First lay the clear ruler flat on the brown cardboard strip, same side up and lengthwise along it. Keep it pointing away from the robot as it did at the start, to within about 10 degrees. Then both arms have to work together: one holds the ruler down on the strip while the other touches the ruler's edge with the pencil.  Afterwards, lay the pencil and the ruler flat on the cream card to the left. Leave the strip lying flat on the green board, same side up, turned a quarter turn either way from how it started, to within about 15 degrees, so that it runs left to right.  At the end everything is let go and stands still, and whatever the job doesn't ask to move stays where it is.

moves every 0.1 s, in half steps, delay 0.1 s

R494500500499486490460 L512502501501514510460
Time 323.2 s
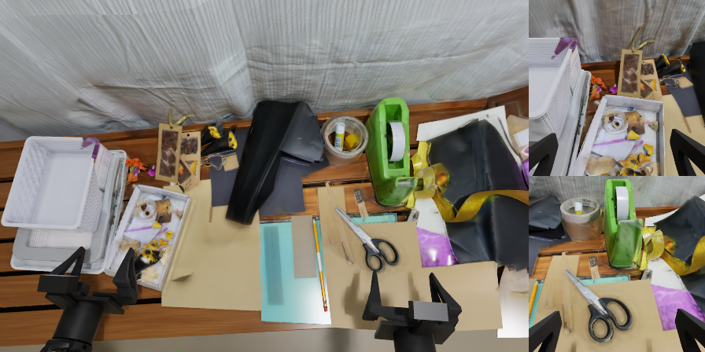C570 R544660262507538592600497493089e528646104 L416654274506532595600500494089e412647114

R486502503501472480460 L524504500501528520460
R488502503500466474460 L524506500500534526469
R490504501500466474472 L522508501500534526489
R484508501498464474488 L524506500502532526500
R484508501498464474500 L530506500502534526500
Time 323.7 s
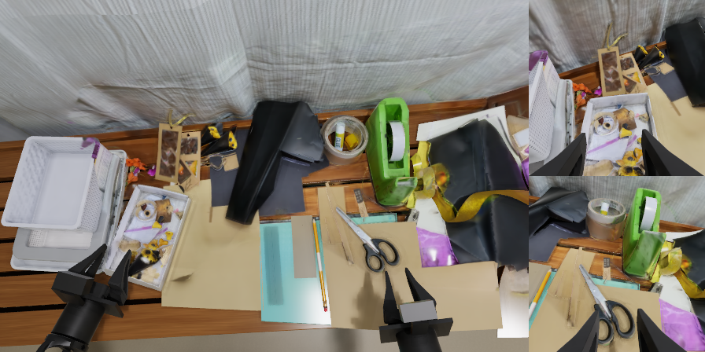C570 R540659263491538592597483516028e544644104 L421654274522534591595515472043e396646117

R488504503500464472500 L528508500500534526500
R488504503500464474500 L524506502502534526500
R486504503500464474500 L524504502502534526500
R490504505500466474500 L526506500502534526500
R488504505500466474500 L526506500502534526500
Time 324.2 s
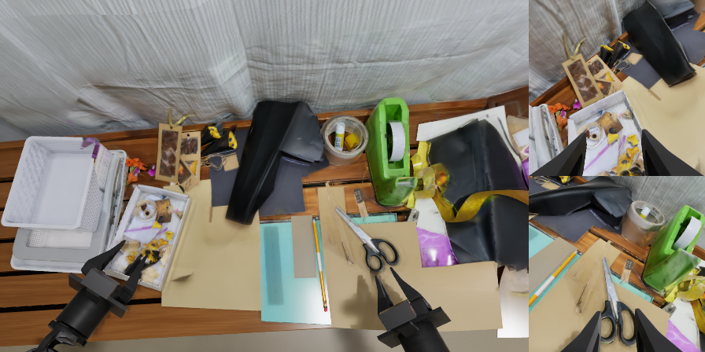C570 R536661263472543586582464545026e567638108 L429656274540541582577534446043e376642126

R488504505500466474500 L524506502502534526500
R488502505502464474500 L524506502502534526500
R490502505502464474500 L522504505502534526500
R490504505500464474500 L522504505502534526500
R490504505500466474500 L522504505502534526500
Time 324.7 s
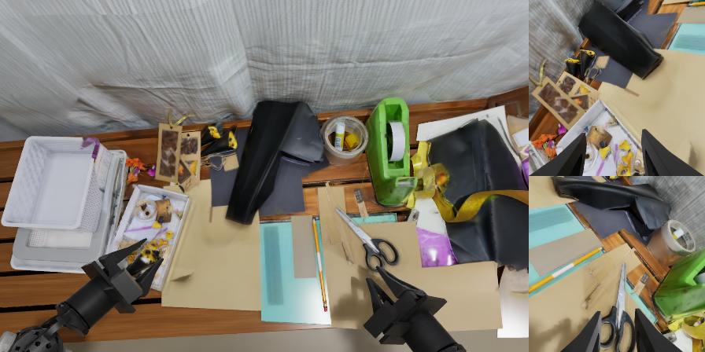C570 R531662263456550574556450567026e585631117 L436658274553551568549547427043e359637140

R490502507502466474500 L522504505504534526500
R492500507502466474500 L520502505504534524500
R492502507502464474500 L520504505502532524500
R493500509502464474500 L520504507502532526500
R495500508502466474500 L521500509504534526500
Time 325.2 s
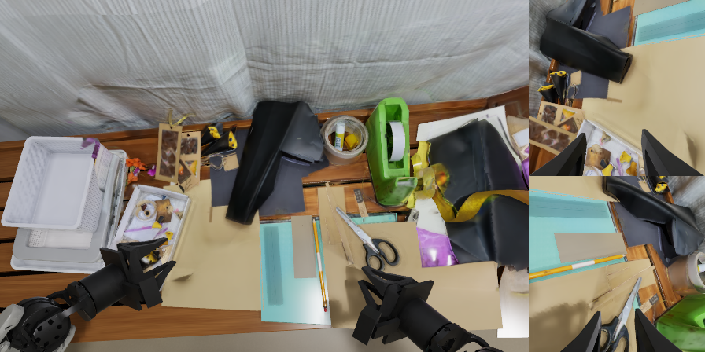C570 R526663262447561559521442579026e599624130 L443660273559563551515554417043e349631156

R495498510502466476500 L521498509504534524500
R495498508502466476500 L519500511504532524500
R495500510502466476500 L521502509504532524500
R493498511502466476500 L522502507504534524500
R493498511502466476500 L523500509504534524500
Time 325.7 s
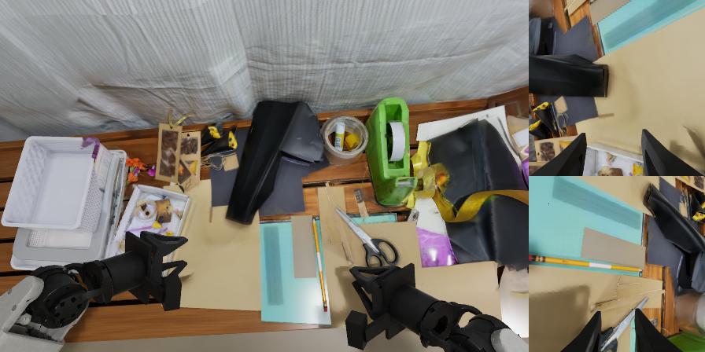C570 R522664262444572541485442580026e605620143 L450662273557575534478554418043e347628173

R495496512504466476500 L523500511504532524500
R495498512504466476500 L523498511503532522500
R495498512502468476500 L527500508501532522500
R491498513502468476500 L528502506501532522500
R491496513503466478500 L529500508501532522500
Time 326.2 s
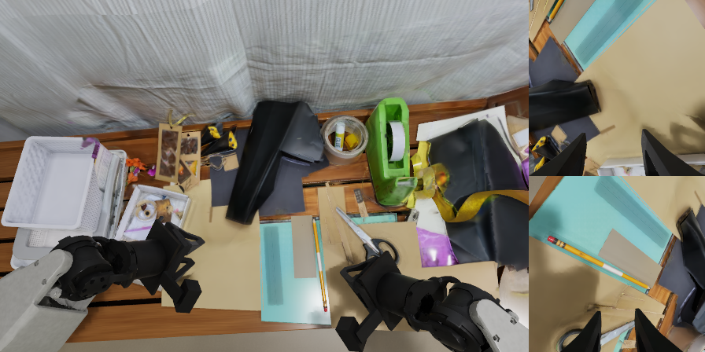C570 R520665261451583525449449570026e606619156 L455664273547586519445545430043e351627189

R487496513503466478500 L529500508501534522500
R489498511503466478500 L529500508503534522500
R487498513503466478500 L529502508503532522500
R487498511503466478500 L528504506501532522500
R487498513503466478500 L528504506501534522500
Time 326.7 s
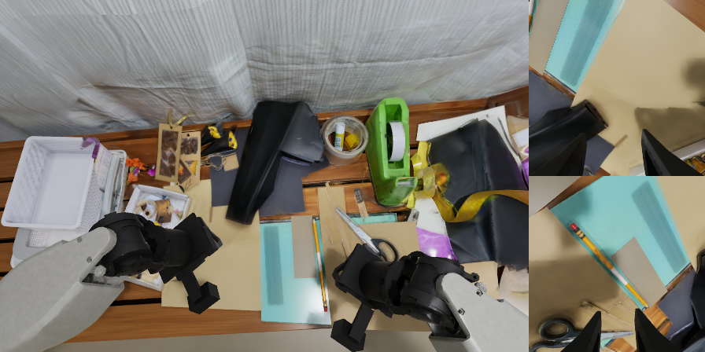C570 R517666261463592511422463550026e603621168 L461665273532595507419531450043e359627203

R487500511503466478500 L528502506501534522500
R487502511503466478500 L530502506501534522500
R487506511503466478500 L530502506501534522500e532472566
R485508511501466478500 L530502504501534522500e529462570
R487508511501468478500 L525500508502534524500e531460572
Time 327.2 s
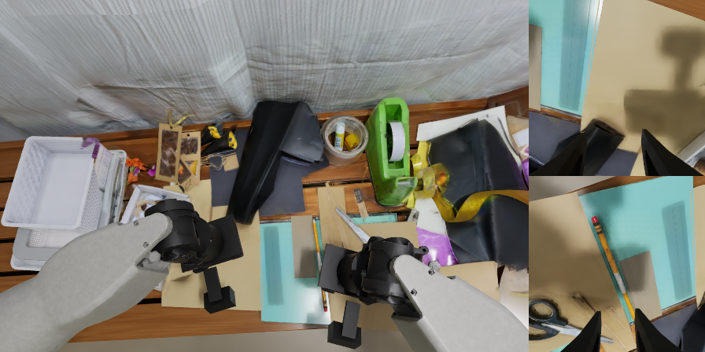C570 R514667262481598502404480522026e598622180 L468667273514599500404513477043e369625216

R485508511503466480500e496472562 L523496516504534526500
R487510509503466480500e502462566 L521492513503520512500
R491510513502462476500e499462570 L516496503502508502500e500466534
R505512520503476480500e501468552 L500506496e482458529
R505512522503492492500 L486504501
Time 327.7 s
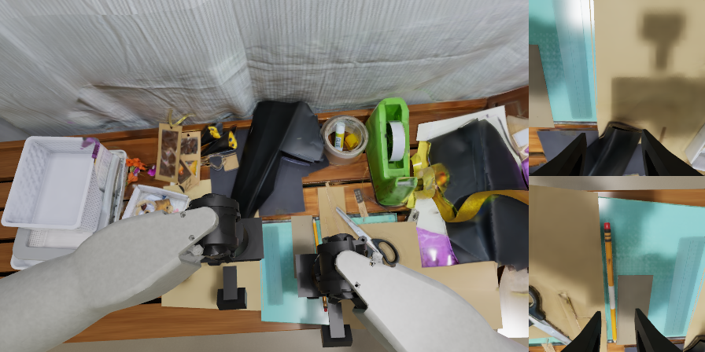C570 R510671261497600498400497494026e595619192 L473667273501600500400501495043e375618228

R505512514 L491492515
R506520502e513474515 L496496506e489472519
R504520498e517468519 L497508492e487464523
R506512506 L494508494
R517504519506502498500 L497490512
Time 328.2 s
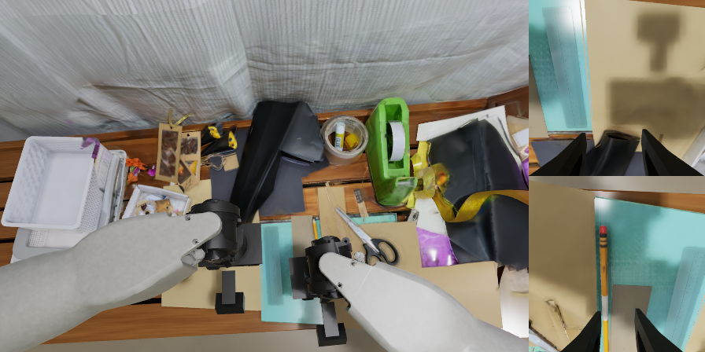C570 R508676260498600498400498491026e596615197 L472668273500600499400500496043e372612232

R513510511 L500498504e491468521
R506512500e509480511 L500506494e493470520
R506510496e509480511
R510500505 L501494508
R511492515 L500506494
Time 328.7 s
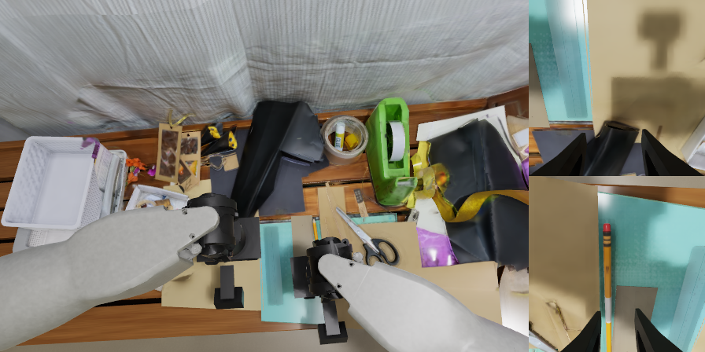C570 R509677261499600499400499491026e597612198 L472666275501600501400501495043e371608234

R508498505 L499508492
R506504498 L500504498
R504506498 L500498502
hold
hold
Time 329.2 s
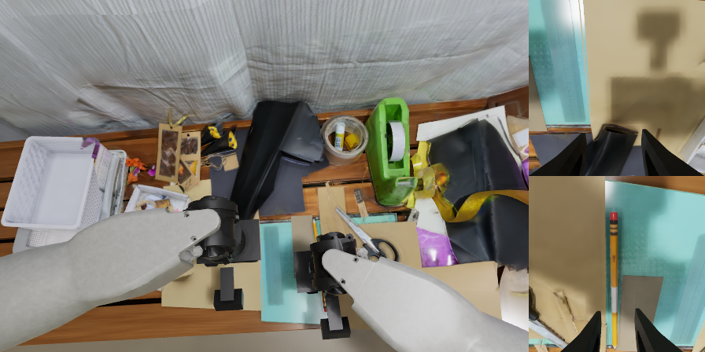C570 R510676263499600500400499492026e598612199 L471667274500600500400500495043e371608234

hold
hold
R497508490500502500500
R497516480
R496528474500504500500
R498538470e503502492
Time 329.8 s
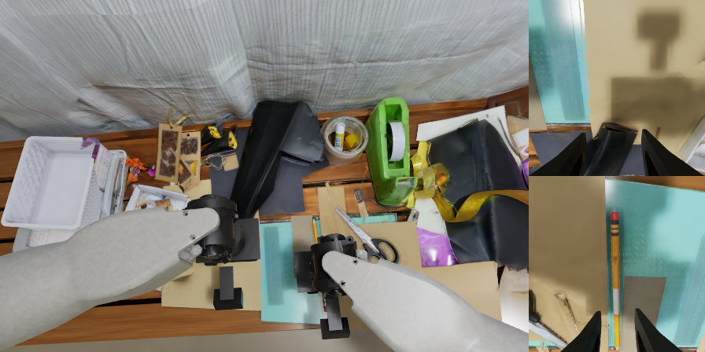C570 R510678262500600501400500494026e598612198 L471667274500600501400500495043e371608234

R496532474e504498496
R499524488
R501512508502504500500
R500514506
R500514504
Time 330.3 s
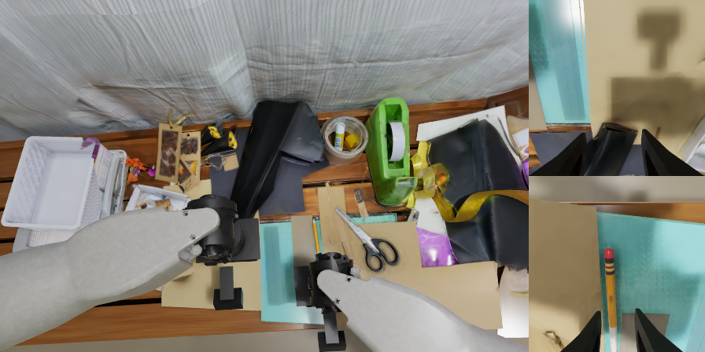C570 R510685257500600500400500495026e598613196 L471667274500600501400500495043e371608234

R498516500
R494516498
R494512500
R496508498e499494508
R496508500e501492510
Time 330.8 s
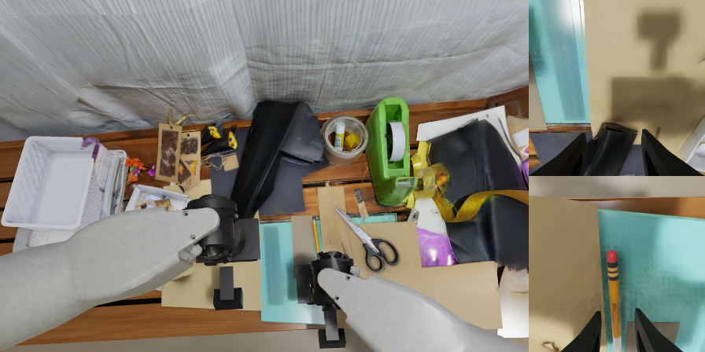C570 R510689258500600500400500496026e598614196 L471667274500600501400500495043e371608234

R498504502
R500498506
hold
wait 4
R498500502500500500487
R498500502500500500487
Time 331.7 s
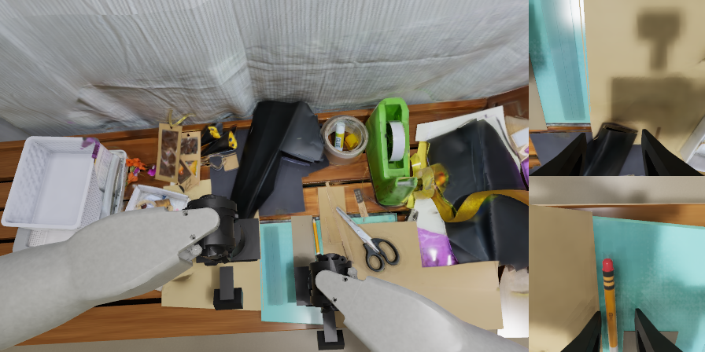C570 R510690257500600500400500496023e598613197 L471667274500600501400500495043e371608234

R500500502500502500493
hold
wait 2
R498504500
R500508498
R500506498
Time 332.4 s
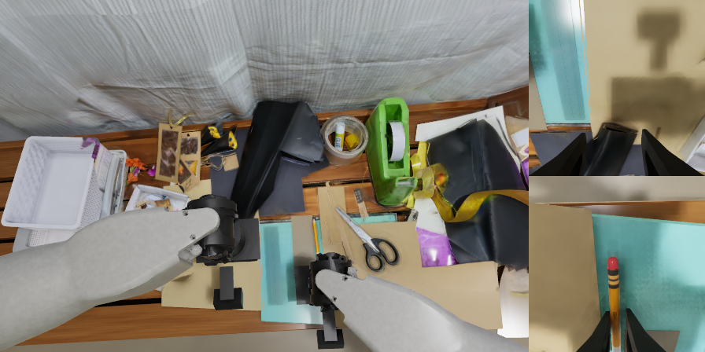C570 R510690258500600500400500497012e598613197 L471667274500600501400500495043e371607234

R500504500 Le497476514
Le497476514
L497494508
L501492510
L500506494
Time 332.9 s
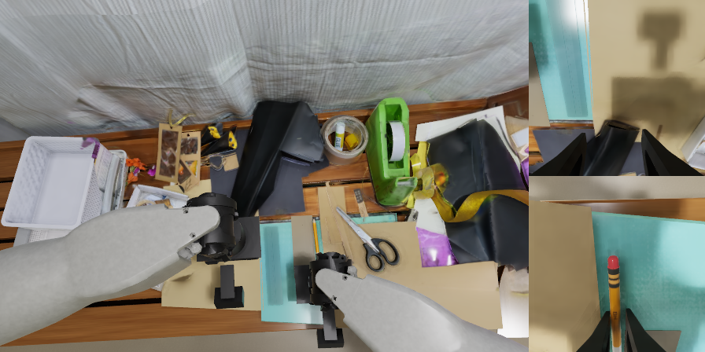C570 R510690258500600500400500497012e598613197 L472666275501600501400501495043e370605236

L497510490
R500502500500500500488 L500504496
R500502500500500500488
R498502498500500500495
R500500498500500500495
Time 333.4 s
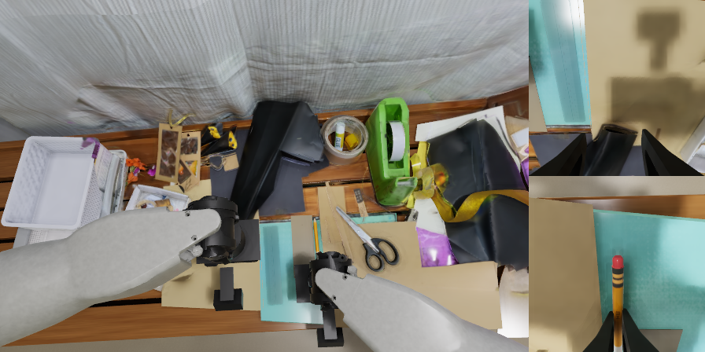C570 R510690258500600500400500497006e598613197 L471668274500600500400500495043e371605236

R500500498500500500495
R500484498
R500466498
R517448485492492499495 L516506499
R532436476486482499495 L532514498498498500500e527494518
R533456490492488497495 L528512498e521488521
R541472485494490496495e532456500 L542514497
R548476463490486497495e540450491 L552518501
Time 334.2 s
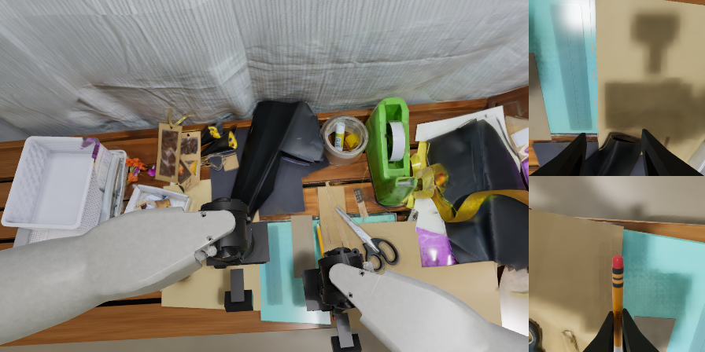C570 R514681254501600493401500488006e602607197 L475670273499600499400499494043e374604239

R544478461488486499495 L550522499
R553472478494490496495 L544530493500500498500
R545474477494490496495 L528540492
R540480471492490497495e528458492 L513544491e518508503
R532484472492490499495e524458498 L510538493e514504503
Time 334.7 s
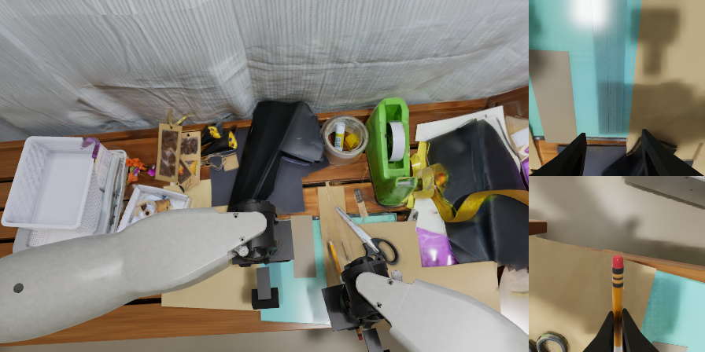C570 R524678245504599484403500478006e609599194 L485675274501600500400501493043e382607241

R522484493 L508518497
R516480501498494498495 L510508505
R516486493494492498495 L506512502
R515490487492492499495 L502516500
R513490489494492498495e507474512 L500516498
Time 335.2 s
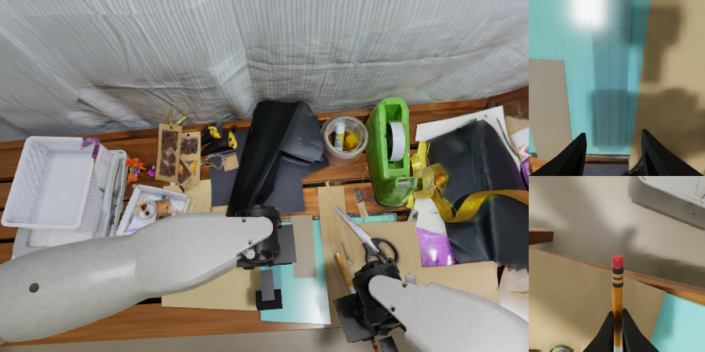C570 R528676241506597478404500471006e612594194 L485680274501600500400501493043e384608241

R513490491496492498495e507472512 L502518496
R510486503 L504520494
R505484510 L502520494
R502492504 L502516494
R500494500 L502510494
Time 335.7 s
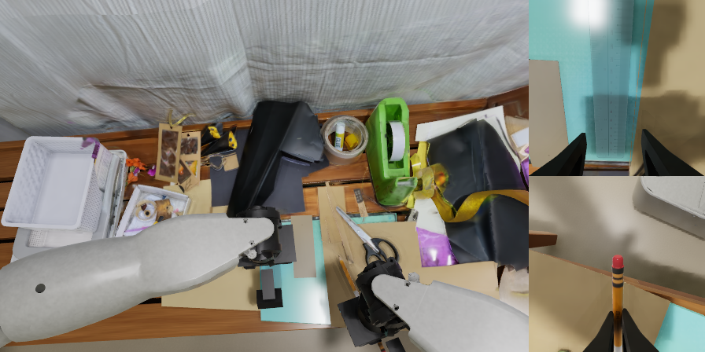C570 R530675240509597476405500467006e613590196 L485683274501600500400501492043e384609240

R500496500 L502506496
R500496500 L504504496
R500496500 L502504496
L502504496
hold
hold
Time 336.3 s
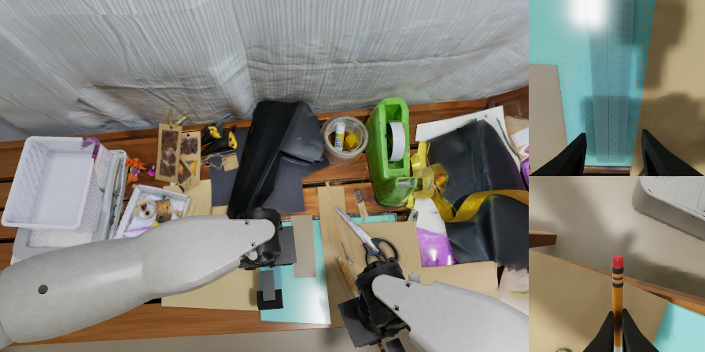C570 R530674240508597476406500467006e613590196 L486684274500600500400500493043e385609240

hold
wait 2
L502510502
L504520500
L502522498
L502518496
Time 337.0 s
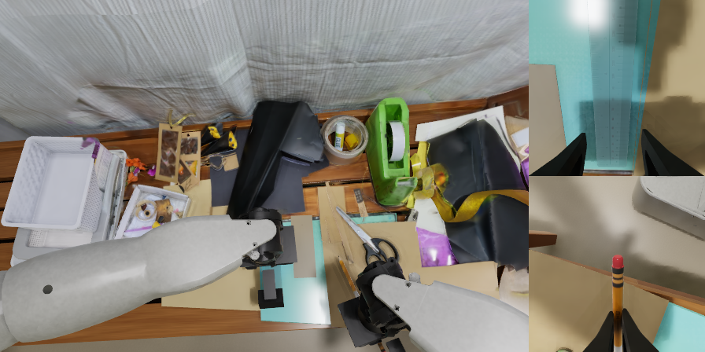C570 R530674240508597476406500467006e613590196 L486686274500600500400500493043e385610240

L502514500
L500512502
L500512500e503516488
L500512498e503518488
L500514494
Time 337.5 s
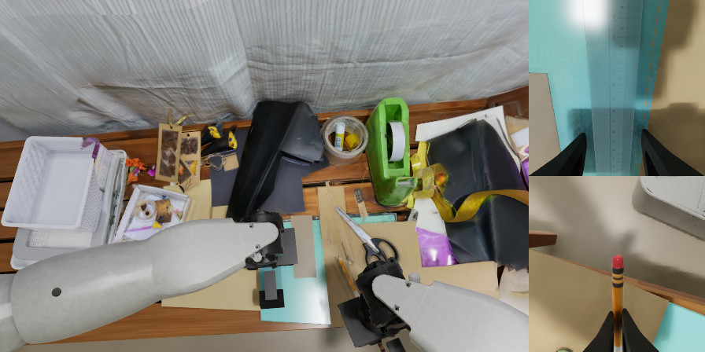C570 R530674240508597476406500467006e613590196 L486690274501600500400501493043e386612239

L498508496
L498506498
L498506498
L496504498
L496504498
L498506498
L498504498
L498504498
L498504500
hold
L498504498
hold
L498504500
L498506498
L498504500500500500460
L500504500500500500460
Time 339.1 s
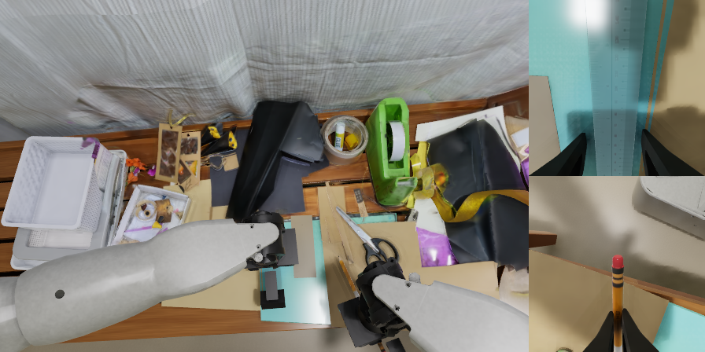C570 R530674240508597476406500467006e613590196 L486690274500600500400500493037e387613238

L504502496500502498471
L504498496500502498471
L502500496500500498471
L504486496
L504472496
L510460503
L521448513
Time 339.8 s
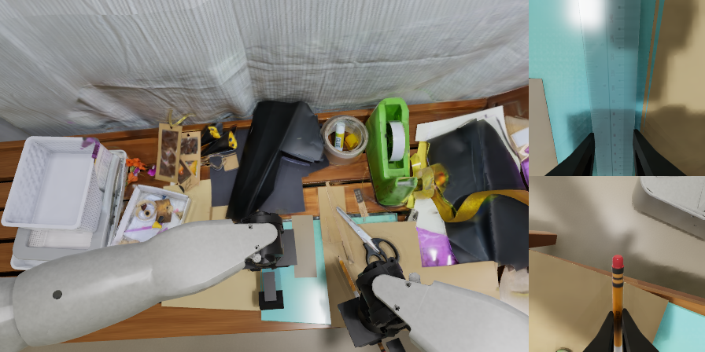C570 R530674240508597476406500467006e613590196 L486690273500600499400500493030e386613238

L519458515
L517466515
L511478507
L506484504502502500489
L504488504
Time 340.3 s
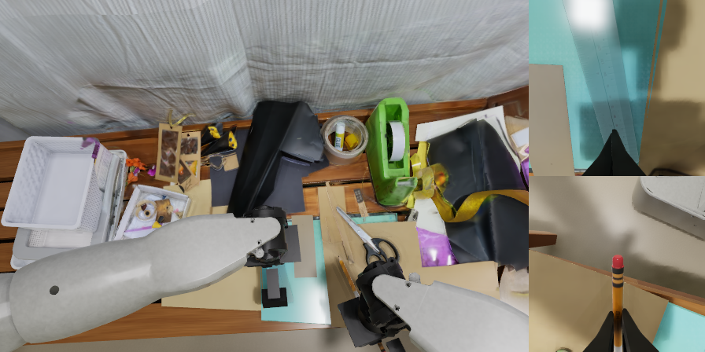C570 R530674240508597476406500467006e613590196 L488685274500600499400500493000e387612239

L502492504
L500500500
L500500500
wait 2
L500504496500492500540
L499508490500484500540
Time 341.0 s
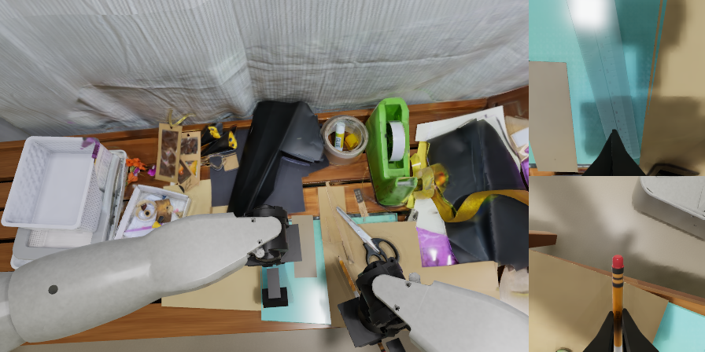C570 R530674240508597476406500467006e613590196 L488684275500600500400500492004e387612239

L499512484500486500534
L501514480498490500513
L501514482498490500500
L499512486500492500500
L499510486500488500500
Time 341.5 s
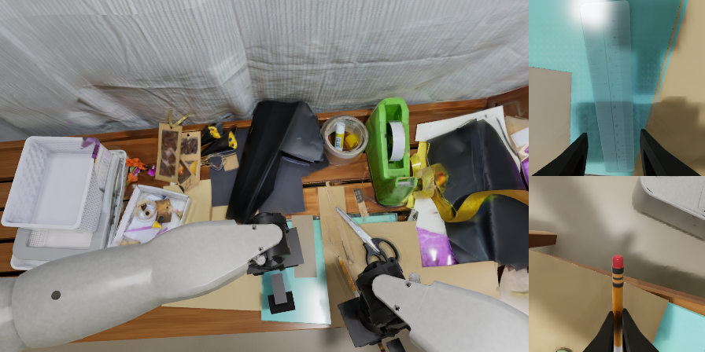C570 R530674240508597476406500467006e613590196 L488686272500600500402500482041e387613238

L499510488500484500500
L499508492500490500500
L500506494
hold
hold
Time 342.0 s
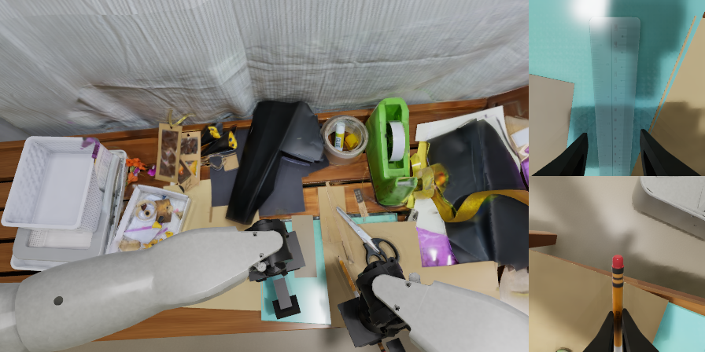C570 R530674240508597476406500467006e613590196 L488687270500600500403500475041e387615236

hold
L498508498
L498514498
L498516498
L500516498
L498516500
L500514500
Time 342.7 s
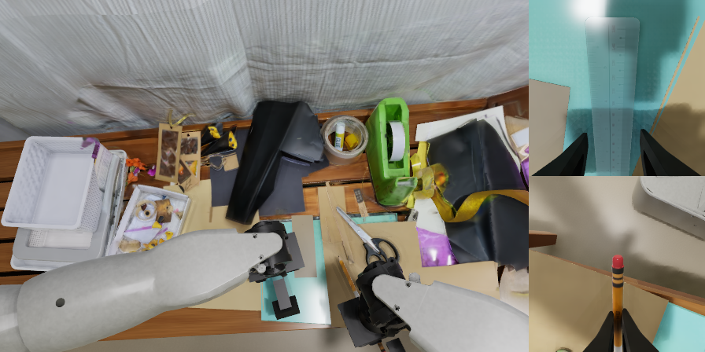C570 R530674240508597476406500467006e613590196 L488689270500600500403500474041e387616236

L502512500
L502506500
L502504500
L502506500
L502506500
L502504500
L502504500
L500504500
L500504500
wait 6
L500504500
L502508500
L500508500
L500506500
L500506500
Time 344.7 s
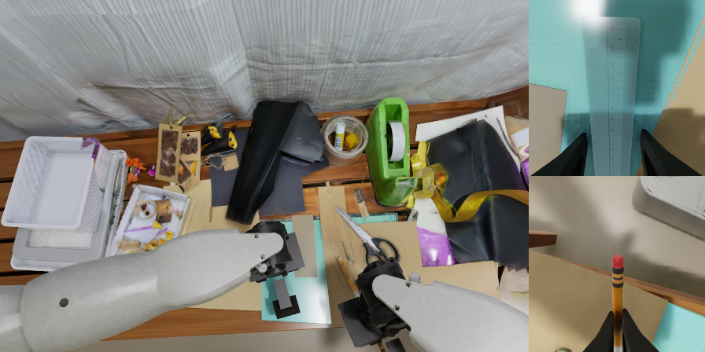C570 R530674240508597476406500467006e613590196 L488690270500600500403500474042e387616236

L500506498
L500506498
L500506500
L498506500
L500506498
L500506498
L498506498
L498506500
L500506498
L500506498
L498506498
L498504500
L500504500500500500495
L498504498500500500495
L500504498500500500490
L500504498500500500490
L500504498500500498490
L500504498500500498490
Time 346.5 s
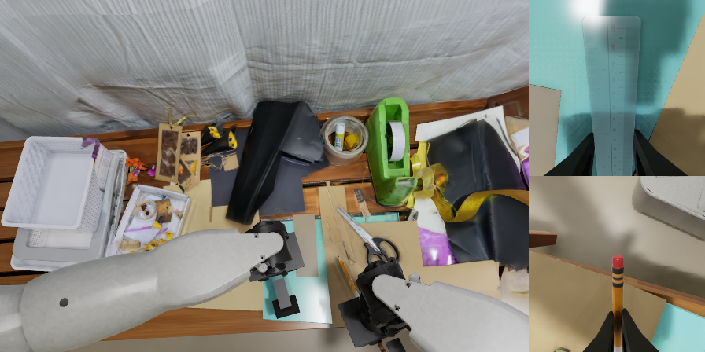C570 R530674240508597476406500467006e613590196 L488690270500600500403500474030e387616236

L500506498500500500495
L502504498500500500495
L500504498500500500495
L500504498500500500505
L500504496
L500506498
L500504498
L500504498
L500504498
L500504498
L500504498
L500504498
L500504498
L500504498
L500504498
L500500498
L500494498
L500484498
L500474498
L506460504
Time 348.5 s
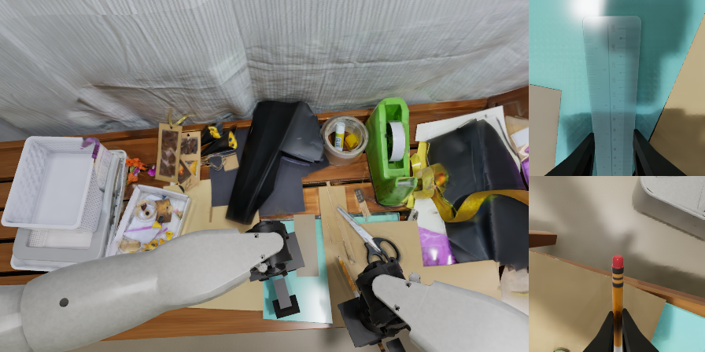C570 R530674240508597476406500467006e613590196 L488690270500600500403500475030e387616236

L515450507
L509460511
L507474510
L502486502
L498490498
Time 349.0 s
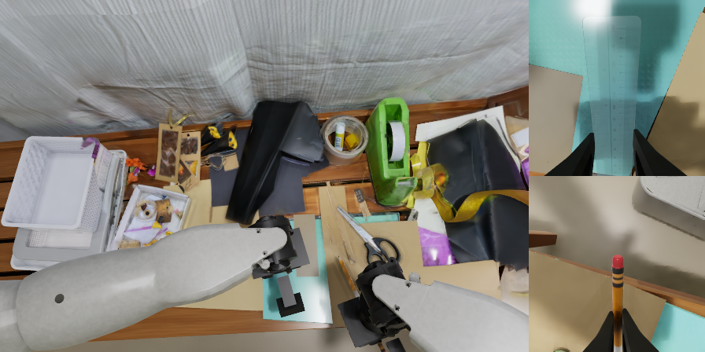C570 R530674240508597476406500467006e613590196 L490685271501600501403501475030e388615237

L498490500
L500492500
L498496502
hold
hold
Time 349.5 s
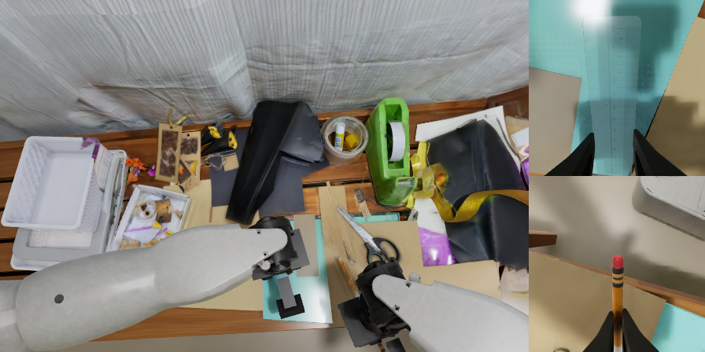C570 R530674240508597476406500467006e613590196 L490684271500600500403500475030e389614238

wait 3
L517498509500508500500
L531496520500518500500
L555494536500520498500
L565490544500520498500
L552494533500514500500
L540504521502514500500
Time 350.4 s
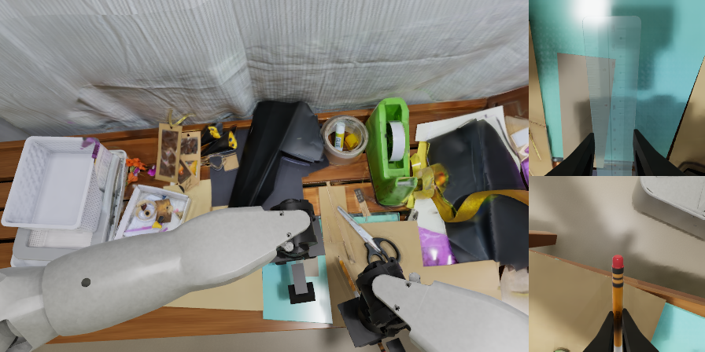C570 R530674240508597476406500467006e613590196 L499683277500600500401500488030e397613241

L529518516500520500500
L513528511500514500500
L502528506
L498524500
L500522500
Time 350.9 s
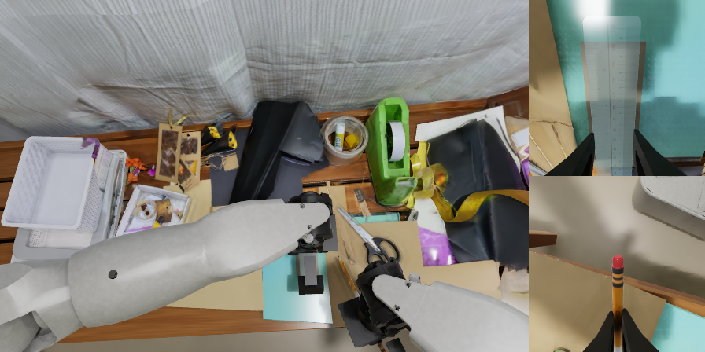C570 R530674240508597476406500467006e613590196 L504686280500600501400500498030e404612243

L498520498
L500518496
L502514496
L502512498
L502510498500500500514
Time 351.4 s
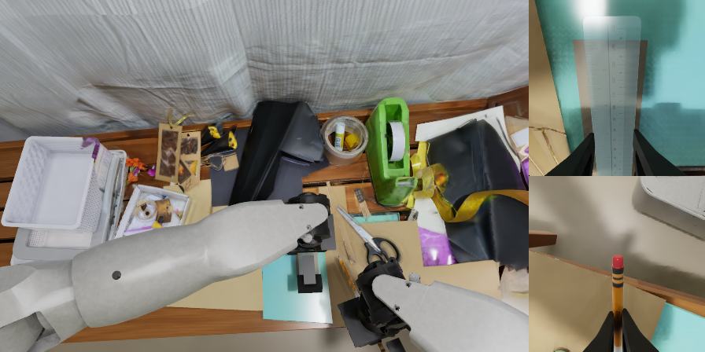C570 R530674240508597476406500467006e613590196 L504688281500600501400500497030e404613243

L500508496500500500509
L500508496498500500505
L500506496
L500506498
L500504498
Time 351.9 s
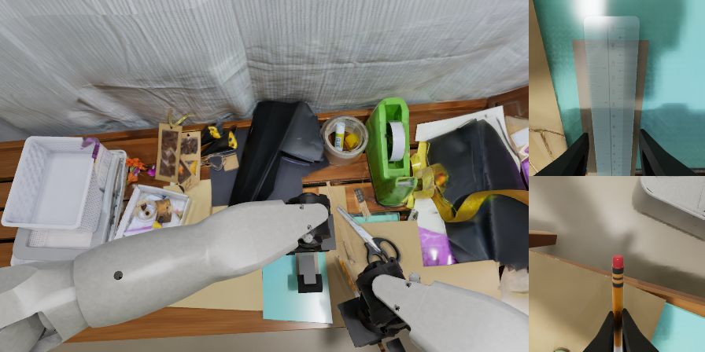C570 R530674240508597476406500467006e613590196 L504689281500600501400500497040e404613243

L500488500
L500472504
R490500499 L499472520
R482502497 L500476534
R468504496 L498490536502500500495
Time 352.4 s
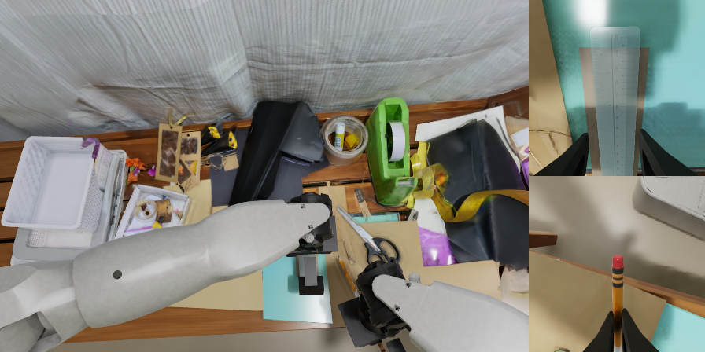C570 R530674240509597476405500467006e613590196 L504687280500600499400500498040e405613243

R460504495 L498502526502498500495
R468502494 L501504512502500500490
R476506494 L502506504500500500490
R478510495 L500508502500500500490
R480512495 L500508502500500500492
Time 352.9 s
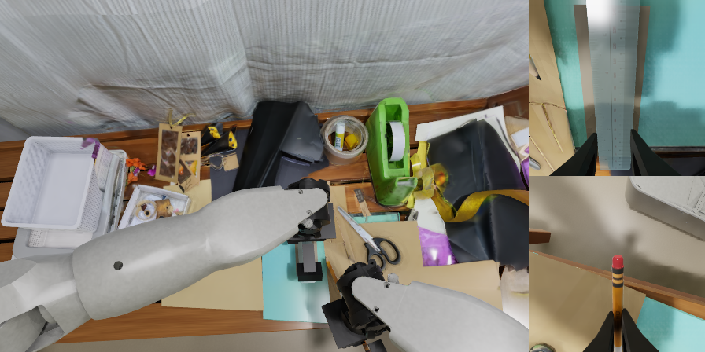C570 R524675239508597476405500467006e610592199 L504687285500600500400500497025e406612244

R482510495 L498508500500500500494
R490512497 L500508498
R496516498 L500510500
R498518500 L500510500
R498516498 L500510500
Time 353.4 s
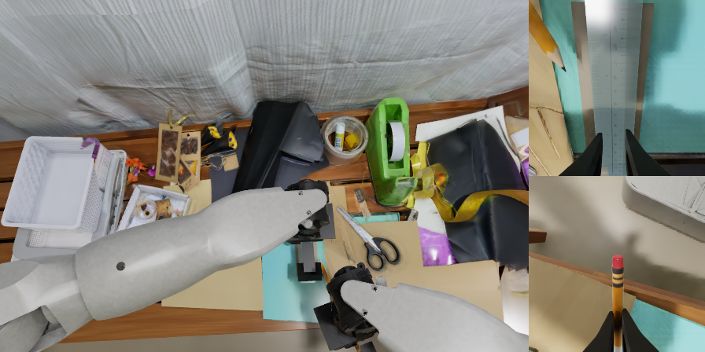C570 R521677238508597476406500467006e608594201 L504689285501600500400501497018e406612244

R498514498 L500510500
R500510500 L500508500
R500506500 L498506500
R500504500 L498506500
L498506500
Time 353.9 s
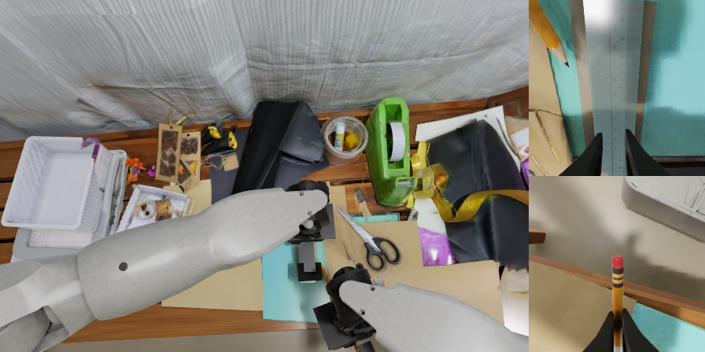C570 R521678238508597476406500467006e608595201 L504689286501600500400501497018e406612243

L498506500
L498506500
L498506500
L498506498
L498504500
L498504500
L498504498
L500504498
L500504500
L500504498
hold
R496504500 L498504498
R492510501 L498504498
R492514499
R496514498
R500510498
R500508500
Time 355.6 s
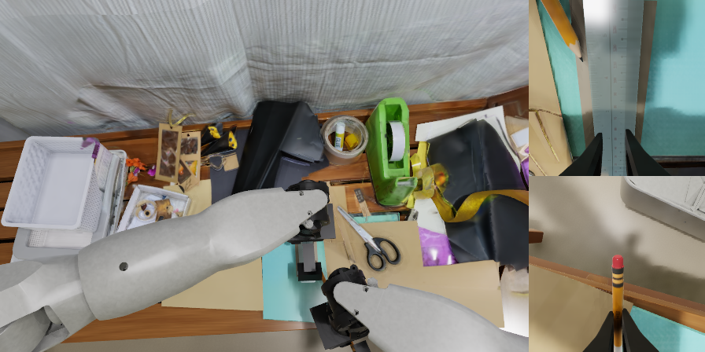C570 R520681238508597476406500467006e606597201 L504689286501600500400501497018e406612243

R496504502
R492502505
R492502505
R494500504
R496498504
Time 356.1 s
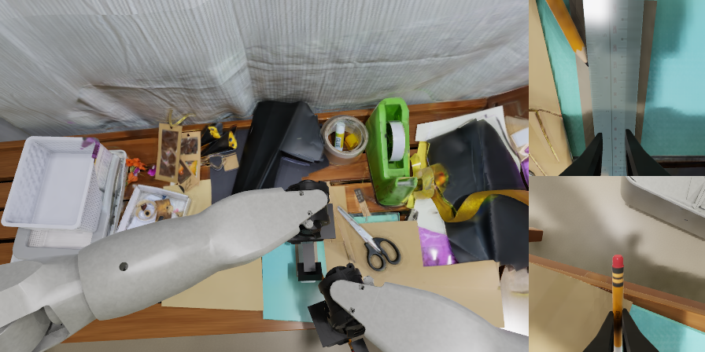C570 R519682239509597476406500467006e606598202 L504689286501600500400501497018e406612243

R496498502 L500504498
R496498500
R496500500
R496498500 L498504498
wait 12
L500504498
R498500500
hold
L498504498
R504492502 L498504498
R512484501
R518480501514504503495 L500490500
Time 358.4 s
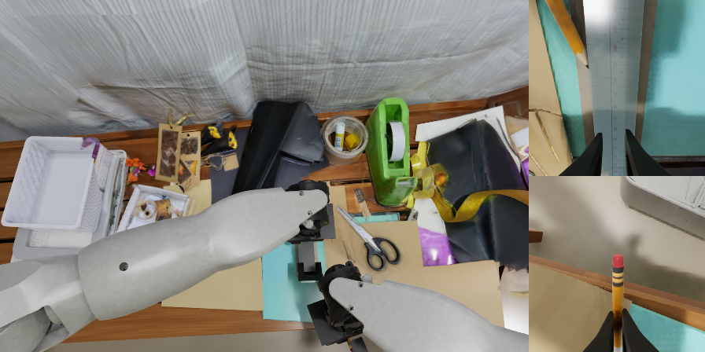C570 R519682239509597476405500467006e606598201 L504689286501600500400501497018e406612243

R520478501529506508495 L500476502
R530478498537508508495 L500470500500500500522
R537488486532510506495 L500468498500500500522
R529494488518506501495 L500476500500500502513
R520498495506504498495 L500480506
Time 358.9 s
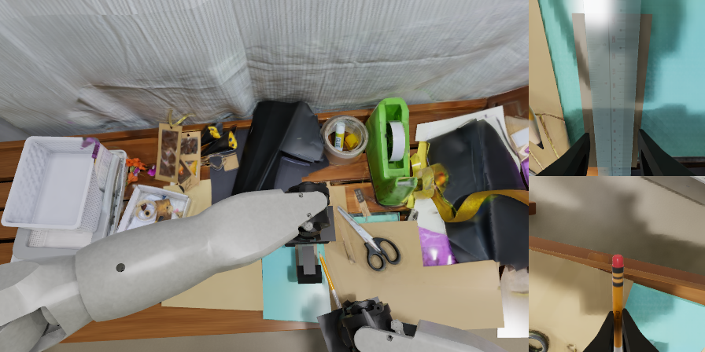C570 R520677239499600498404498471006e613595191 L504688284500600499400500498038e406612243

R512498505 L503482508
R511498507 L502484506
R511500507 L500484504
R511500507 L502488504
R508500503 L502492502
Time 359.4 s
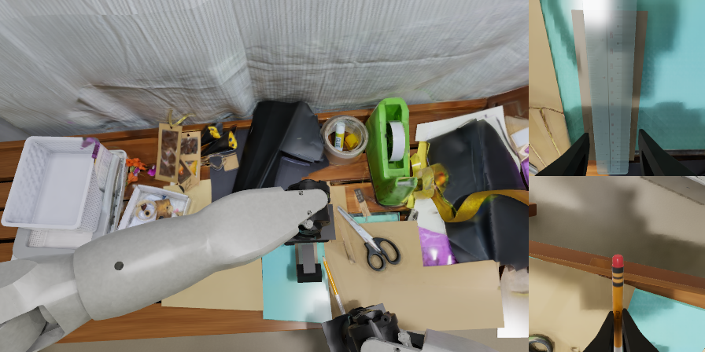C570 R521676238499600499404498471006e615594189 L504687285500600500400500497039e406612244

R506500504
R504500502
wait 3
L500508498
L500514498
L500518500
L500518500
L500522498
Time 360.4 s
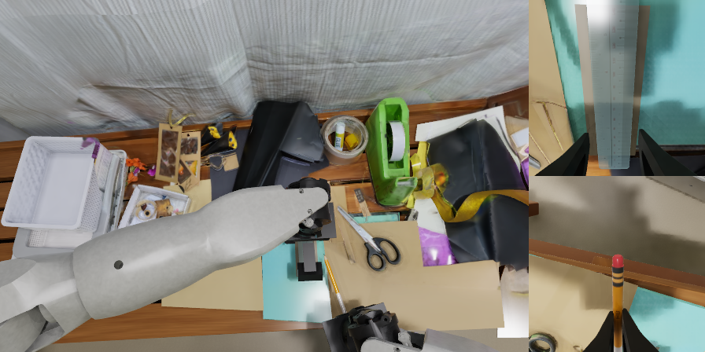C570 R521676238499600500404499472006e615594189 L504686286500600500400500497039e406611244

L500522494
L500518494
L500514496
L502512498
L502508500
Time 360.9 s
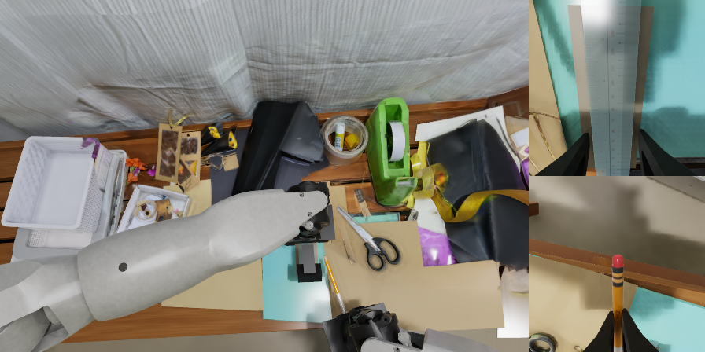C570 R521676238499600500404499472006e615594189 L504689285500600500400500497039e406612243

L502506498
L500506498
L500506498
L500506498
L498506498
L500504498
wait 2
L500502500500502500495
L500502498500502500495
L500502498500500500490
L500502498500500498490
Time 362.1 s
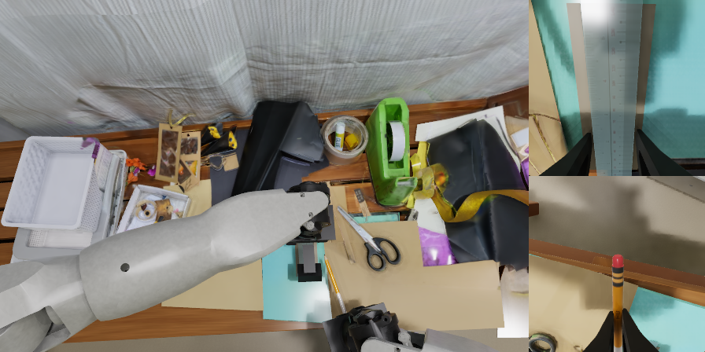C570 R521676238499600500404499472006e615594189 L504690285500600500400500498033e407613243

L500502498500500498490
L500502498500500500490
L502502498500500500495
L502502498500500500495
L500502498500500500495
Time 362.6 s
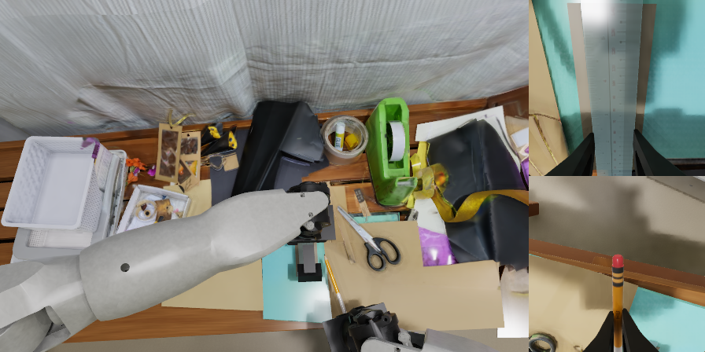C570 R521676238499600500404499472006e615594189 L504690285500600500400500498030e407613243

L498502498500500500505
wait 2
L502494498
L502488498
L500478500
L498468502
L490454507
L483444513
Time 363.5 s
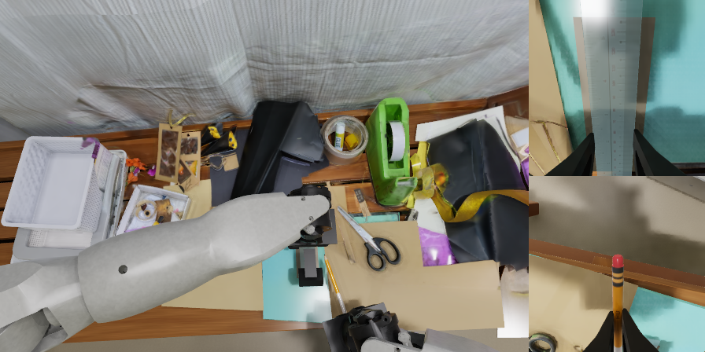C570 R521676238499600500404499472006e615594189 L504689282500600499400500498030e406612243

L485454519
L492468525
L497480516
L497486510
L499488508
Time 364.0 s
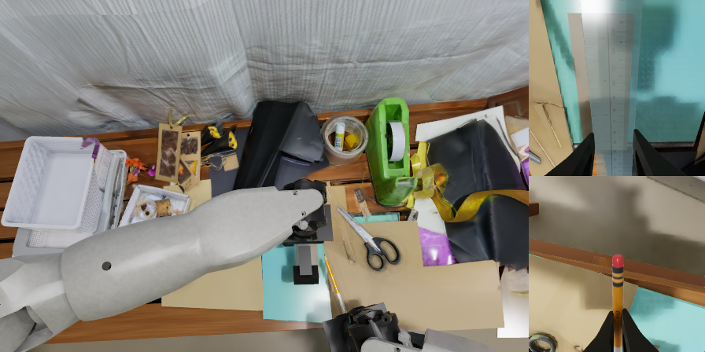C570 R521676238499600500404499472006e615594189 L502684284500600500400500498030e403611244

L500492506
L502494504
L500496502
hold
hold
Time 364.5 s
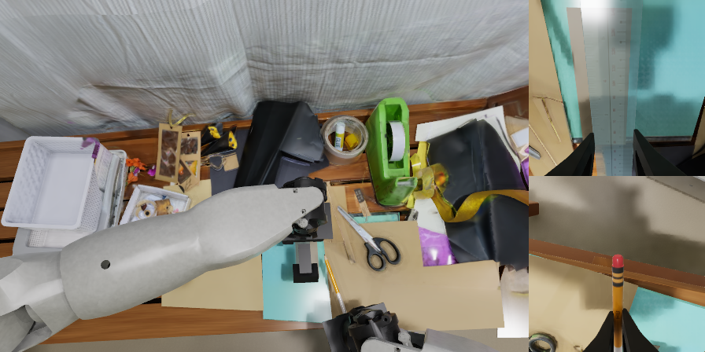C570 R521676238499600500404499472006e615594189 L502683284500600500400500498030e402610244

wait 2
L480498493500492500500
L459498483500484500500
L434500476500482500500
L418508475498482500500
L424510475498486502500
Re501490508 L426508475498486502500
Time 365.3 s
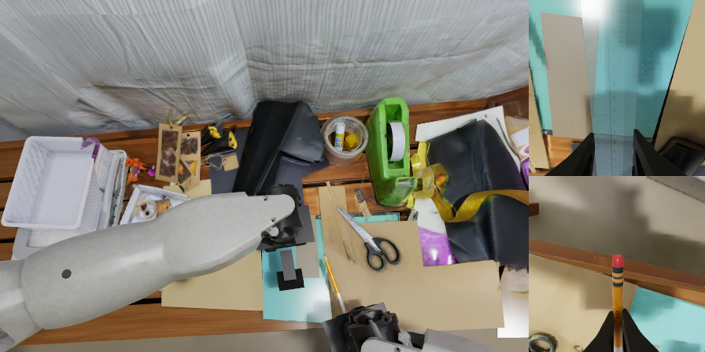C570 R521676238499600500404499472006e615594189 L491680281501600501401501485030e391610242

Re501490510 L426504477498486500500
R500498504 L435502480498488500500
R500496504 L427508487500486500500
L421510489500486500500
R500502496 L427510489498488500500
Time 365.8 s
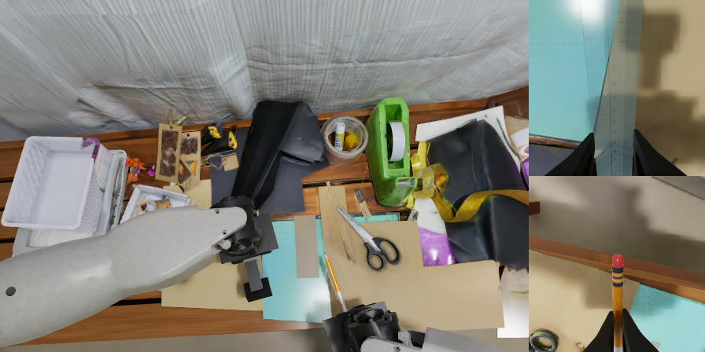C570 R522676239500600500404500472006e615593190 L475680277500600501403501474030e376609236

L433522490498484502500
L441534492500480500500
L467540490500488500500
L483542491
L498532494
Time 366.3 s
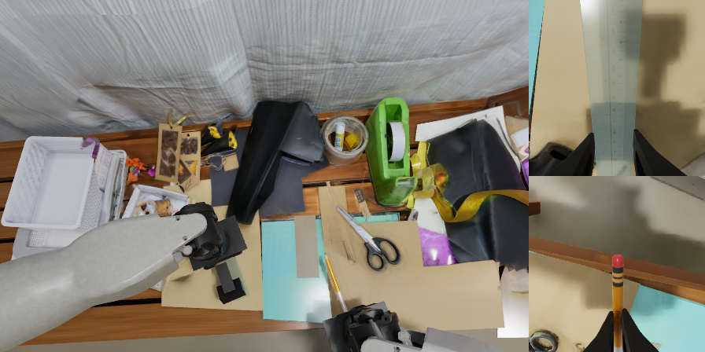C570 R522676239500600500404500472006e615592190 L462685276500600501407500463030e366609230

L504526496
L502520496
L500518496
L500514496
L500514496
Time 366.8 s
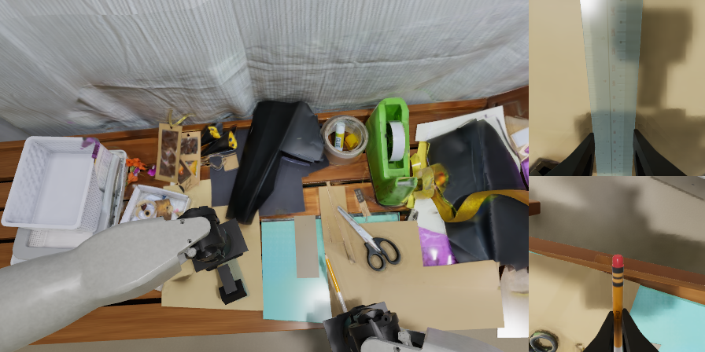C570 R522676239500600500404500472006e615593190 L462689276500600501407500462030e367611229

R488500505 L500510496
R476502508 L500510496
R461502515 L500508496500502500514
R447502518 L500508496500502500511
R435502520 L500494496498502500507
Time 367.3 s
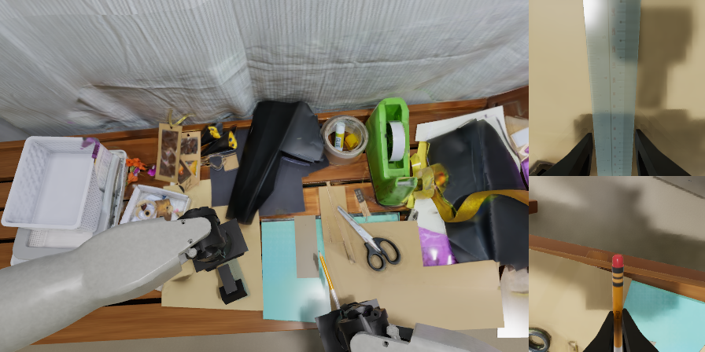C570 R518677240500600500404500473006e612595193 L462689276500600501407500463037e367611229

R427500525 L500480496
R433500522 L500476500
R431500523 L490466499
R429500525 L476458502
R426502529 L468454500
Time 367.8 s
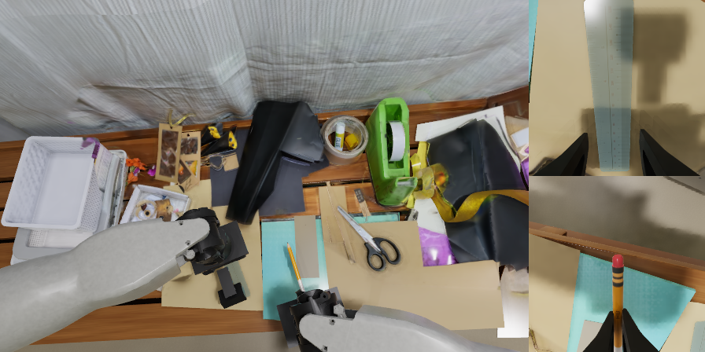C570 R503677245500600500404500472006e601601204 L462685274500600499407500464040e366610229

R445498520 L476472504
R445498518 L462480497
R441500522 L443482490
R430502529 L425478487
R441496518 L442490496
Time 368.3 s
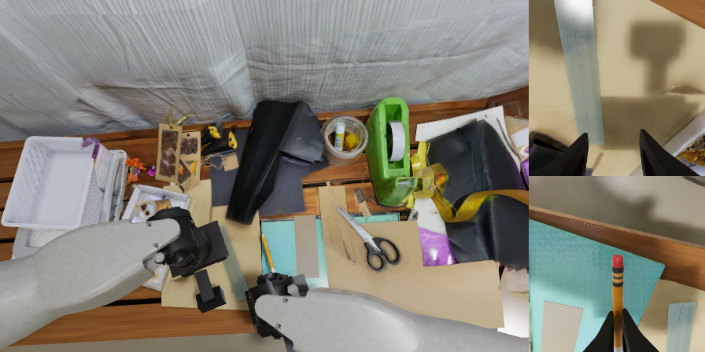C570 R489678250501600500404501473006e590606214 L453678272500600499407500464040e357605227

R445496518 L446484496
R441500522 L447474491
R432502531 L439466486
R441496516 L448478497
R443494516 L454470499
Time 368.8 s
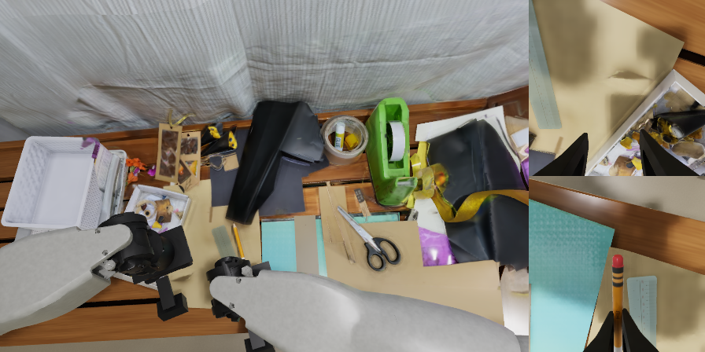C570 R475679255500600500404500472006e577610222 L439673270500600499407499464040e346598220

R439498520 L459456493
R430502529 L451442491
R443496516 L456462503
R453508513 L456464501
R457524517 L457456493
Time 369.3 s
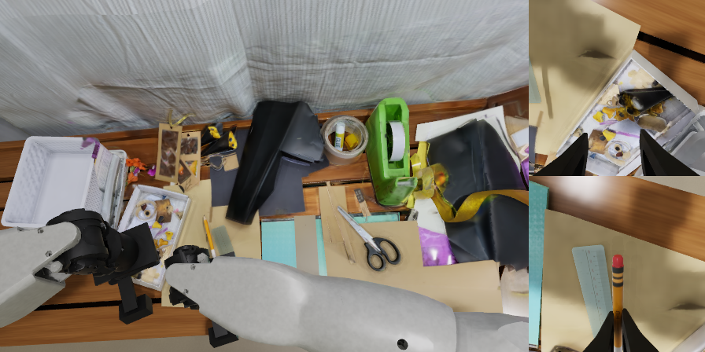C570 R461679259499600500404499472006e564612228 L429664269500600500407500463040e337591214

R455532519 L455448489
R462520507 L460462499
R480522497 L468468500
R494524496 L474472496
R502524500 L475472492
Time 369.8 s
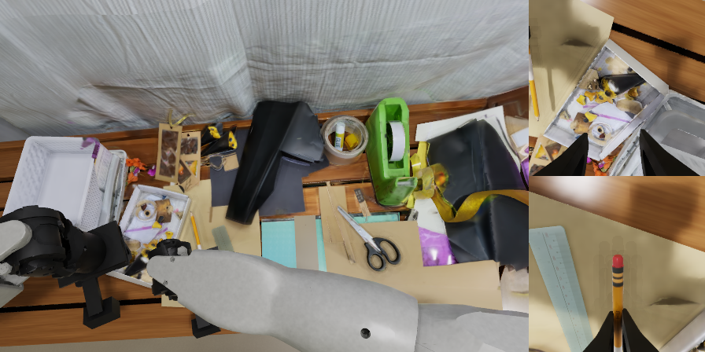C570 R453683262499600500404499472006e557615229 L421655268500600500407500463040e331585209

R502520500 L474476498
R500516498 L480480499
R500512500 L486486499
R500514498 L492492499
R500516498 L496496500
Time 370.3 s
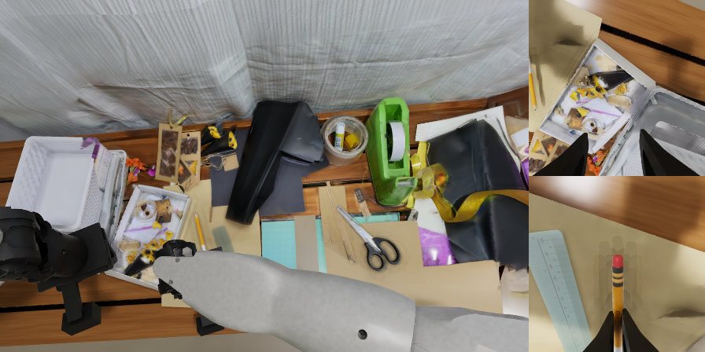C570 R454687263499600500404500473006e557616228 L417650267500600500407500463040e328582206

R498516498e493518486
R498516498e493518486
R498516496
R500510496
R498504498
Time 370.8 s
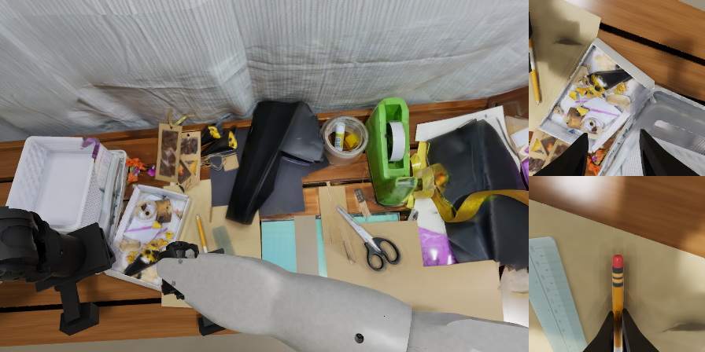C570 R454690263499600500404499473006e556618226 L416650267500600500407500463040e328581206

R500502500500498500515
R500504500500498500515
R500504500500500498512
hold
hold
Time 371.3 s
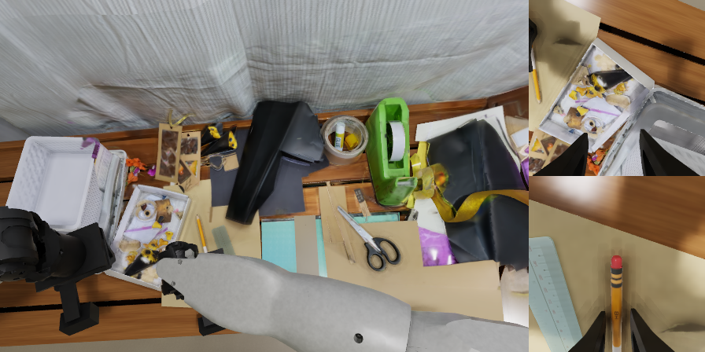C570 R454691263499600500404499472019e556618226 L416650267500600500407500464040e328581206

hold
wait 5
R500484500
R500470500
R510450503498504500500
R515434507494510502500
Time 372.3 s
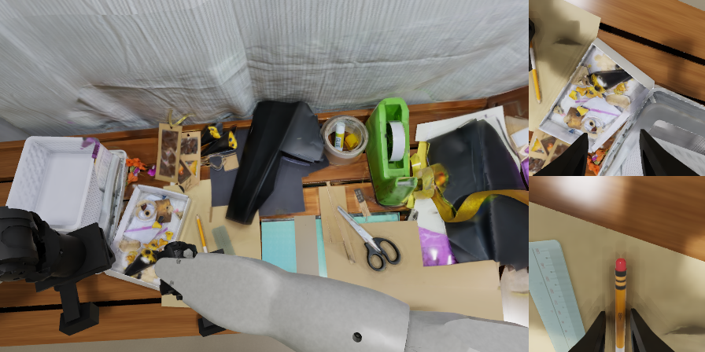C570 R455689261501600498404501473019e556618227 L416650267500600500407500464040e328581206

R544450523496512502500
R566474532498510500500
R580492525496508498500e558466498
R579498519494508498540e558466498
R576494523494508498540
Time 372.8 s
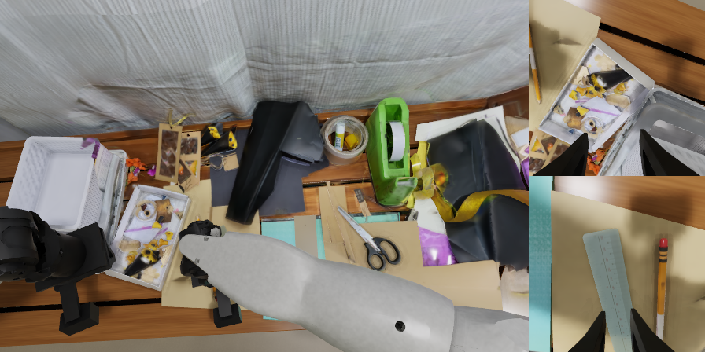C570 R467682265501600493402500481026e565613227 L416650267500600500407500464040e328581206

R572486531496510500526
R572488527496510500506
R576492525496510500500
R576494523496510500500
R576492525496510500500
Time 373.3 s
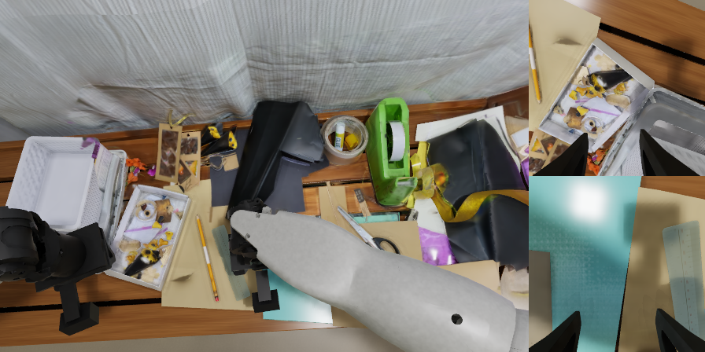C570 R484682270501599489401500488058e577607224 L416650267500600500407500464040e328581206

R570492525496508500500e540468493
R562492524496508500500e534468498
R547490521
R535496516498506500500
R527502510496506500500
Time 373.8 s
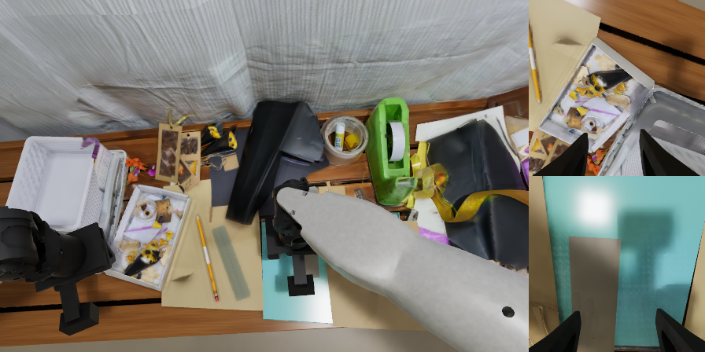C570 R499682275501599485400500494058e585602222 L416650267500600500407500464040e328581206

R521504509496506500500
R518504507498506500500
R514502505
R506506502
R500508502
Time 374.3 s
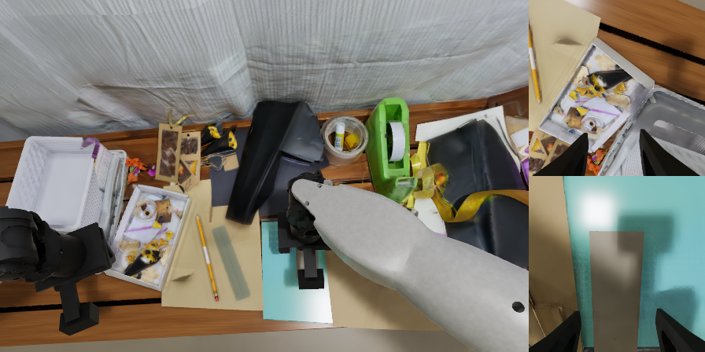C570 R504684277501599483400501498058e586602221 L416650267500600500407500464040e328581206

R498510500e498496504
R498510502e498496506
R500504502
R496494506
R492490507
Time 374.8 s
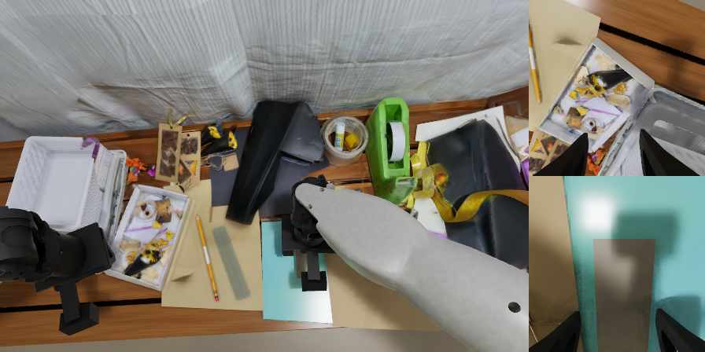C570 R505687276501598482400501499058e586602221 L416650267500600500407500464040e328581206

R494492506
R496494504
R498496502
hold
hold
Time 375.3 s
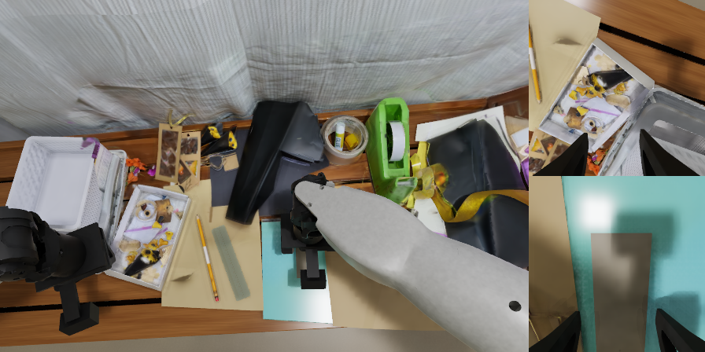C570 R505687277501598483400500499058e586602221 L416650267500600500407500464040e328581206

R496506500
R492512503
R490514501
R494512500
R498514498
R500518498
R500514498
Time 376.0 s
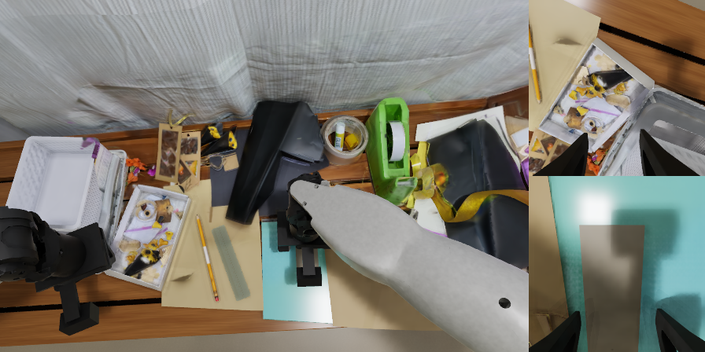C570 R503688278500599484400500499058e584603222 L416650267500600500407500464040e328581206

R500512496
R502510496
R502508496
R502508494
R502506494
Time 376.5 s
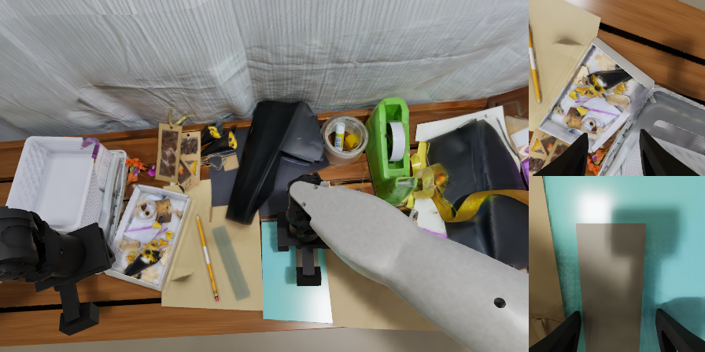C570 R503690278500599484400500499058e584603222 L416650267500600500407500464040e328581206

R502506496
R502506496
R502504496
R500504496
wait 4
R500504498
R500504498498500500494
R500504498498500500494
R500504500498500502489
R496502498500500502489
R496502498500502502489
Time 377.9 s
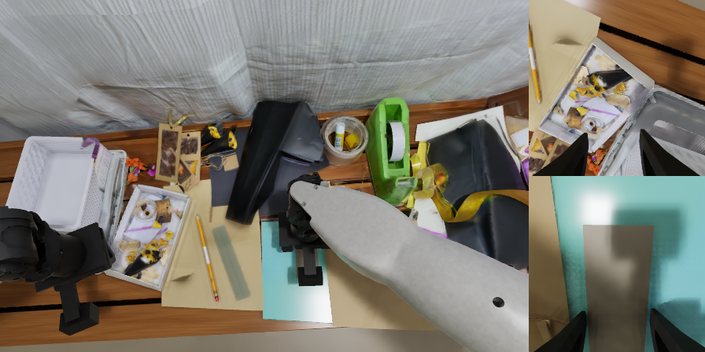C570 R504690278501599483400501498047e583604222 L416650267500600500407500464040e328581206

R496502496498502502489
R496502496498500502494
R496502496500500502494
R496502496500500502494
R496502496498500502505
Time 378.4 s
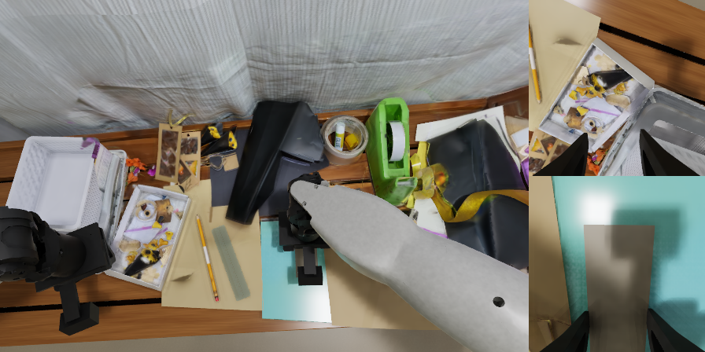C570 R504690279501599483400501498044e583604222 L416650267500600500407500464040e328581206

R496502496
R496502496
R496502496
R496502496
R498502496
R498502496
R496502496
R496502496
R498502496
R498502496
R498502496
R496496496
R498488498
R498476496
R502464500
R502468506
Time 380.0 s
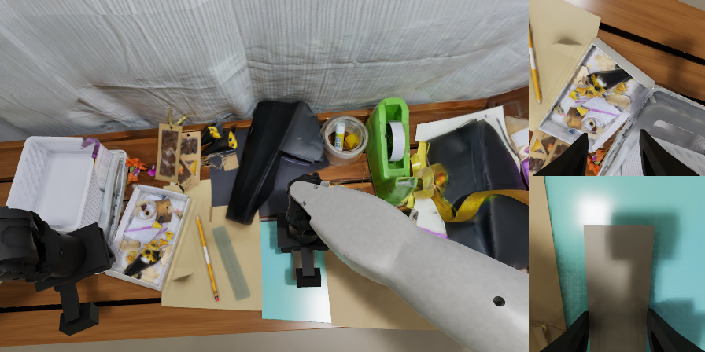C570 R502689277499598481400499498044e584603222 L416650267500600500407500464040e328581206

R509478513
R509486513
R509488511
R507490510
R504492506
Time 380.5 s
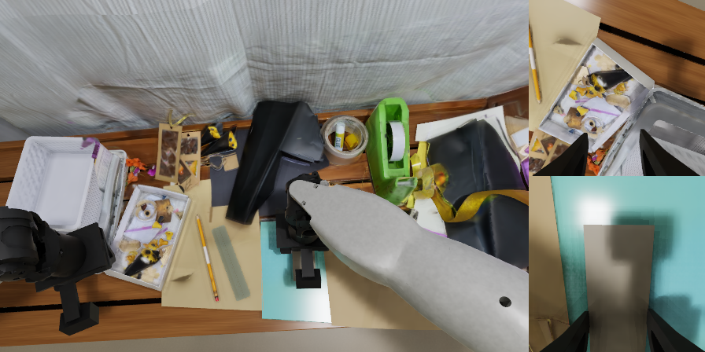C570 R502687277500598482400499498044e584602222 L416650267500600500407500464040e328581206

R502496502
hold
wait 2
R498500500500516500500
R496500498500532500500
R494500500500538500500
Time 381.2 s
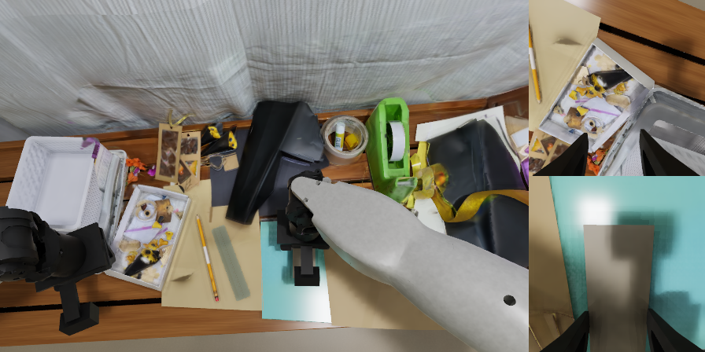C570 R502685278499598483400500506044e585602222 L416650267500600500407500464040e328581206

R496506494500538500500
R493508492500538500500
R491506493498538500500
R492504497498538500500
R492502497500538500500
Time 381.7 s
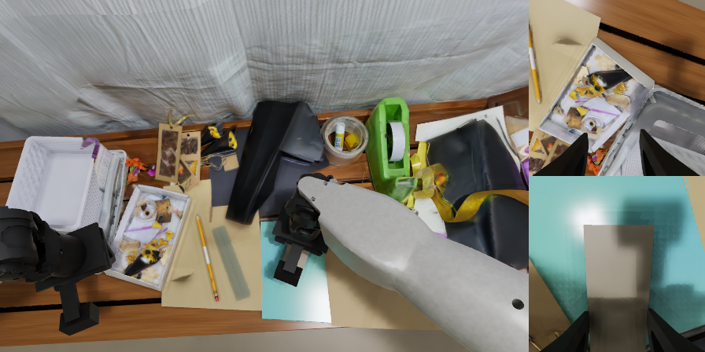C570 R500685279493598484409500540044e586605219 L416650267500600500407500464040e328581206

R492502495500538500500
R491506493498538500500
R492506495498538500500e499524480
R490504497500538500500e499526478
R489506493500536500500
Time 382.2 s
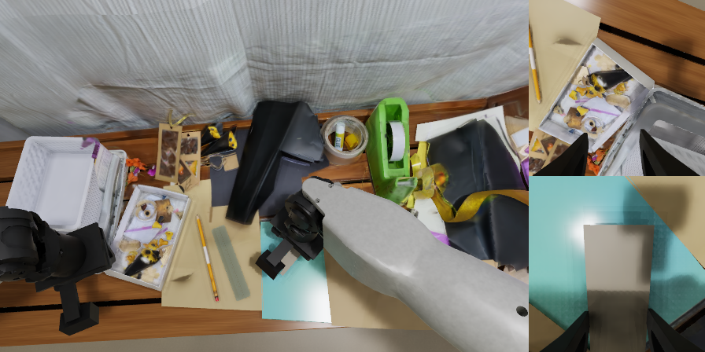C570 R498685279488598488429500570044e586608216 L416650267500600500407500464040e328581206

R491510491500536500500
R491508493498538502500
R492504495498538500500
R492504497500538500500
R490504495500538500500
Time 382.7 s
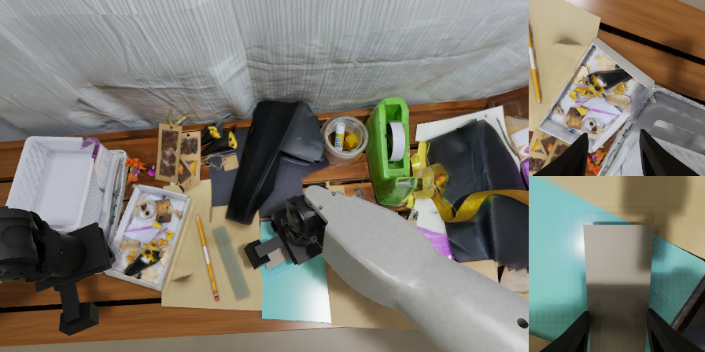C570 R496685279484598492457500590044e586612212 L416650267500600500407500464040e328581206

R491506493500538500500
R496506494500536500500
R496504494500536502500
R498504494498538502500
R499510492498522500500
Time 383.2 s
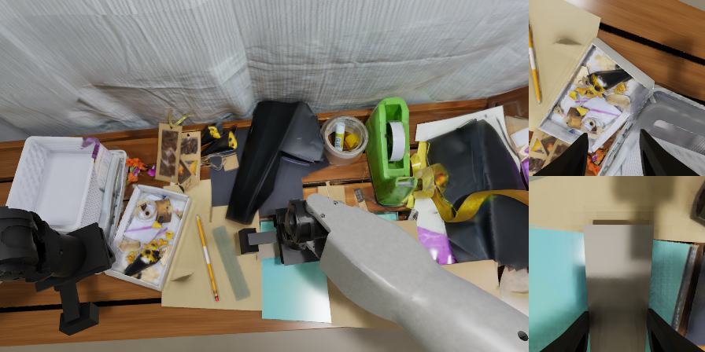C570 R495685279482598498490500600044e585617208 L416650267500600500407500464040e328581206

R499516492e491520485
R498518496e489520487
R500522498
R494520494
R498516498
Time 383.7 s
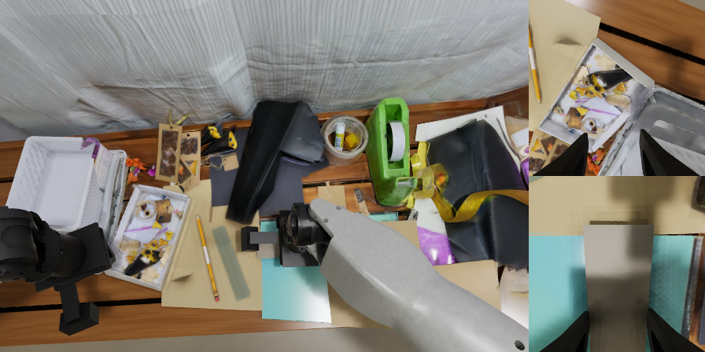C570 R495687278482598498497501600044e584620205 L416650267500600500407500464040e328581206

R500512500
R498510500
R498508500
R498506500
R498506500502500500518e491512493
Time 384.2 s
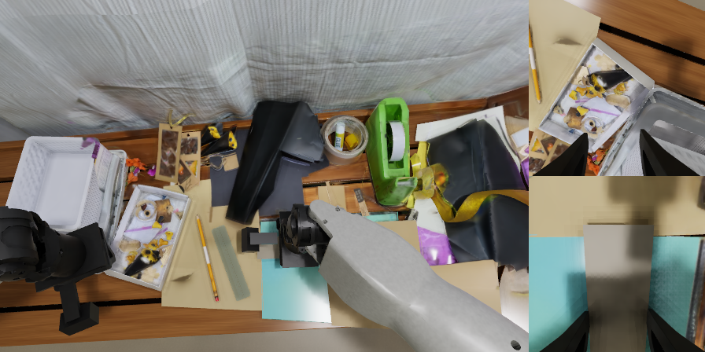C570 R495689278481598498497501600044e584621204 L416650267500600500407500464040e328581206

R500506500502500500518e493512492
R498506496500498500513
hold
hold
hold
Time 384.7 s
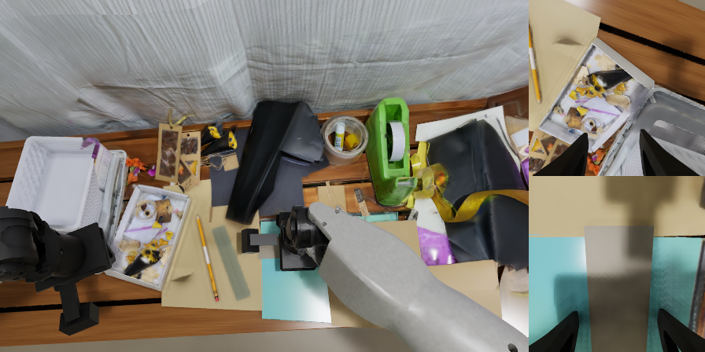C570 R495690278482598500496500600061e583622204 L416650267500600500407500464040e328581206

hold
R500480502
R500462500
R508436503
R515412509
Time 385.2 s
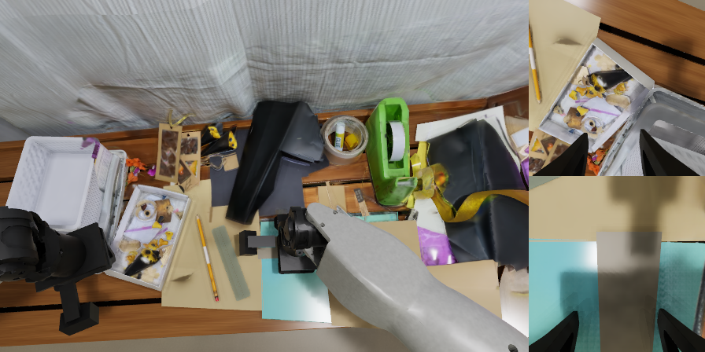C570 R494687276482598497495502600061e584621204 L416650267500600500407500464040e328581206

R531402512e532470502
R541402511e536468498
R528444506
R514486497
R504502496
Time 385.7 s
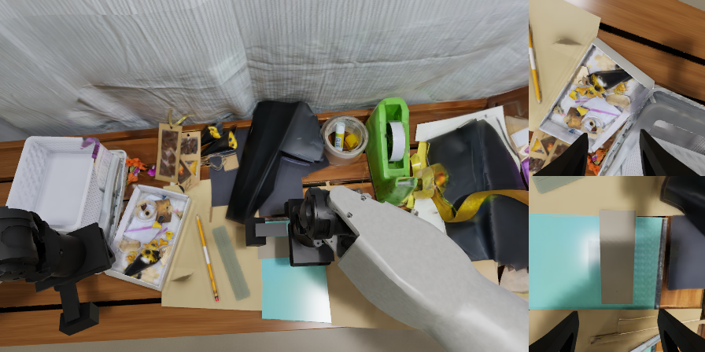C570 R500667278482598500495499600061e590614205 L416650267500600500407500464040e328581206

R500502496
hold
hold
hold
hold
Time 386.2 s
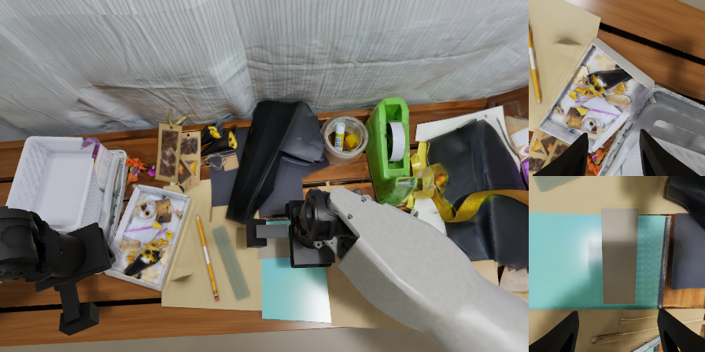C570 R500668278482598499496500600061e591614205 L416650267500600500407500464040e328581206

hold
hold
hold
hold
hold
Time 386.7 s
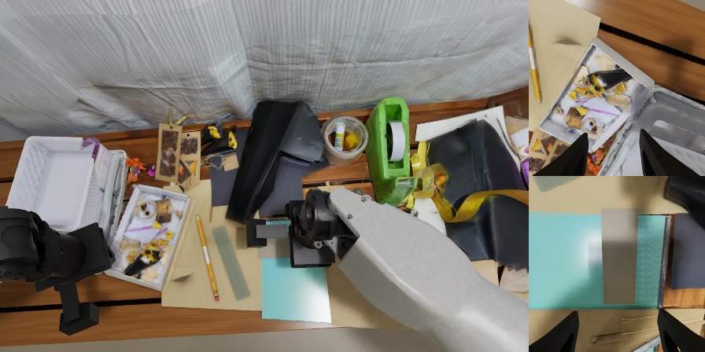C570 R500668278482598499496500600061e591614205 L416650267500600500407500464040e328581206

hold
hold
hold
hold
hold
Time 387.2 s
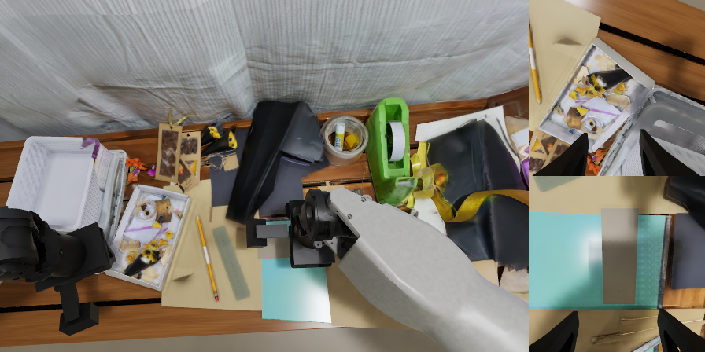C570 R500668278482598499496500600061e591614205 L416650267500600500407500464040e328581206

done
